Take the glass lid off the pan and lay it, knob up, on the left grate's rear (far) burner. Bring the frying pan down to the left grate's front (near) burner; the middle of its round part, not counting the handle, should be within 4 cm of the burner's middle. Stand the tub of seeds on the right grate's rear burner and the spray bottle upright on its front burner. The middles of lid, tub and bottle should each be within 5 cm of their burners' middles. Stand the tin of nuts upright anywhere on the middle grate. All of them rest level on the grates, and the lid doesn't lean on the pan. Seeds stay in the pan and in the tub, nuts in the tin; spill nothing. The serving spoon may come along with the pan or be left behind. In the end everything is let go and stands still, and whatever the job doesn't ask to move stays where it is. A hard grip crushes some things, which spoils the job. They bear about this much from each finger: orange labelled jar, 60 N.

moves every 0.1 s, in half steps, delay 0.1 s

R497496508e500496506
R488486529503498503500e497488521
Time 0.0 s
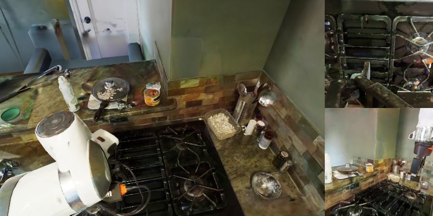C545 R452657321506599511402508481088e497594205

R474472562507498505500e492474546
R458454605511496509500e486458578
R447442646515494511500e479446613
R439438687517494514500e473438647
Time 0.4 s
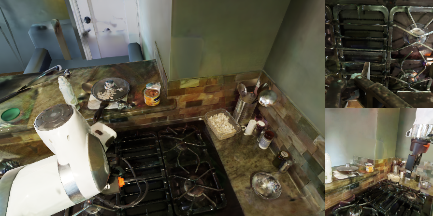C545 R447652331502598517402505481088e495590213

R435440722517494514500e467438679
R433448750520494514500e459446704
R434458773522496513500e454462722
R454476704514496507500e463478672
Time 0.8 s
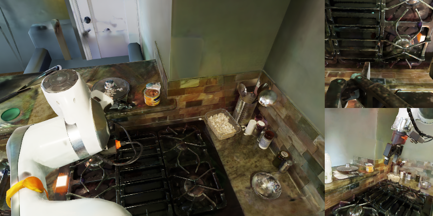C545 R440644358494596528402500480088e492584230

R457486711515496505500e460494674
R459492728521498506500e457510680
R463498757528498505500e453528694
R469516767530498504500e450546702
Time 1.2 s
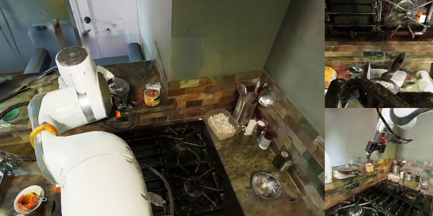C545 R434643394489591539402496480088e486583258

R474534760528498502500e446562697
R478544741527498501500e448574682
R484544712526498496500e454580658
R485536676524498495500e462576630
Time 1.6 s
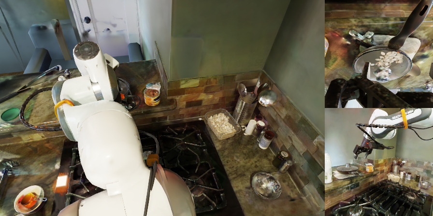C545 R432649424487586549402496481088e480589280

R486526636520498496500e468566601
R489510597515498495500e477550568
R494496561510498497500e486532541
R497486537507498496500
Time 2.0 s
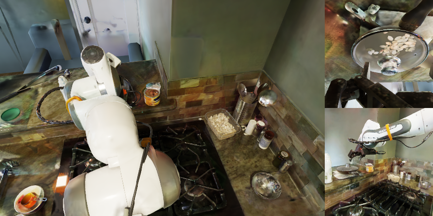C545 R430656443488582556402499481088e476598294

R498482523507498496500
R500484516505498496500
R500488513505498496500
R502492511
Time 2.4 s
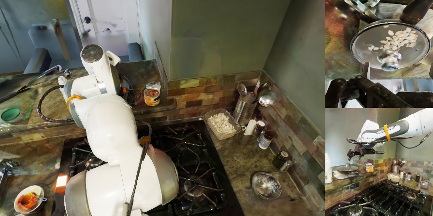C545 R430655444488581557402499481088e476599296

R501496510
R501498507
R501500504
hold
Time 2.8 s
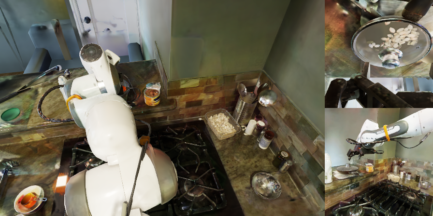C545 R430654445489581558402501480088e475599296

hold
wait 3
R496508517
R493516535503500500500
R488528560504500502500
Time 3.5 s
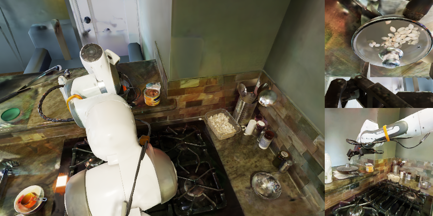C545 R430655447489581558402501480088e475601298

R484538580505502503500
R482544592508502503500
R483548597508502503500
R483552594507502505500
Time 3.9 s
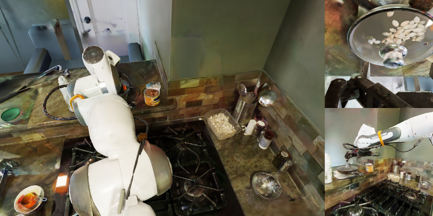C545 R428661457489579560402501480088e472609306

R486546578505502503500
R488538566504502505500
R492522546
R498510531
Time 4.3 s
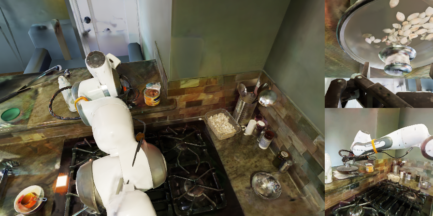C545 R426668465489578562402501481088e470618313

R502500517
R503496510
R504496505498502501460
R504498502497502503460
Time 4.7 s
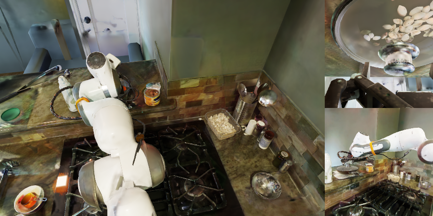C545 R425668468489576564402501481085e470622315

R506500500497502503460
R506502498496502501460
R505504496496502501460
R500502497497502503460
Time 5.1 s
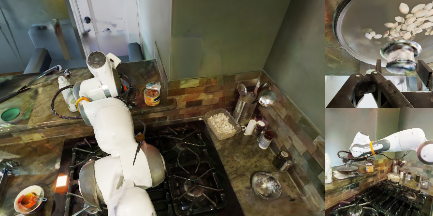C545 R426668469489577563402501481051e470623316

R497502497497500503460
R497502497497500503460
R497502497498500501460
R497502497498500501460
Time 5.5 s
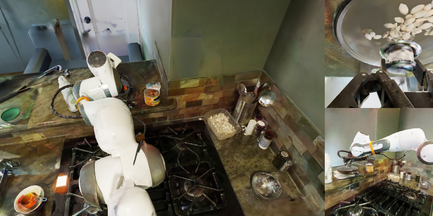C545 R426668469489577563402501482044e470623316

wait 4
R497486497
R497470497
R499442498
R498414501
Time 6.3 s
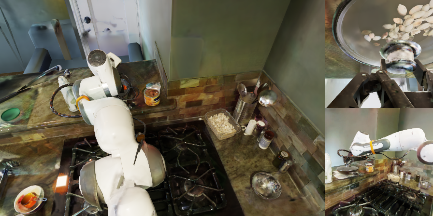C545 R426668468489578561402500482044e470623316

R502414506
R503424510507498499490
R505448512507498499490
R505464512507498499490
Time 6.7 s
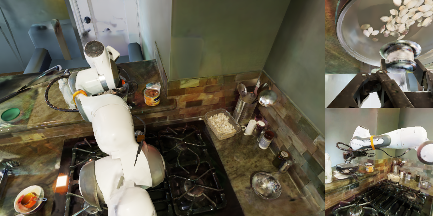C545 R425660467489579560402499483044e470623316

R505474512507498499490
R502476511507498499490
R502476511507498499490
R502474511509498498490
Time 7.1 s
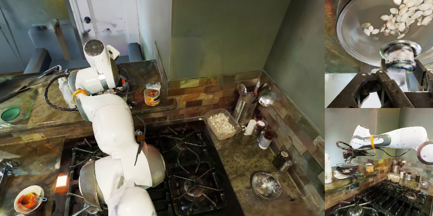C545 R425659467489579560402499483044e470623316

R503476510507498499490
R502482509506498498490
R504490507
R502496506
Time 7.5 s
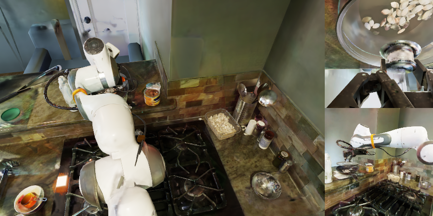C545 R426656468488578561402500482044e470623316

R501500504
R501502504
hold
hold
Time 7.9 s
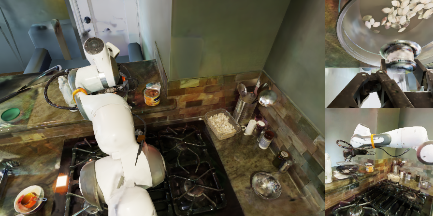C545 R426656468488578562402500481044e470624316

hold
hold
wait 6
R506498479
R510498460
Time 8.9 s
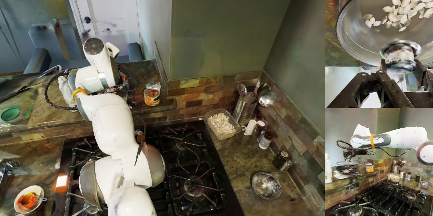C545 R426656469488577563402501481044e470623316

R518498429
R526496398
R530494376493504501490
R530494360493504501490
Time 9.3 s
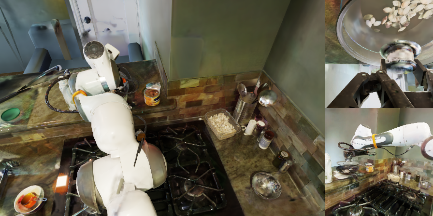C545 R426655465488575565402501480044e471616311

R527498350493506501490
R524502347493506501490
R513508346493506501490
R503510347493506501490
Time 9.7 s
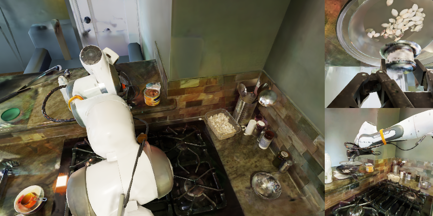C545 R428653452489575565402502481044e474602299

R494510352494506502490
R482508360494508502490
R472508366497510503490
R467508373497510503490
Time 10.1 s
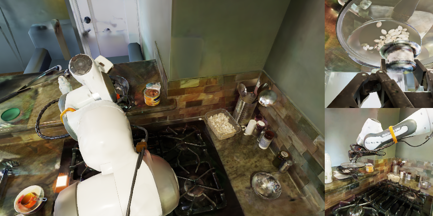C545 R425653436491576564401502483044e476593287

R461508378497510503490
R459508385497510503490
R460508389498510501490
R461508391498512501490
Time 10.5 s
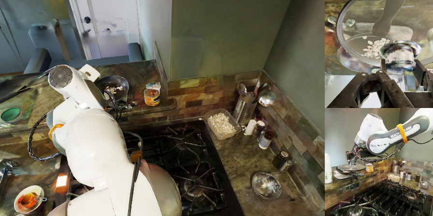C545 R416653423492576565401502486044e476589279

R461508391497512500490
R463506389494512500490
R463504389494512500490
R464504391496512498490
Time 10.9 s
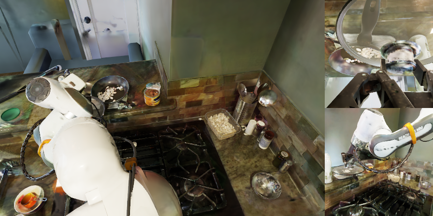C545 R406654411494575565401501489044e476587274

R465504392497514497490
R467506394496514495490
R467508394496514495490
R469508397497514497490
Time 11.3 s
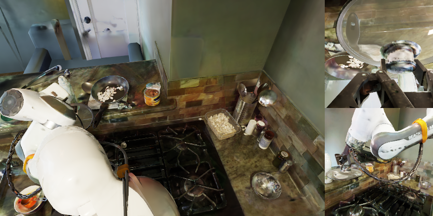C545 R395654397496576565400501493044e476586269

R476528407497512497490
R482548415499512496490
R491562426499512496490
R504578444499510496490
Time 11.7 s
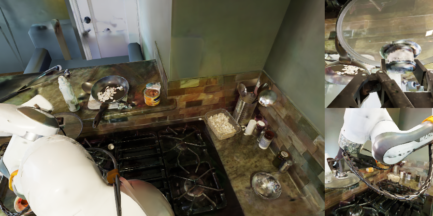C545 R388658388498576565400501496044e475585267

R514590461499508496490
R518596474497506497490
R521600485
R523600490
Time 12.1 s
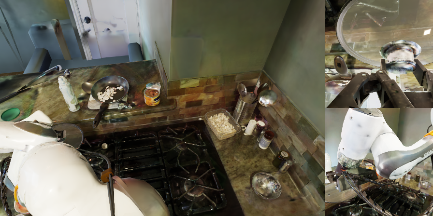C545 R387673383501576565400503499044e472586269

R529598496
R548584506
R564572513
R577558518
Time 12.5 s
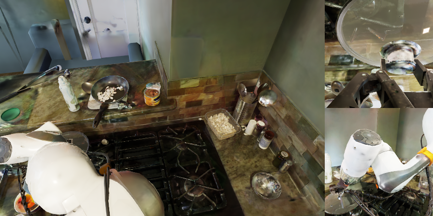C545 R390685385502576565400503499044e471588273

R585548519
R589544518
R587540515
R564528503
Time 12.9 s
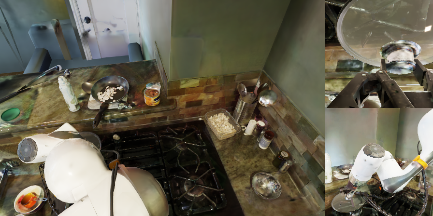C545 R403693392502576565400503499044e472589276

R548534498
R536538493
R532542491
R526536491
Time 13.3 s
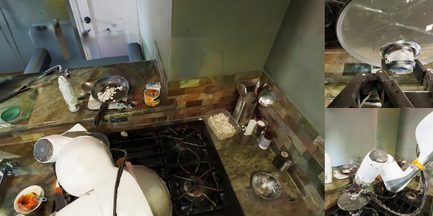C545 R409698394502576565400504499044e472589278

R519532489
R514526485
R511524485
R510522487
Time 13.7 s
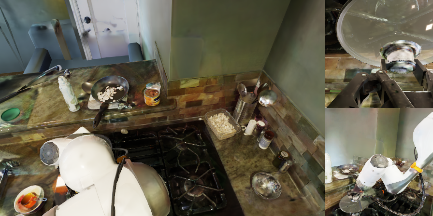C545 R410703394502576565400504498044e472591280

R510514487
R508510488
R508508488
R508506491
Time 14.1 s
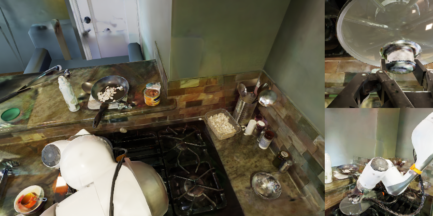C545 R411705394502576564400504499044e471591281

R508506491
R508508491
R508510491
R508506491
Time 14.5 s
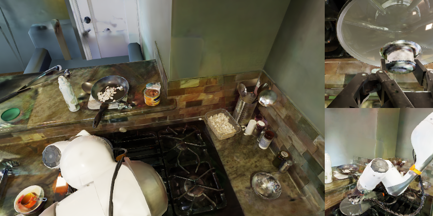C545 R411707393502576564400504498044e471592282

R508504491
R506504489500504503535
R506504489500504503535
R506504489500504503535
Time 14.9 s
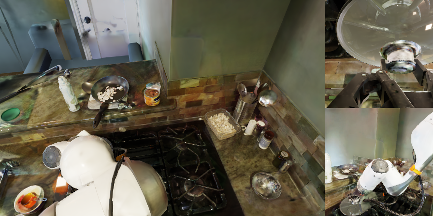C545 R411707394502576565400503499052e471592282

R506506489498502501527
R506506489498502501517
R506506489499500498509
R506506489
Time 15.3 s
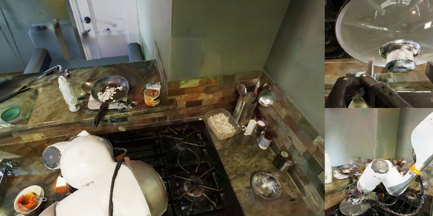C545 R411707394502576565400502500079e471592282

R506504489
R505500493
R503498495
R502496499
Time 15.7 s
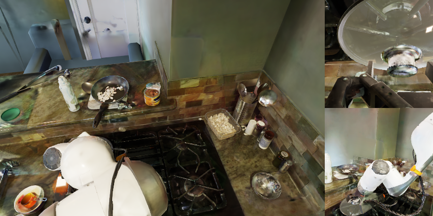C545 R411708392502576565400503500078e471592282

R502496499
hold
hold
hold
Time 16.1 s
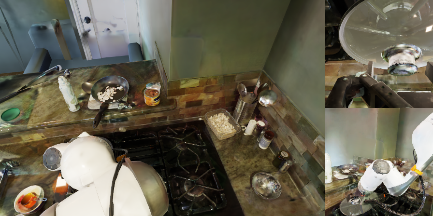C545 R412707392502576565400503500078e471591281

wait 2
R501486489
R500470476
R500440457500502500509
R504414444498502501510
R511382446498504501507
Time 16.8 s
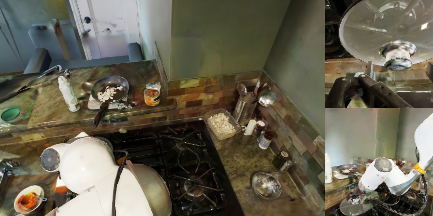C545 R410701389500576565400501499088e474589276

R518360453496506501500
R524348469497508503500
R525346483495508504500
R526370506494508502500
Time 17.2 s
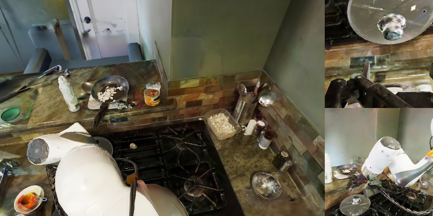C545 R411678385499575566400497502088e481584264

R524396524493506504500
R519430552493504501500
R517454578493502501500
R515472590493502498500
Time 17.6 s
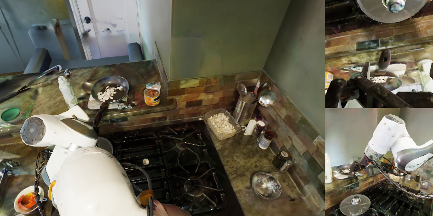C545 R415664388499576565400495505088e485582259

R511488601493502498500
R505500607493500498500
R502508604493500498500
R496510588
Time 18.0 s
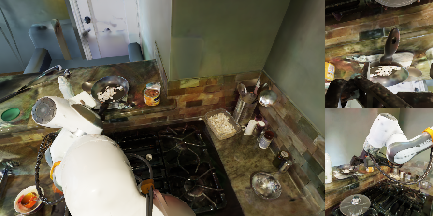C545 R420660400500576565400495506088e483583264

R493510577
R489510567
R488508560
R489508554
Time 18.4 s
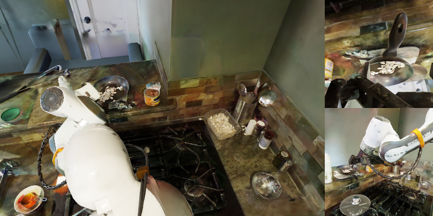C545 R421661409501577564400496506088e480585270

R489506549
R491508545
R489508536
R489508533
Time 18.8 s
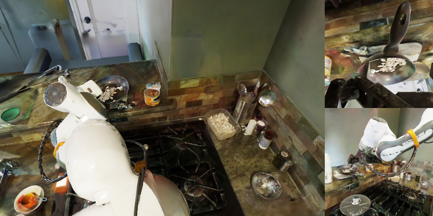C545 R422661414501577564400496506088e479586273

R489508533
R489508536
R489508533
R488508529
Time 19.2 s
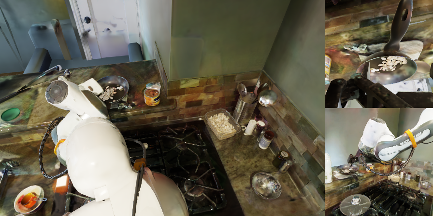C545 R422660416501577564400496506088e478587275

R488510523
R487508519
R487508519
R489508518
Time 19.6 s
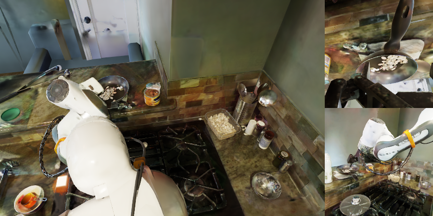C545 R422660417500577564400496506088e478588276

R490508516
R492508512
R494504505
hold
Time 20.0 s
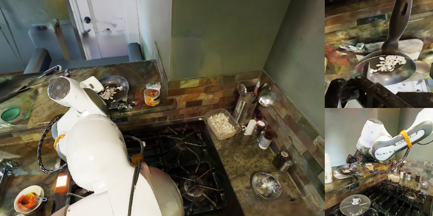C545 R421662419500578563400495505088e477588278

R499498496
R502498493
R503498495
R503498495
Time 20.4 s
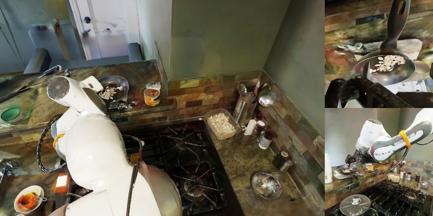C545 R420662420500578563400495505088e476589278

R503498495
R503498495
R503498495
R503498495
R502498496
R502498496
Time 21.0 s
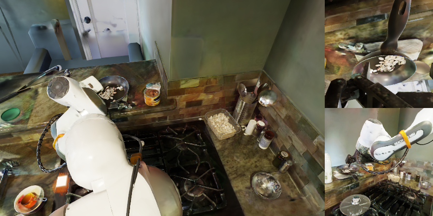C545 R421662419500578563400496505088e476589278

R502500496
R502502496
R502504496
R502504496
R501518507503502500470
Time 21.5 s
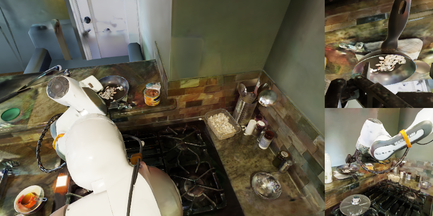C545 R421661419500578563400496506088e476589278

R501534520506504498470
R500554540510506497473
R497572558513508497484
R490582572516508497493
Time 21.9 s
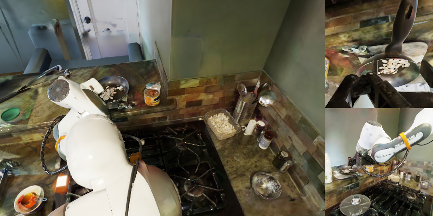C545 R423667420504577563400498508058e475590281

R487586577513506497500
R484582582513506497500
R483572578509504498500
R482564571509502498500
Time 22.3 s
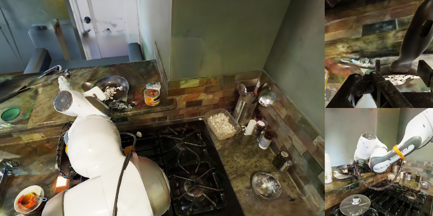C545 R424680427509576564401501512058e471595287

R481542558508500501500
R482524547508500501500
R483508538510498502500
R485500531510498502500
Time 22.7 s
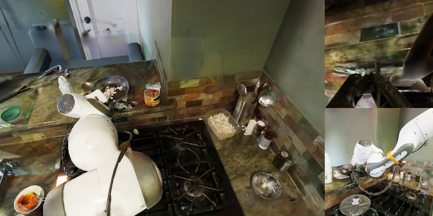C545 R424685431510576564401502513058e468598292

R485500529508498503460
R485502526507498502460
R486504523507498502460
R489506520507498502460
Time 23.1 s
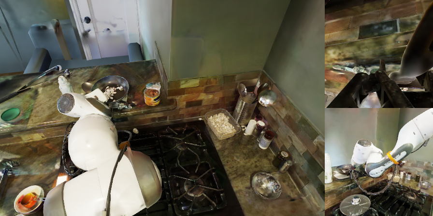C545 R423685432510575566401502512036e467599293

R493506517504500502464
R496504511501500502468
R500504506501500502468
R501502502500500500468
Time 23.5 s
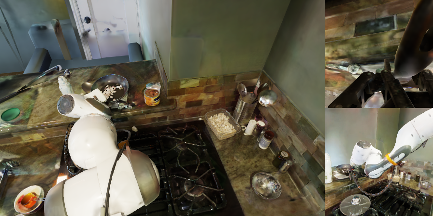C545 R422685434509574567401501512032e467600294

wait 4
R503486497
R502470496503500500490
R502446493
R502422493506500500490
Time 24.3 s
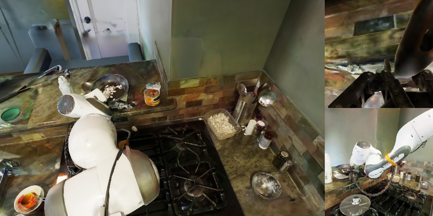C545 R421685435509573567401501512032e467600294

R502410490507500499490
R502406487507500499490
R503426485
R504442483
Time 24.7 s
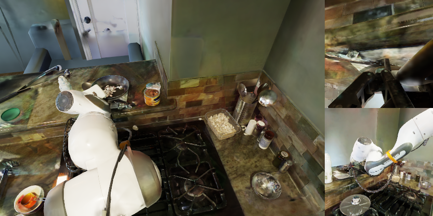C545 R421677436508571570401499512032e468599293

R504456483
R504462483
R503462482
R503462482
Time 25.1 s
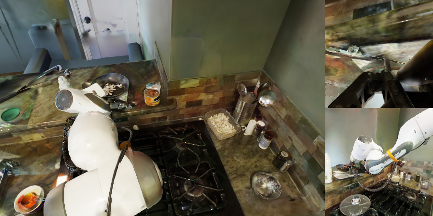C545 R421676436508571570401499512032e468598292

R503464485
R502474487
R504488489
R505502493
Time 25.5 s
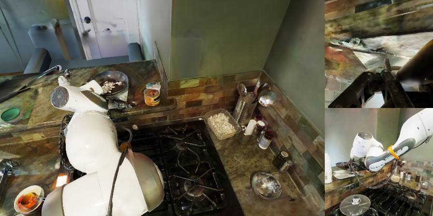C545 R421671434509570571401500513032e469597290

R503508497
R501508502
R498504504
R498500504
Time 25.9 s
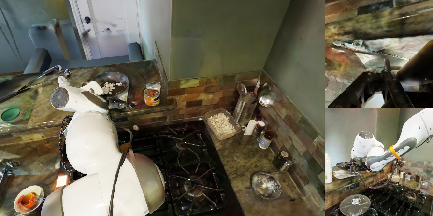C545 R422672433509571570401501512032e469596289

R498498507
R498498507
R498498507
R498498507
R497498505
R498498486
R497498466501502502490
R498498436501504502490
R497500408500506503490
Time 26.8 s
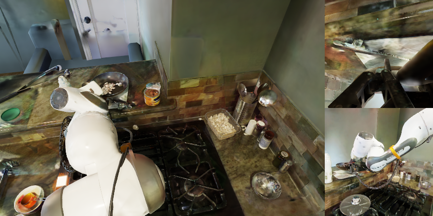C545 R421672432510570570401502512032e470595288

R503500390500508503490
R509498379498510504490
R514498375497510503490
R516498375497510503490
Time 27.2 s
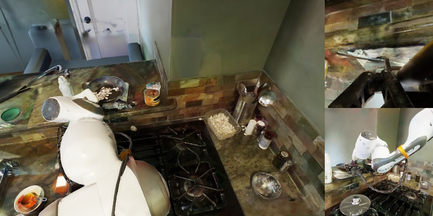C545 R419672420510570571401501513032e472591281

R516500375498510501490
R516500375498510501490
R516500375498510501490
R515500376498510501490
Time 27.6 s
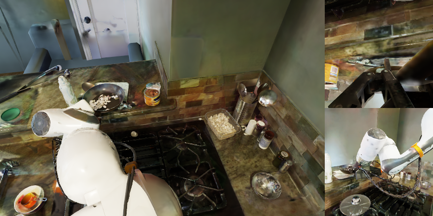C545 R419672405511570570401501515032e477586272

R516498378498510501490
R515498379500510500490
R514500382501510502490
R514502382501510502490
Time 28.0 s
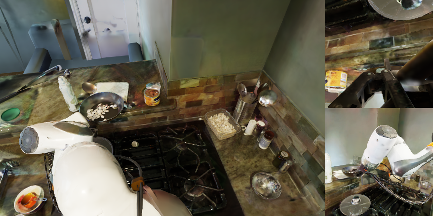C545 R419672390513571569402501518032e483583263

R513504383501510502490
R514506385500510500490
R513508386502510499490
R513510389503510500490
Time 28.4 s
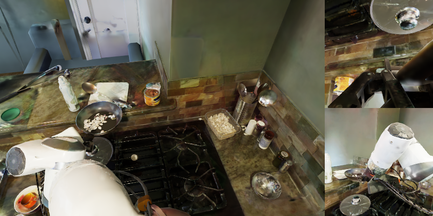C545 R418674373515571568402501520032e488582254

R511514387501510502490
R511518390501510502490
R512518392500510500490
R511522393500512500490
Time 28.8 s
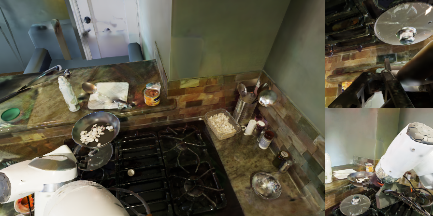C545 R417677360516571569402501522032e492582248

R509526392498512501490
R508528393498512501490
R509530394498512501490
R511532396498512501490
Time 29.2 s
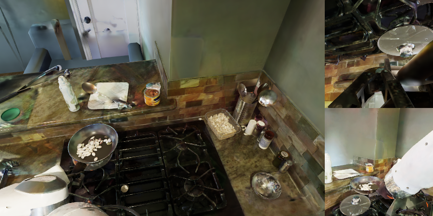C545 R415682344518571568403501524032e495582244

R509532397498512501490
R510532399498512501490
R510530399500512500490
R510530401500512500490
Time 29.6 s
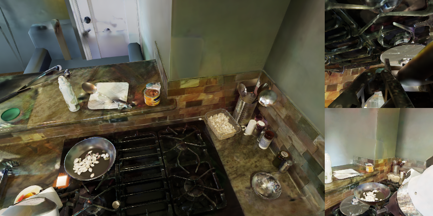C545 R414687332518572567403501526032e496582241

R510530401500512500490
R510530401500512500490
R511530403500512500490
R512542413500512500490
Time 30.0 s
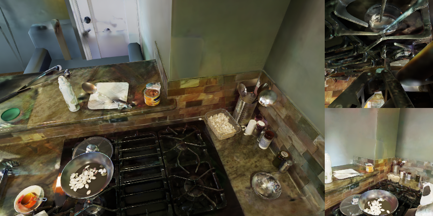C545 R412693316520573565404500528032e495582240

R513554420500512500490
R514564430502512499490
R515572450500512497490
R514578467500510497490
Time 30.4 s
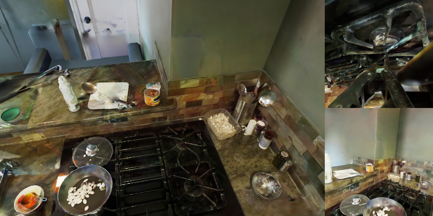C545 R411700307520573566405499530032e493582240

R511574482499508498490
R509570492499506498490
R506548498
R506530500
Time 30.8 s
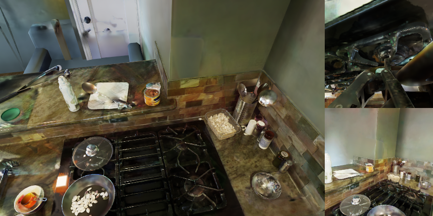C545 R412711303522573564405501532032e487582243

R503516500501504502528
R503512500501504502528
R503510500501504502528
R506512498498504501520
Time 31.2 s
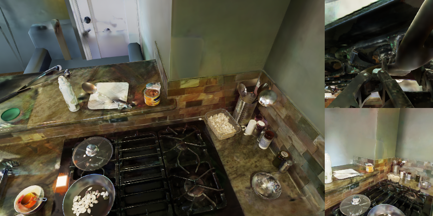C545 R412711304522572565405500532045e485582244

R506512495497504500511
R506512495
R503512495
R503508495
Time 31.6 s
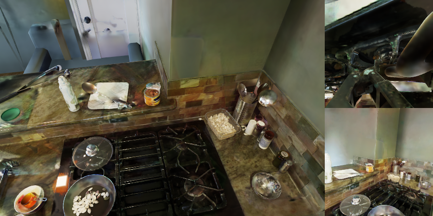C545 R413712304523572565406500533061e484582244

R502506496
R500502497
hold
hold
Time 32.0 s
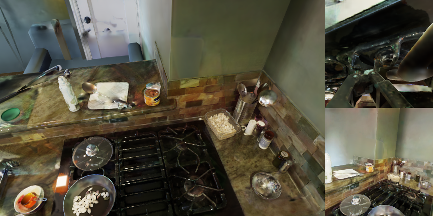C545 R413713304523573565406501533061e484582245

hold
R499480496500500500527
R499458496500500500527
R498416494502498499525
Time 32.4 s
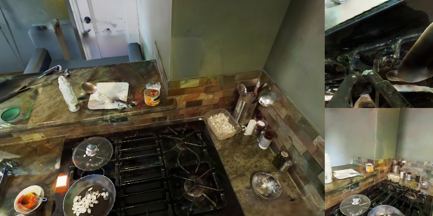C545 R413713303523574564406500534068e485582244

R499378493502498499515
R503354492505496496506
R508346488505496496500
R514378488505496496500
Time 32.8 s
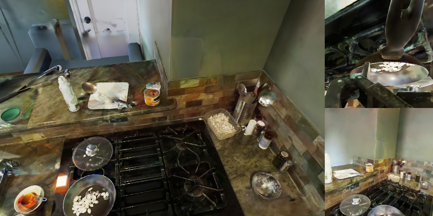C545 R410696302523574563406499535088e494582238

R516410491
R519450494502498493500
R519474497500500494500
R516486497499500493500
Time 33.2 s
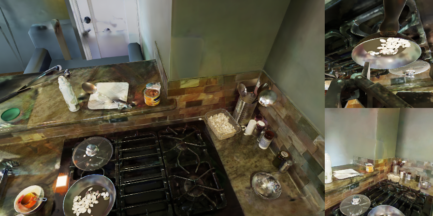C545 R410686301521573565406497534088e501583234

R516490497499500493500
R516490497499500493500
R514490498499500493500
R511490498
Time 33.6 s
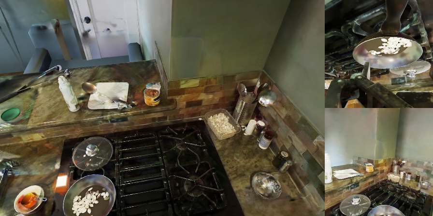C545 R411686301522573564406499534088e502584234

R507490499
R503492500
R500496500
hold
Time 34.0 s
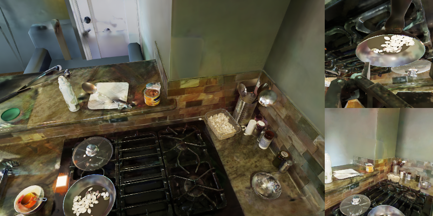C545 R412685301523573564406501534088e503584234

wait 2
R498502501e497500500
R497500505499500498500e494498502
R495498512495500497500e487498506
R490496522492500494500e477496510
R485496534488498492500e466494513
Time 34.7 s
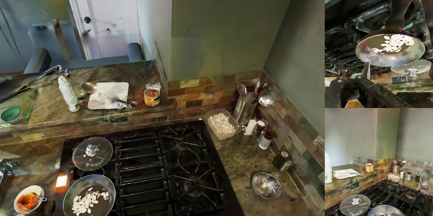C545 R412684301523574564406501533088e503584234

R481496545485498489500e454492521
R477498556481498487500e443490528
R475500569478498487500e433490536
R474500580475498487500e427490544
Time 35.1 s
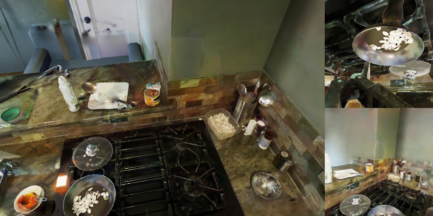C545 R411682307526577559405508531088e499583235

R473500592473498487500e424492552
R477500605470496486500e422494562
R480502618468494488500e421496571
R488502630467494489500e423500579
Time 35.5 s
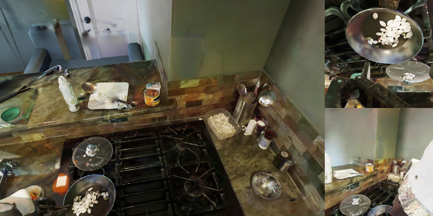C545 R409680320529582549405518527088e491582241

R496504643465494490500e425504588
R507506655467492492500e429508595
R520508665466492495500e436514603
R535512673466490497500e442518611
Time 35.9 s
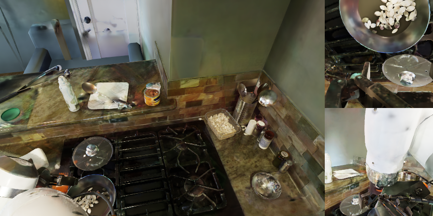C545 R411679341531588536405526519088e483582251

R552514680467490499500e450524614
R568516687469488501500e457530619
R585518691472488501500e467536624
R604522691473488502500e479542629
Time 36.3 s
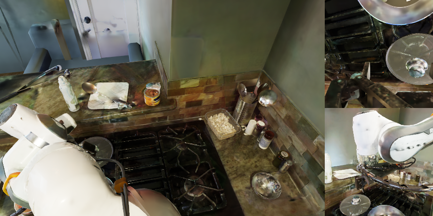C545 R424678370529593522404528508088e478585267

R622526688474486507500e493548630
R638530682475486508500e506552629
R654532676478486508500e516558626
R669534666481486509500e526562622
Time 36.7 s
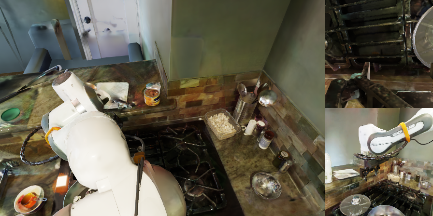C545 R447680397524596512403525497088e479590282

R683536654484484509500e537566616
R695538641487484509500e547568610
R705540627489484509500e553572602
R710540612491484508500e560574594
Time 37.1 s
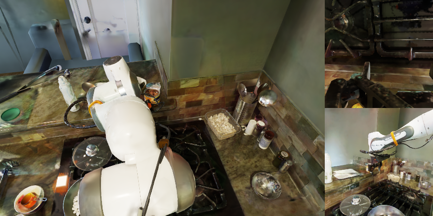C545 R474683415520598508403521488088e484597295

R710542596494484508500e566576586
R710542581495486507500e569576577
R705542566497486505500e570576569
R699542553497486503500e569576562
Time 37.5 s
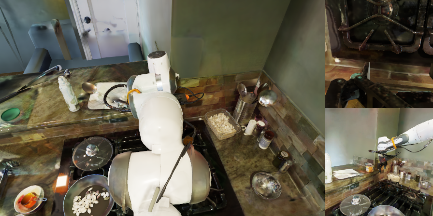C545 R508687427516599506404517479088e494605305

R691542541497486503500e568576555
R679540530497488503500e566574546
R664538522500488503500e564570540
R651536515501490502500e560566533
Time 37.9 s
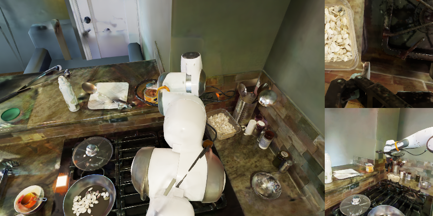C545 R538691431514599506405515471088e504613311

R633534510500492500500e552560527
R614532507500492500500e546556523
R595530506e538550520
R573526505500496500500e530542516
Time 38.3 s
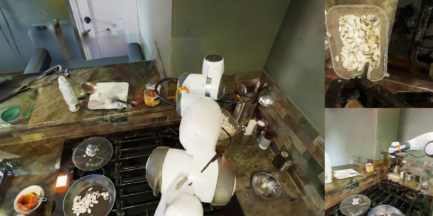C545 R559694431513599507407514465088e512619313

R551522507e522534513
R529520506e515526511
R518518506
R512516505
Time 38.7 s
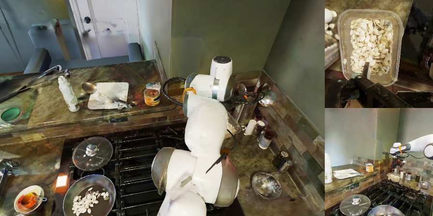C545 R564695431513599508408515463088e514622314

R511516504
R511516504
R511516504
R510512502
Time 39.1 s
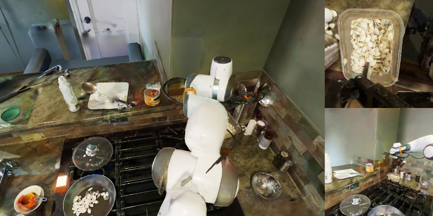C545 R565696431513599507408514463088e515623315

R506506500
hold
hold
R497496500
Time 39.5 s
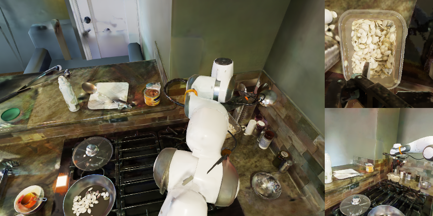C545 R566697431512599507408514464088e515624315

hold
hold
R502500496
R502500496
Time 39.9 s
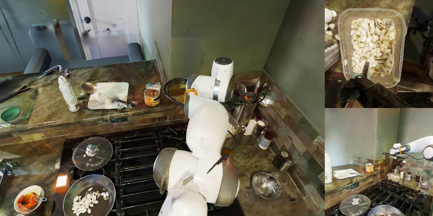C545 R565697432512599508408514464088e515624315

R502500496
R502500496
R502500496
hold
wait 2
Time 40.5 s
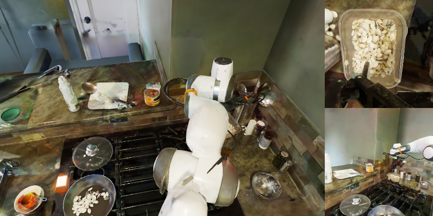C545 R565697432513599507408515465088e515624315

R497518503498500501460
R492538509498498501460
R492566518497498503460
R492588525497498503466
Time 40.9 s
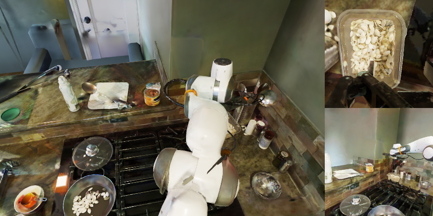C545 R564700431512599506408513464065e516626316

R496596532498498501476
R503592534500500500485
R509584535500500500495
R510558533
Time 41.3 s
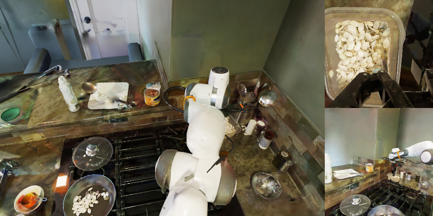C545 R563713432510600502407510463040e516632319

R510534531
R508514525
R505500522
R504498517503498497460
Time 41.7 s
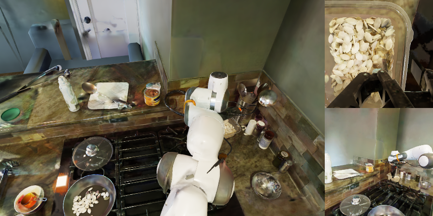C545 R564719433510600502407510464040e517638321

R503498516503498497460
R503502513503498497463
R502504511502498499473
R502504509502498499483
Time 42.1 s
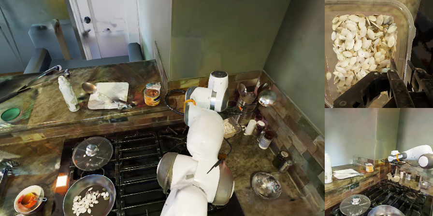C545 R564718435510599503407510464013e517639321

R502504506502500499492
R501502502
hold
hold
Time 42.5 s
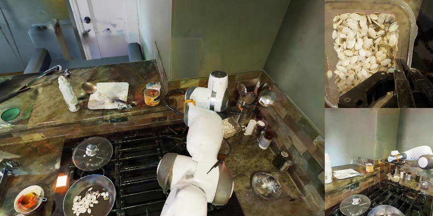C545 R565718436511599504408511464003e517640321

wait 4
R500486500
R500470500
R500446500
R497424500
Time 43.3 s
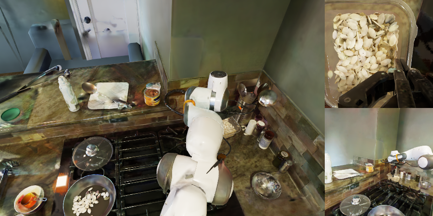C545 R565718436511599504408512464003e517640322

R496406498
R495396497
R495396497
R495400497
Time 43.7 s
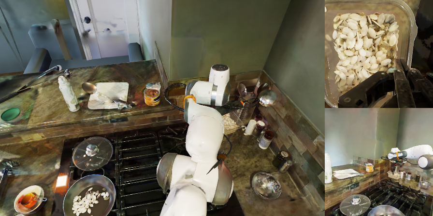C545 R565708436512599504407512464003e517640321

R495426497
R496454501
R497478503
R498490501
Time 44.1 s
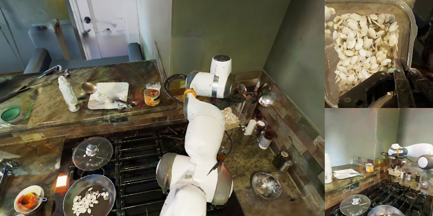C545 R565698435512599503407512465003e517640322

R498490501
R497486500
R497484500
R497486500
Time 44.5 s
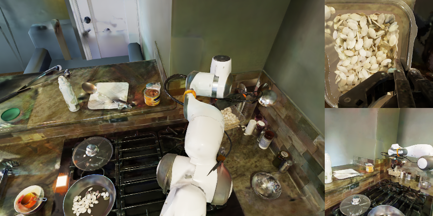C545 R565698436512599503408512464003e517642322

R497492500
hold
hold
R502504499
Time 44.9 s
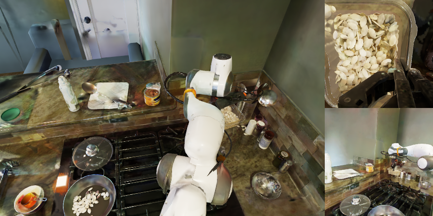C545 R565697436511599504408511464003e517642322

R502504499
hold
hold
hold
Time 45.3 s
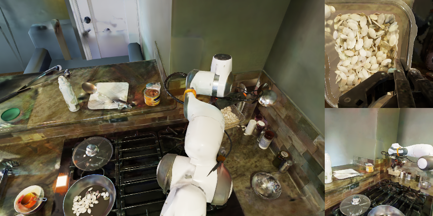C545 R565697436511599504408511464003e517641322

hold
R482500492
R463500482500502500498
R437496467500504500498
R416490451497508500498
R401486437497510500498
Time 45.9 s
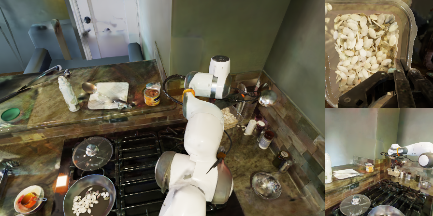C545 R562699436511599504408511463003e515635320

R396486428497512500498
R397490423499512498498
R401492422499512498498
R402494420500512497498
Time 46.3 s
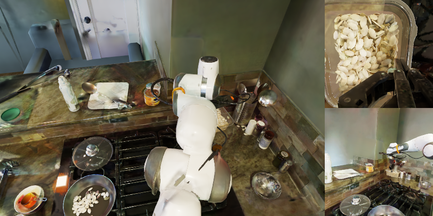C545 R546697429509600503406510468003e508618313

R404494422500510497498
R405494426502510496498
R405492426502510496498
R405492429503510495498
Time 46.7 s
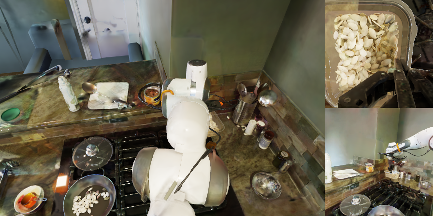C545 R534697422509600501405509471003e503609307

R406492431503510495498
R407492432502510493498
R413492435502508493498
R422492440503508492498
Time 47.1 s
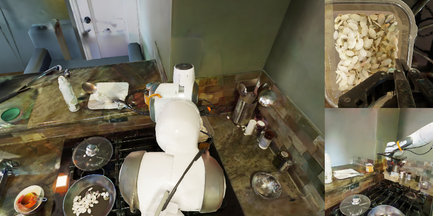C545 R520697415508600500403508476003e499601301

R438492450503506492498
R455504460503504492498
R468512466505504493498
R475518474505504493498
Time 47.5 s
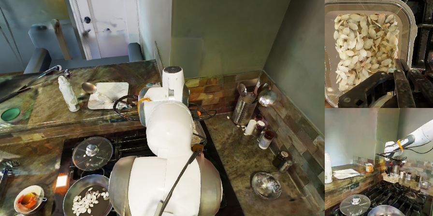C545 R510698409508600500403508478003e496597296

R480518477505502493498
R482514482505502493498
R483508483505502493498
R485506486505502493498
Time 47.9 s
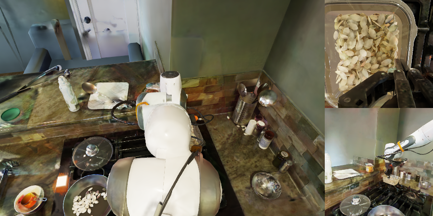C545 R509701407508600500402508480003e495597295

R488512486503500492498
R490516488503500492498
R490518488502500493498
R491514489503500495498
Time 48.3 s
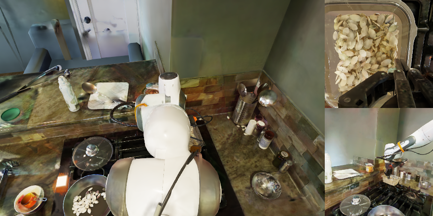C545 R508702407509600500402509480003e495596295

R492512491503500495498
R492510491503500495534
R494508490503500495534
R492508491503500495531
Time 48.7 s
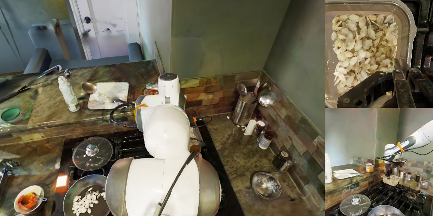C545 R508703407509600501402509480015e495596295

R492504491502500496521
R493498492502500496512
R499494496
R502494499
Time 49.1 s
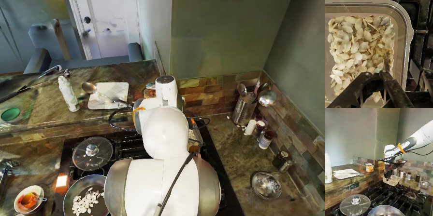C545 R507704406511599501403511480036e494596294

hold
hold
hold
R501504502
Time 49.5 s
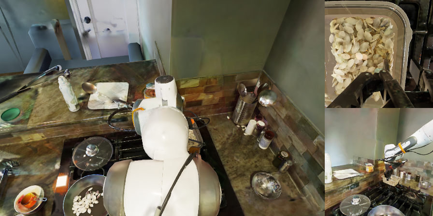C545 R507703405511599502403512480036e494595293

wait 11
R497480503
R496458501
R490418503500500500540
R483380499501500502540
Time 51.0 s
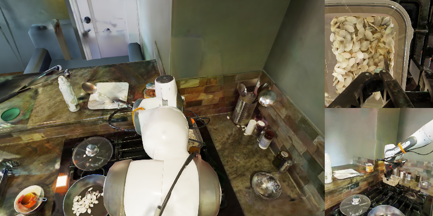C545 R507702407512599503403512480038e494595293

R469360503508504503540
R454356511515506505539
R442380518523510509530
R434406525526512512521
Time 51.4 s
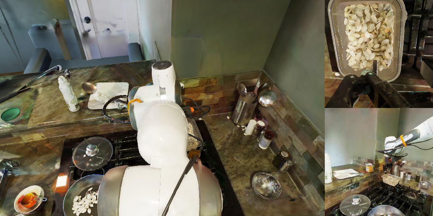C545 R504681411512598512402514484076e493592287

R431434536533514514512
R429454546540516516500
R430468547544518515500
R430476544544518515500
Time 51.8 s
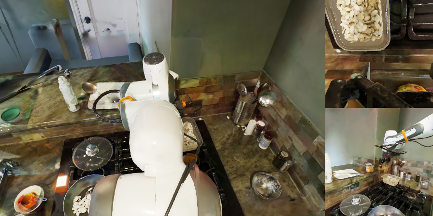C545 R496672420510595529401512492088e491590284

R435476541543516513500
R444478533540514510500
R456480522532512507500
R465482514526510506500
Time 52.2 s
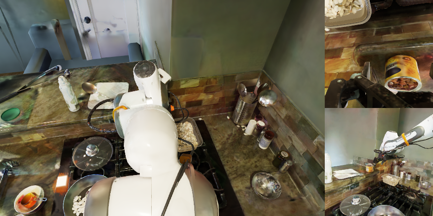C545 R486670429507586550400507503088e490589283

R472482511521510506500
R479484510518508506500
R485486507517506504500
R488490505513506502500
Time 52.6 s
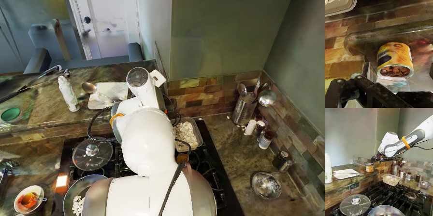C545 R481667433507580560400503507088e489589283

R493494501510504502500
R491496502507504502500
R493496504507504502500
R491496508510504502500
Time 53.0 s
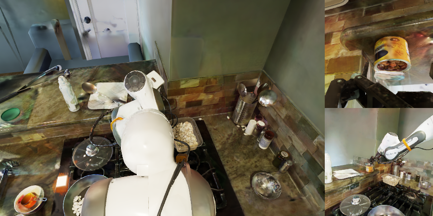C545 R479666435508576565401501510088e489589283

R492498507508504501500
R497500503
R500502500
hold
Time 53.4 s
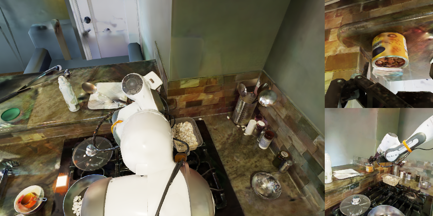C545 R478666436508574567401501511088e489590283

hold
hold
hold
hold
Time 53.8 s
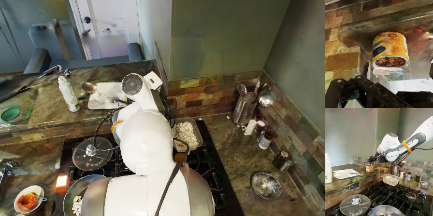C545 R478666436508574567401501512088e489590283

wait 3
R502514511
R505528524497500500500
R508548546
R509560566496502501500
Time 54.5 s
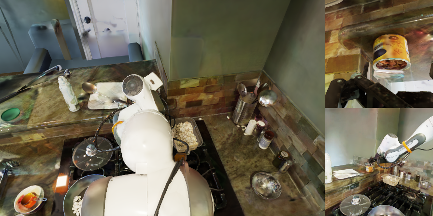C545 R479669437509574566401501512088e488591286

R511564583
R512556590
R510546594501502502500
R510536594
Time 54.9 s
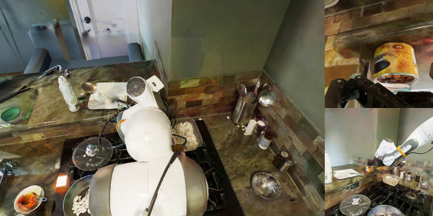C545 R480677444509576565401501513088e488596293

R510530592504502502500
R509520574
R506512556
R503504540
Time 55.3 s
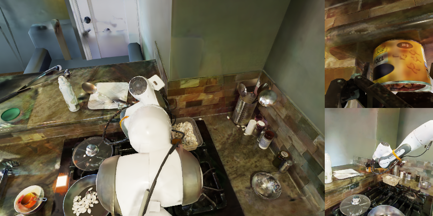C545 R481683453510575566401502513088e488602302

R504498529
R503496521
R503496516500502503460
R503498516500502503460
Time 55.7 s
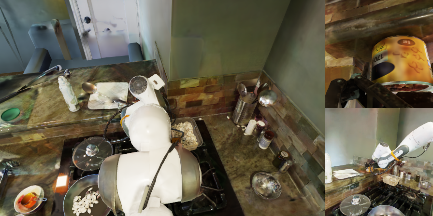C545 R481683455510574566401502513086e488604304

R502498514500502503460
R503500513500500503460
R502500509498500501460
R501500504498500501460
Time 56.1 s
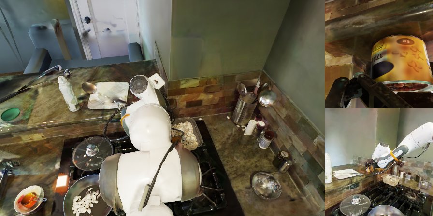C545 R482683457510574567401500515082e488605305

hold
hold
R499500496
R499500496
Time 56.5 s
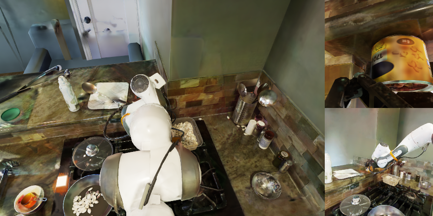C545 R482683458509574567401500514082e488605305

R499484493
R499468493
R499450490
R501434489
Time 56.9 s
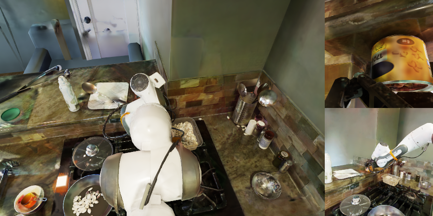C545 R481681458509575566401499514082e488605305

R504442486
R504458486
R504476486
R504486489
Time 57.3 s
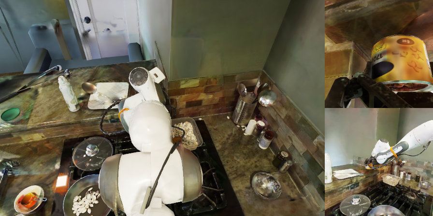C545 R481675458509575566401500514082e489603303

R504490489
R504490489
R504490489
R504492489
R501496489
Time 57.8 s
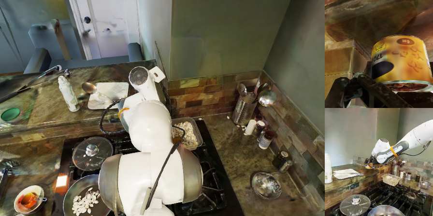C545 R482674458509574566401500514082e489603303

R501500489
R501502492
R500502497
hold
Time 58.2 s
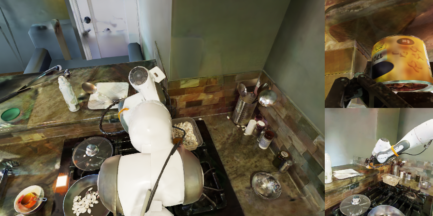C545 R482674456509575566401500514082e489602302

hold
hold
R494500484
R488500465502504499490
R479498439502508499490
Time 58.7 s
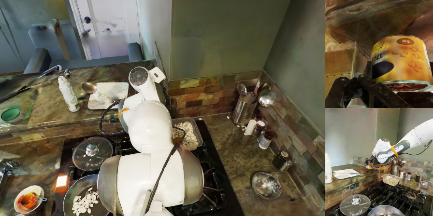C545 R482674455509575565401500514082e488601301

R472494419502510499490
R467492407503512500490
R468492398504510502490
R471492396504508502490
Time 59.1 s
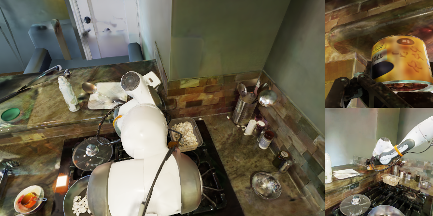C545 R477675443513576564402502519082e486595293

R472494397504508502490
R472494397507506502490
R471496399507506502490
R470496401505504503490
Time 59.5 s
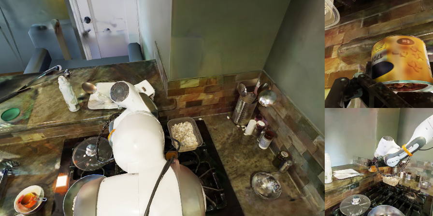C545 R473675430516576563402503522082e486590283

R469510406505504503490
R471522411505504503490
R472532416505504503490
R477548433504504505490
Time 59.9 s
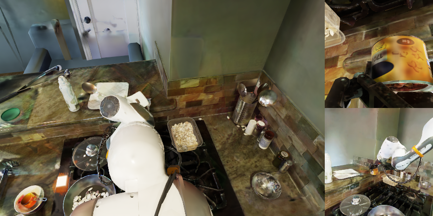C545 R469678415518576563403503524082e487586273

R478560447505502506490
R483566468507502505490
R484570482507500505490
R487568498505500506490
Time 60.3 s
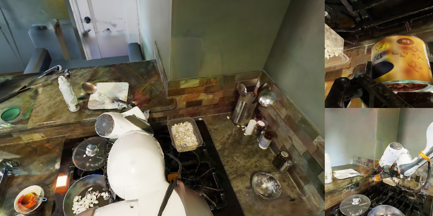C545 R467688406519575563403503525082e487585272

R488568510505500506490
R489568518505500506490
R489568520505498506490
R487548525502498506490
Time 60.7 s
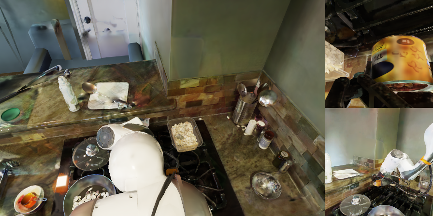C545 R467699403520575563404503526082e486586275

R487542527502498506490
R485534531505498506490
R485532531505498506490
R486528530505498506490
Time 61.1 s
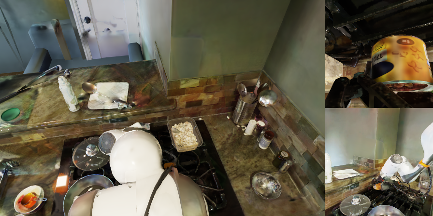C545 R467704403520575563404503526082e485588279

R486526530504496505490
R486522530504496505490
R485522529505496506490
R485522529505498506490
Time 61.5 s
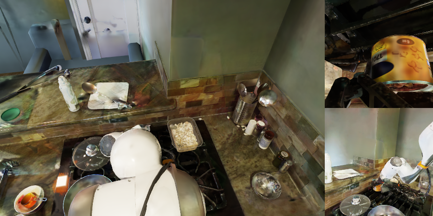C545 R467708403520575563404503526082e485589281

R485524529505498506490
R485520529504498505490
R485514529504496505490
R484510527504496505490
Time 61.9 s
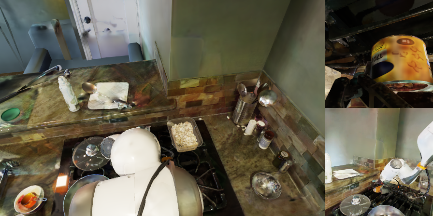C545 R467710403520575563404503527082e484590283

R485506526504496505514
R484504524502498506506
R484504524502498506506
R486506523502498506500
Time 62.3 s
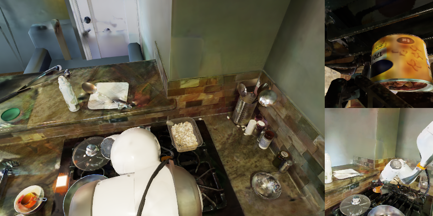C545 R467710404519575564404502526088e484590284

R487510519
R492512512
R495510507
R497504503
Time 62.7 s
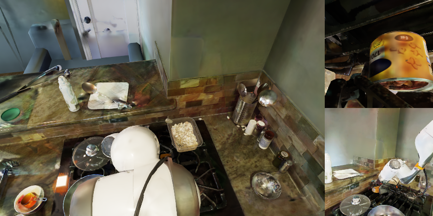C545 R466711407518575564403501526088e483591286

hold
R500496497
R500496497
R502496496
R502496496
R502496496
R502496496
R502496496
R502496496
R502496496
R502496496
R502498496
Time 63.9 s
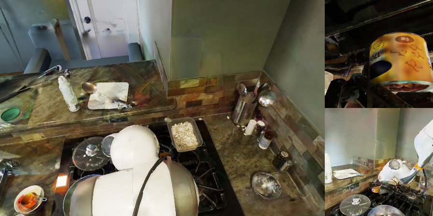C545 R465711407517575564403500525088e483592286

R502500496
R502502496
R502502496
R502502496
hold
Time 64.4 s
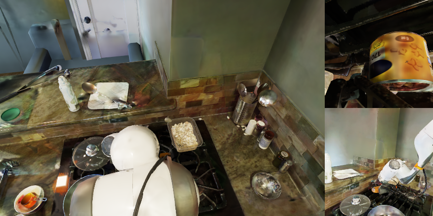C545 R465711407517575564403500525088e483591286

hold
hold
R500490487
R498480476
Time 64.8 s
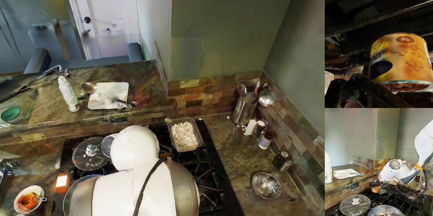C545 R465711407517575564403500525088e484591285

R493470461
R492460451
R489450438
R490440430
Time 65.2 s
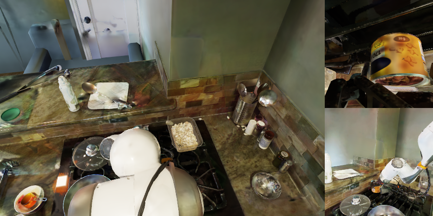C545 R464707401515574565403498525088e485588279

R483416438
R480394449499502493500
R472372471499500493500
R469358485498500494500
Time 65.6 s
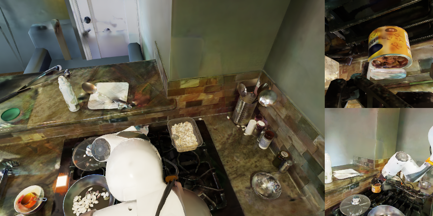C545 R460695396515574565403497525088e487584268

R461366497498496494500
R453378506496492493500
R446402517496488493500
R441422527495484494500
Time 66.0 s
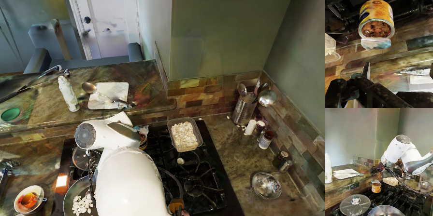C545 R453674395514573567403498523088e490582257

R433440536495480494500
R430448542495478494500
R423458548495474494500
R417464553495472494500
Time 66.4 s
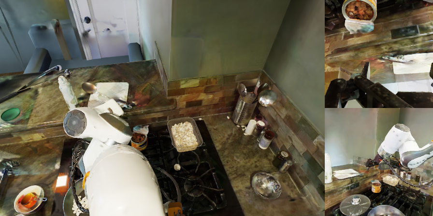C545 R444663398507573568401498512088e490582255

R412472557496470495500
R406476563496466495500
R400478565497464497500
R400480568497464497500
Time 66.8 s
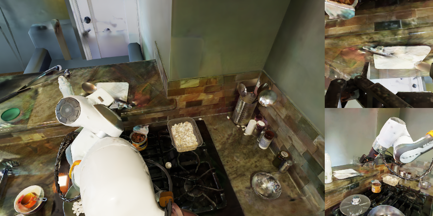C545 R432656403497573568400500495088e487583260

R398482569499464498500
R396482569499462498500
R396482569499462498500
R394480567499462498500
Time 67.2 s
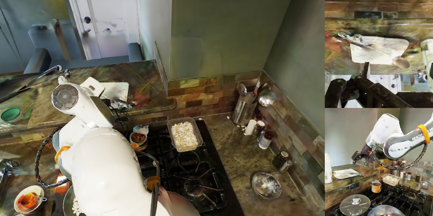C545 R419652409486574566402501478088e483584267

R393480569500462500500
R397482568500462500500
R421492555500472500500
R431496552499476498500
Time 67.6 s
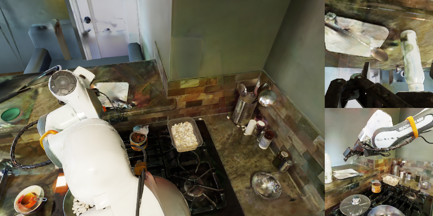C545 R407647415474573564408501462088e479586273

R440498547497478497500
R442498542496478498500
R446500539496480498500
R453502535494484500500
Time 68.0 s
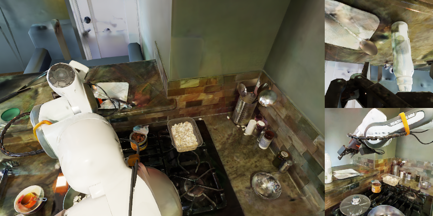C545 R400645419469572562411502454088e476589278

R458506531494486500500
R463506527494488500500
R466508524494488500500
R467508523494488500500
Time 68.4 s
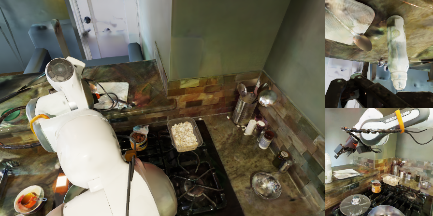C545 R397643421467572561414503450088e474590281

R467508523494488500500
R470510520494488500500
R474512519494492502500
R479514515494494502500
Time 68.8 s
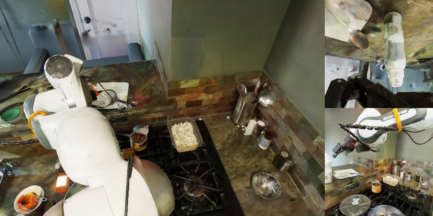C545 R395643423465572560415503447088e473591282

R482514513493494501500
R484514512494494500500
R484514512494494500500
R486512512496496501500
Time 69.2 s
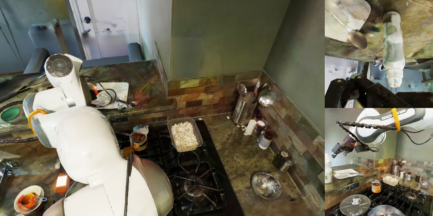C545 R393643423464573559416502446088e473592284

R491508511
R495504507
hold
hold
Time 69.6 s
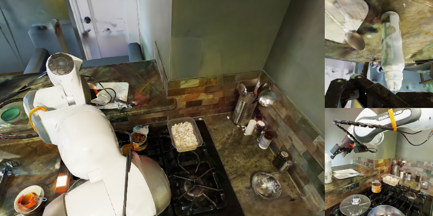C545 R392645425463573557417501445088e472593286

R500498494
R502498496
R503500495
R503500495
R503500495
R503500495
R503500495
R503500495
R494508511
R482516526
R468528549500500503500
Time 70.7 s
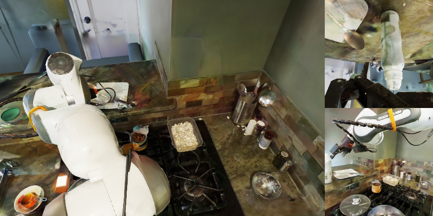C545 R392645425463573557417501445088e472594287

R452538570501500504500
R443546586502498506500
R441544588505500506500
R443538586505500506500
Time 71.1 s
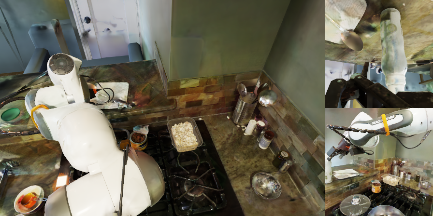C545 R387651432462573556417500445088e468599293

R449528576505500506500
R455518565507500505500
R464510550507500505500
R473506536
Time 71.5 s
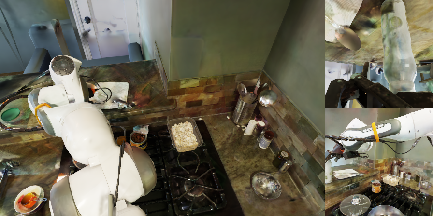C545 R383655439461572557417499445088e465606300

R478502527
R483500520
R485500516503500500460
R485500513503500500460
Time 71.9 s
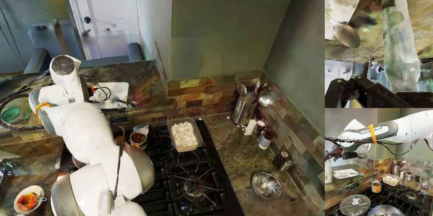C545 R382655441460571558417499445085e464608302

R486502512503500500460
R489504512503500500460
R495504510502500499460
R498502507502500499460
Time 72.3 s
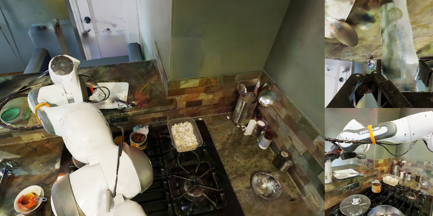C545 R380655442460571558417499444052e463610303

R501502504502500499460
R504502502502500499460
R503502500502500499460
R504502499
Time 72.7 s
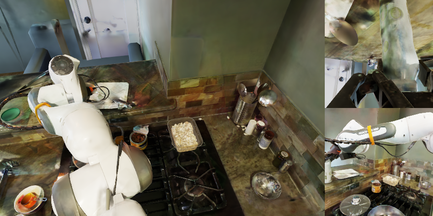C545 R379655443460570558417499444052e463610304

R504502499
R504502499
R504502499
R507486496
R509470492
R514446485
R516422478
R512426477
R509442477
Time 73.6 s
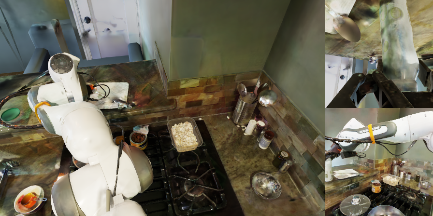C545 R381650443460570559417500444052e463609303

R506462482
R503478485
R502484487
R502482487
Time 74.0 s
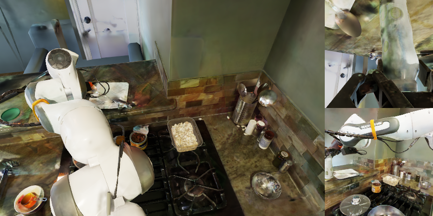C545 R381647442460570559417500444052e464608301

R502482487
R501484489
R501490492
R500498494
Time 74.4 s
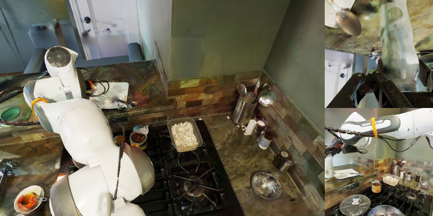C545 R382645441460570559417500444052e464607301

R499504496
R499506498
R499504498
hold
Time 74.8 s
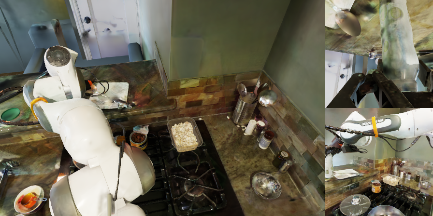C545 R382645441460571559417500444052e464606300

hold
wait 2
R516500491
R533500480
R558502466
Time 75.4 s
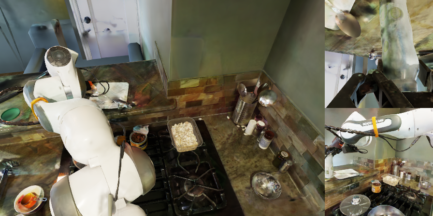C545 R382645440460571558417499444052e465605300

R574500454
R583502447
R589502441
R590502439
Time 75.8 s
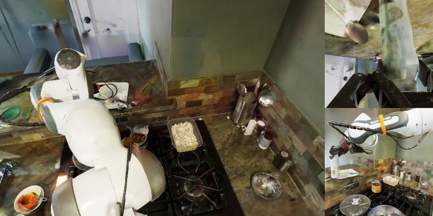C545 R394646435460571558416498445052e471598293

R588504437
R588504437
R590502439
R589500441
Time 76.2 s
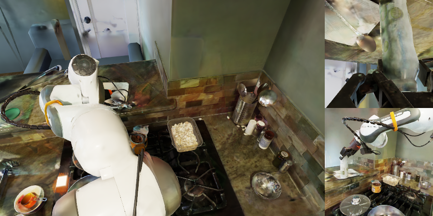C545 R407647426460572557416497445052e478591283

R589498444
R588498446
R586496447506500498490
R586496450506500498490
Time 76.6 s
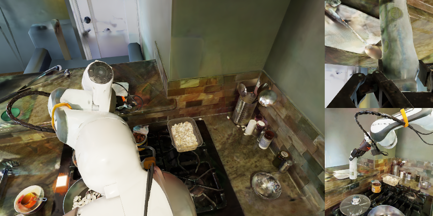C545 R418648419460572557417497445052e482586274

R586494450507500499490
R587492451507500499490
R589490453507500499490
R590490454507500499490
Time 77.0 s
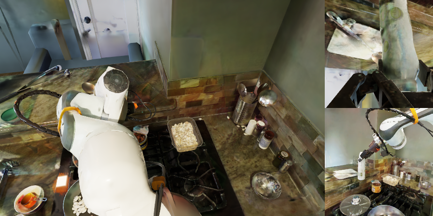C545 R432649410460572557416497446052e485583263

R589490453507498499490
R589490453506498498490
R586490452
R584488451
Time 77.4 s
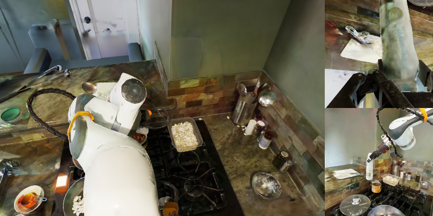C545 R444650404461571558415498447052e487582254

R582488451
R583486449
R582486451503498500490
R582486451
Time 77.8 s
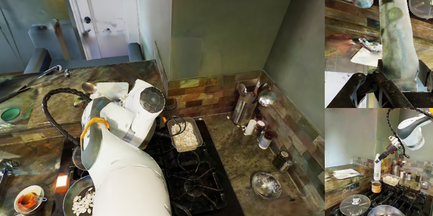C545 R459651395462572559415499447052e490582244

R579486451
R579486451
R580488452504496502490
R581490454504496502490
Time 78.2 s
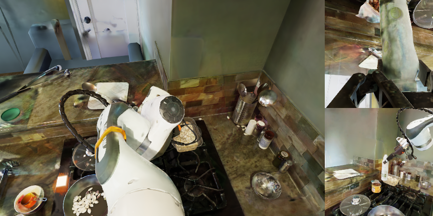C545 R470652388463572559414498448052e493582237

R580492455506496500490
R578496456506496500490
R578498456506496500490
R577500457
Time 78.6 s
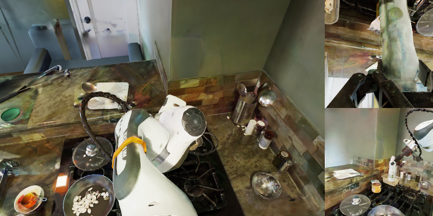C545 R482654381463572559414498449052e495584229

R578502459
R580504458
R580504461506498500490
R581506459
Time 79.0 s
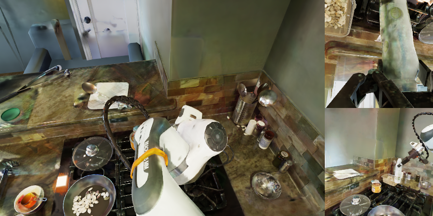C545 R494658373463572559414498449052e496586223

R581508459
R582508461
R585510461
R587510460503498497490
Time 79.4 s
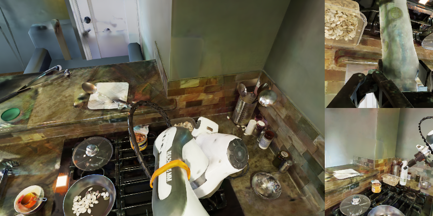C545 R505663366463571560414497450052e496587219

R587510460
R585514461503498495490
R585520461503496495490
R582522464503496495490
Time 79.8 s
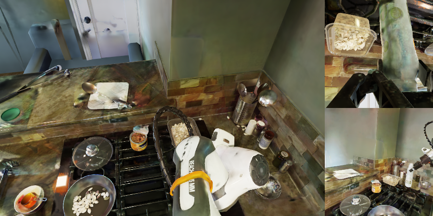C545 R517668359463571560413497451052e497588216

R563512478502496496490
R549518487502496496490
R537524494502496496490
R536530498502496496490
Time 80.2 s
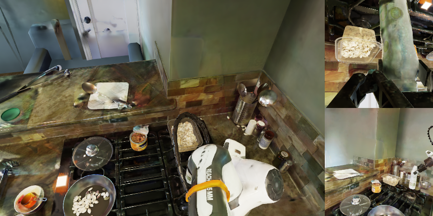C545 R524673354463570561413497450052e497589215

R532524504503498495490
R530520511503498495490
R526514518503500495490
R527512522505500493490
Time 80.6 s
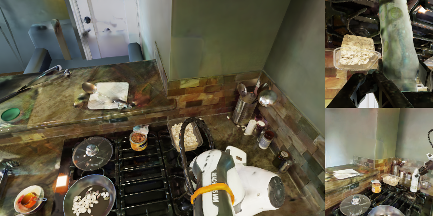C545 R525678352462571559414496449052e498588216

R525510523506502495490
R527506525506502495490
R527502522506502495490
R528500523505502493490
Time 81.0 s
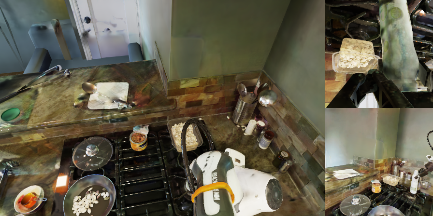C545 R525682352461571559414496449052e499588217

R528498523505502493490
R528496523506502495490
R527498522506502495490
R527500522506502495490
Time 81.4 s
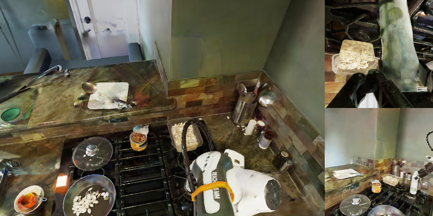C545 R525683352461571559414496449052e500588218

R528500521505502493490
R528500521503502495490
R527500519503502495536
R527500519503502495536
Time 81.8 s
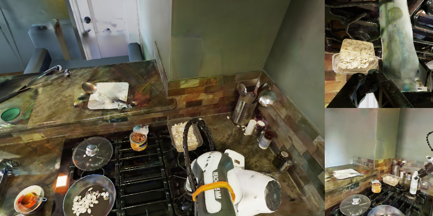C545 R525683352461570560414496449052e500588218

R527500519503502495536
R527500519503500495528
R523500517503500495519
R519498516502500496510
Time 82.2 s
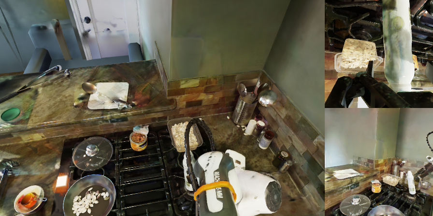C545 R526683353462570561414498449082e501588219

R512496511
R507496505
R501498502
hold
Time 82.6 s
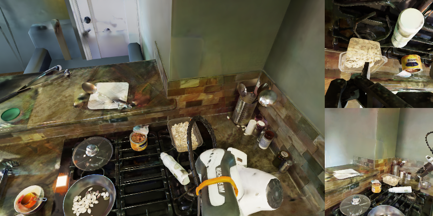C545 R529683355464571561414499449088e502587221

hold
hold
hold
R497498497
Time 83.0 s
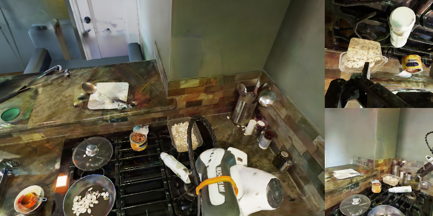C545 R529683355464571561414499449088e502587221

hold
R497498497
hold
R497498497
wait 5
R497500497
R497502497
R497502497
hold
hold
R507488486
R515476474
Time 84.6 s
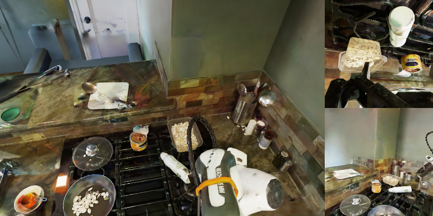C545 R528682354463570561414499449088e501587219

R524460458
R531448447
R533430443
R531416444
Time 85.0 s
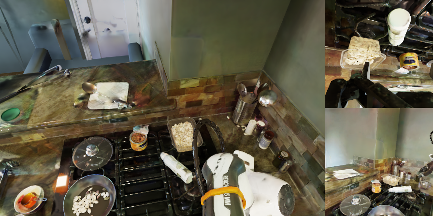C545 R532677348463569562414499449088e497589214

R524402461
R516394476
R511418491495502497500
R509446498493502498500
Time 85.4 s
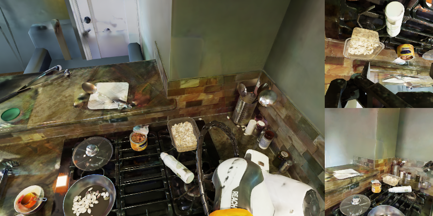C545 R534663343462568563414500449088e491593207

R508478501490502498500
R508496501490502498500
R510502499490502498500
R511504501493502498500
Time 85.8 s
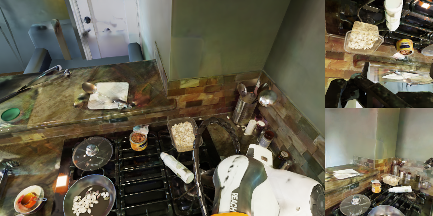C545 R534658342462568563414500449088e490594205

R511504501493502498500
R511504501493502498500
R511502501493502498500
R510502502
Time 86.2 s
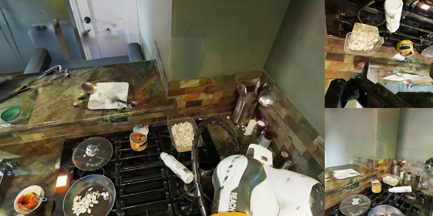C545 R534659342463569562414500449088e490594205

R505502503
R503502503
hold
hold
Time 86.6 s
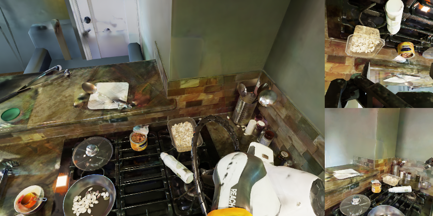C545 R535659342464571561414499449088e490593206

hold
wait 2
R494506505496500495500
R489512509492500491500
R480526520483498480500
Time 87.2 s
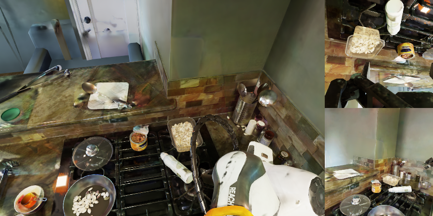C545 R535659343464572560414499449088e490592207

R477540528476500473500
R475552538470500465500
R475558545469502461500
R478560548468502459500
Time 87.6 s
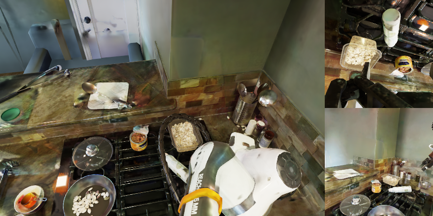C545 R528665346475585547415504447088e487589213

R481560551468500459500
R482558553468500459500
R483556554470500460500
R482554555470500460500
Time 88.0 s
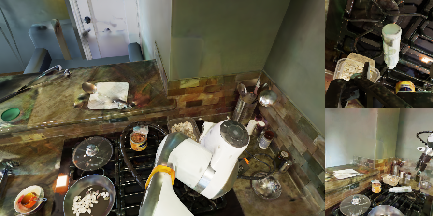C545 R523674351493596528418511444088e484585225

R479552558470500460500
R477552559470498462500
R474552559470498462500
R472552556467498465500
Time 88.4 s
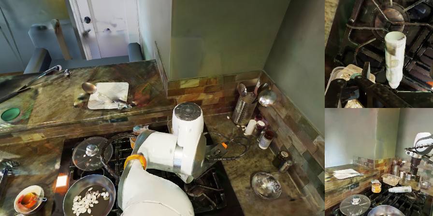C545 R519681356512598514421518441088e483583237

R472550553467498465500
R480536544476500476500
R481532543480500480500
R486526536483500483500
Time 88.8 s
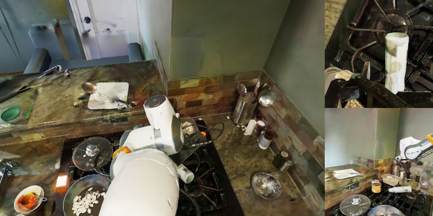C545 R515688362530595499425522437088e484582252

R486524533483500483500
R482522531485500486500
R485516526491500492500
R487514522492498494500
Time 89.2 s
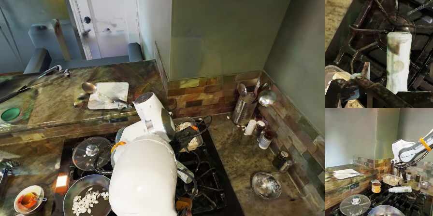C545 R514691365538592490427524436088e487583262

R486512517492498494500
R485512516491498492500
R480514517491498492500
R479516518491498492500
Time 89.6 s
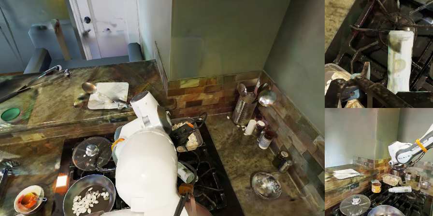C545 R513693367543589486429524434088e489584268

R480514517492498494500
R482512513
R487508509
R490504506
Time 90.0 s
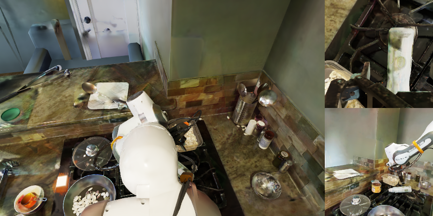C545 R512694368546587483429524433088e490585272

R488502505
R490500503
R490502503
R493502501
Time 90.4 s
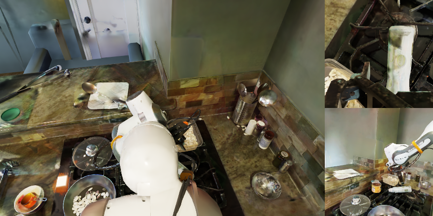C545 R511694369546587483430524433088e490585273

hold
hold
hold
hold
R509516492497504503482
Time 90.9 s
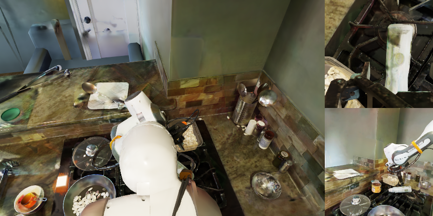C545 R510695369546587483430524433088e490586273

R517534486493506504482
R524558476487508506485
R532576470482510507500
R532586467481512509500
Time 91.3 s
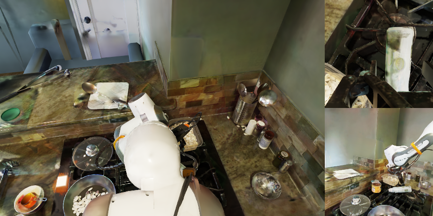C545 R513699367544587478428520434070e492586275

R532582470482512510500
R529574472485512510500
R518548484491508508500
R510526494495504507500
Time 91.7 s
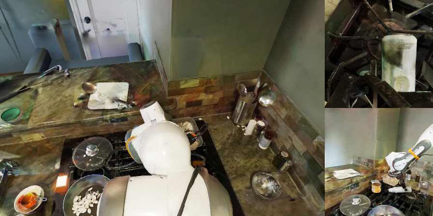C545 R518711361540586468424512437070e496589282

R501510502
hold
R497498503503500503460
R497498500503500503460
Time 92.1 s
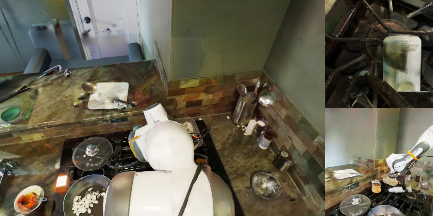C545 R519713361539586466423510437068e497591285

R497498500501500504460
R497498500501500504460
R498498501503500503460
R497500500503500503460
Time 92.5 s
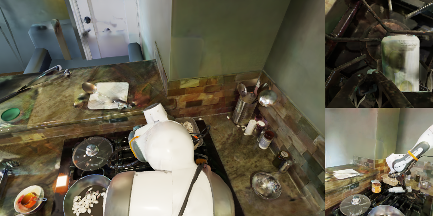C545 R519713361539586466423510437053e497591285

R497500500503500503460
hold
hold
hold
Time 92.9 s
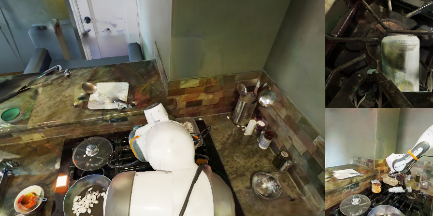C545 R519713361537586466422509438053e497590284

hold
R502488493
R508476485
R513460475
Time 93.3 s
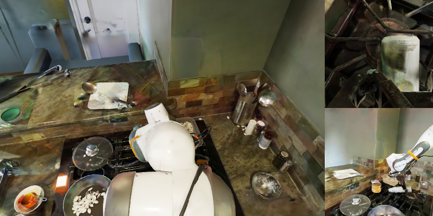C545 R519713361537587466422509438053e497590283

R518446466
R520440459
R520438453
R516454460
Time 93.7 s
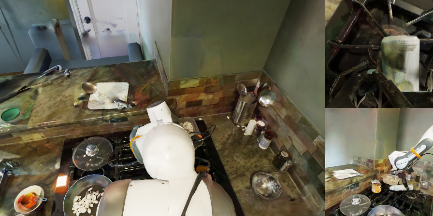C545 R522707358536588468422510438053e495587278

R509470468
R505482475493500498490
R501490480493500498490
R501492483493502498490
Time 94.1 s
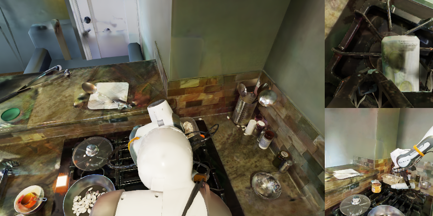C545 R523704356537588469423510437053e494586274

R503492485493502498490
R502490487493502498490
R501492492
R500492497
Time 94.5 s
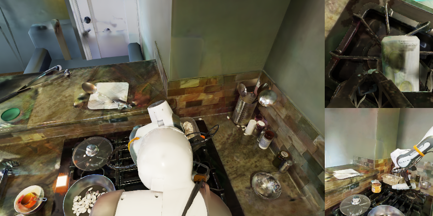C545 R523704354537587466422509438053e494586274

R498494501
R498496504
R500498506
R500500506
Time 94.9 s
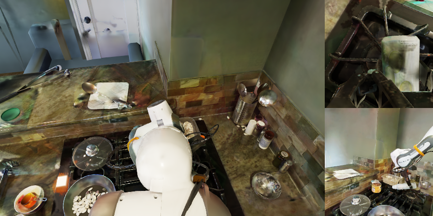C545 R523703354537586466422509438053e493586273

hold
hold
hold
hold
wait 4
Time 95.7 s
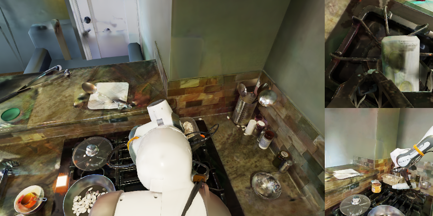C545 R523703354537586466422509438053e493586274

hold
hold
hold
hold
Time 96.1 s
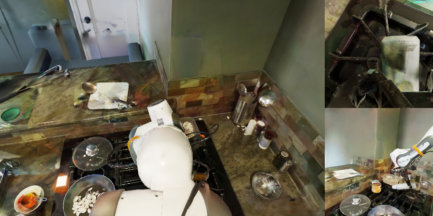C545 R523703354537586466422508438053e494586274

hold
R502496499505500503490
R502496499511500506490
R504492499522498516490
R507488499530496522490
R512486492538496525490
R514482485542496527490
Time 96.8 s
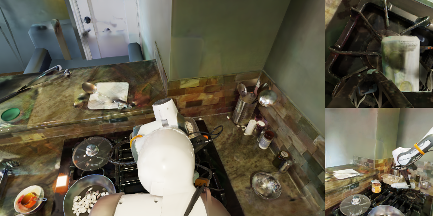C545 R522703356529591472421506439053e493585271

R514482483545496527490
R513484481545496527490
R511486482545498527490
R511488482545498527490
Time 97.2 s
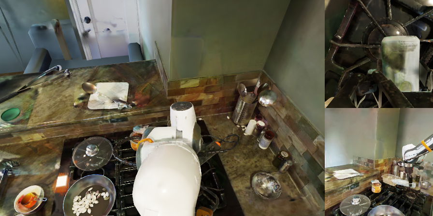C545 R523701357512599490421503439053e490582260

R511488482546498526490
R511490485545498525490
R508490485545498525490
R507490486545500525490
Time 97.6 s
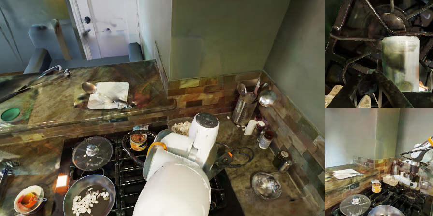C545 R525699356495599510421502439053e489582251

R508490488545500525490
R509492489545500525490
R511494488542500524490
R511496488542502524490
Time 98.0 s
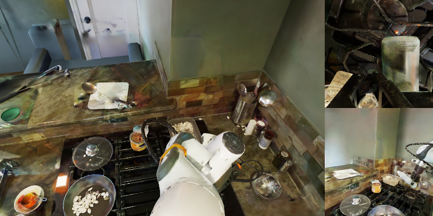C545 R525698357475591532421500439053e491582245

R512498490541502523490
R512500490541502523490
R511502488539502524490
R510504487539502527490
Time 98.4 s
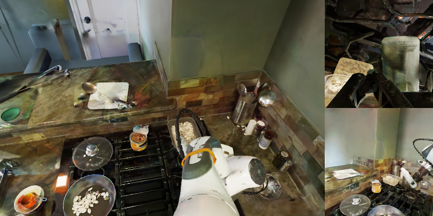C545 R527697357462578550421501439053e495582243

R507510486538502528490
R509516489538502528490
R509520489535500528490
R511524491533500529490
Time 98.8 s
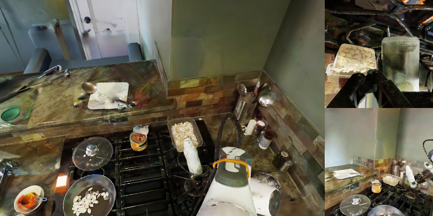C545 R527696357452561563421501439053e499582244

R512526492533500529490
R516528497532500528490
R517532498528500523490
R517538498523500520490
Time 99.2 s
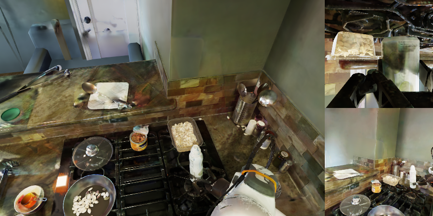C545 R527696356443538573421500438053e504583253

R516542497513500515490
R513542494505500509490
R509540492
R506530492
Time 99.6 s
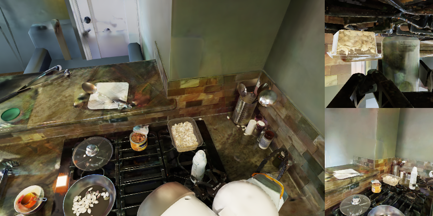C545 R529701357440527575422501437053e508586267

R505520490
R504512489
R501510489
R500508487
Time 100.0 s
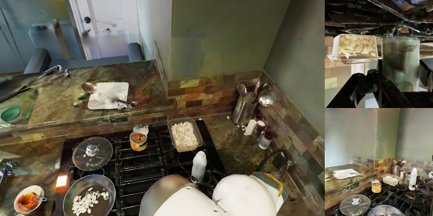C545 R529702358439528575422501437053e508587270

R500508487
R497508490
R493506492
R493502495
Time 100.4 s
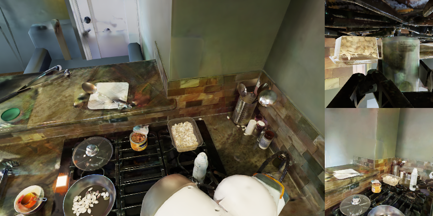C545 R530703356440528575422500438053e509587270

R493500498
hold
hold
hold
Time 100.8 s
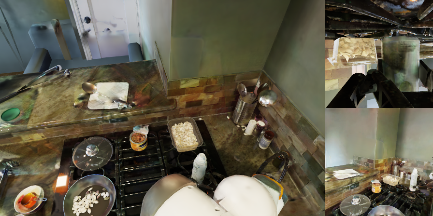C545 R529704356440528575422499438053e509587270

hold
hold
hold
hold
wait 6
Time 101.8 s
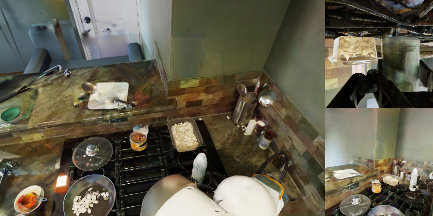C545 R529703356440527575422499438053e509587270

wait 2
R503504500
R503508500
R503512500
R501516502497500500490
R503518503
R503520503496498498490
R504520505
R504522505
R504522505
R504520505
R507518505
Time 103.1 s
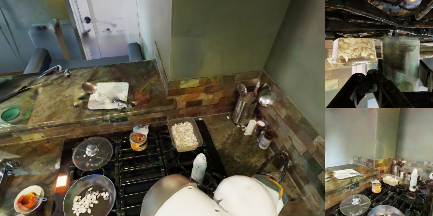C545 R529704356440527575422498438053e509587270

R507516505
R507516505
R507516505
R507516505
R505512506
R505508506
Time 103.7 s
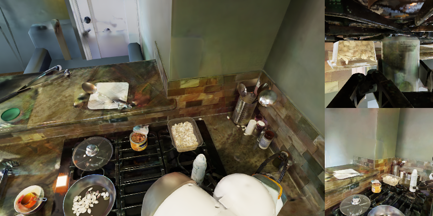C545 R529706356440529574422498438053e509587272

R503502503
hold
hold
R499496498
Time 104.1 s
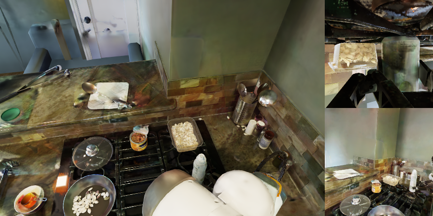C545 R530707357440529574422498437053e509588273

R499496498
R499496498
R499496498
R499496498
R499496498
R499496498
R499496498500500500536
R499496498500500500536
R499496498500500500536
R499498498498500501527
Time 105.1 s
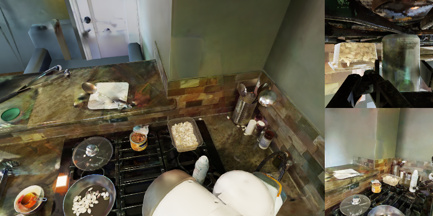C545 R530706357440529574422499437070e509588273

R497502497498500501518
R497504497498500501509
R497504497
R497504497
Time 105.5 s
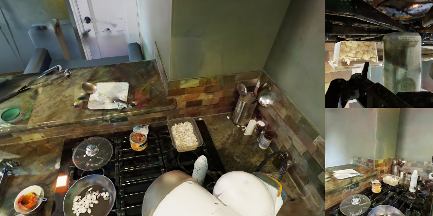C545 R530706357440529574422499437088e509588273

R497504497
R497504497
R497504497
R499502498
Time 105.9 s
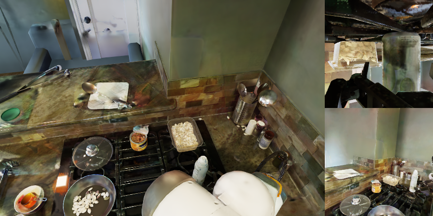C545 R530706357440529574422499437088e509588272

hold
R509494489
R516486478
R527476467
R532466457
R538450452
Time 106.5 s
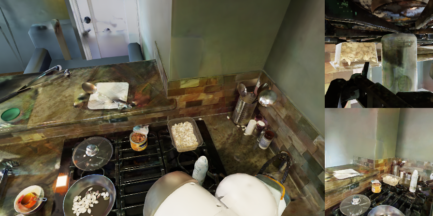C545 R533705353440529574422498438088e510587270

R541438446
R539422448
R538408449
R530412458
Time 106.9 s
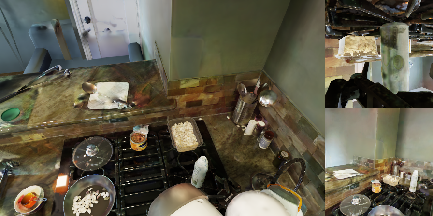C545 R539697345440529574422497438088e509585261

R525422468
R513446481
R505470490
R499488496
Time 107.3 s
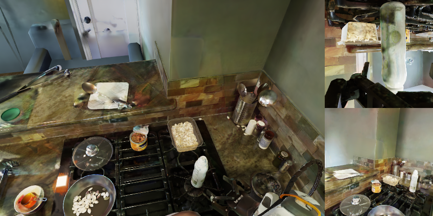C545 R542688341440528575421498438088e507583252

R497498497
hold
hold
hold
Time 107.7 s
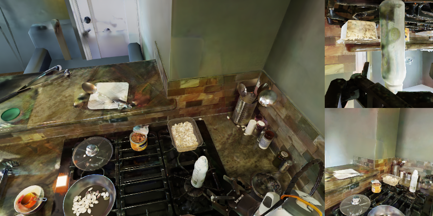C545 R542688341440528575422498438088e507583251

hold
R503496500
R503496500
R504498502
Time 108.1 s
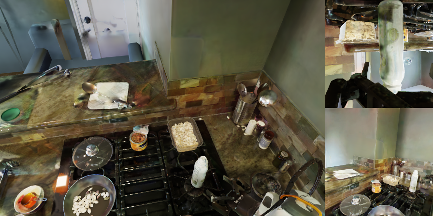C545 R541688340439529574422498437088e507583250

R504500502
R504502502
R504502502
R504502502
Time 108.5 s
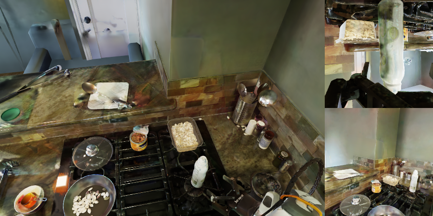C545 R541687341439528574422498437088e506583250

R503502500
R503504500
R503504500
hold
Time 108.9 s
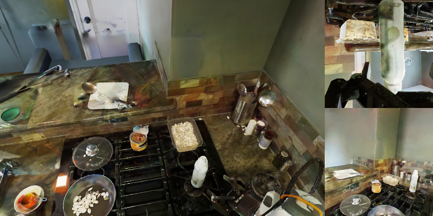C545 R542687341440529574422498437088e506583250

hold
hold
hold
hold
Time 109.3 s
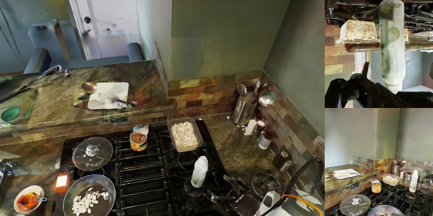C545 R542687341440529574422498437088e506583250

hold
hold
hold
hold
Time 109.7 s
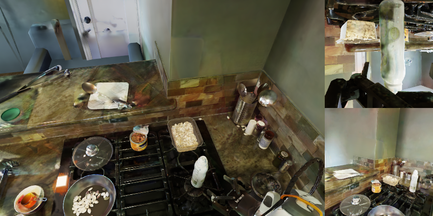C545 R542687341440529574422498437088e506583250

done
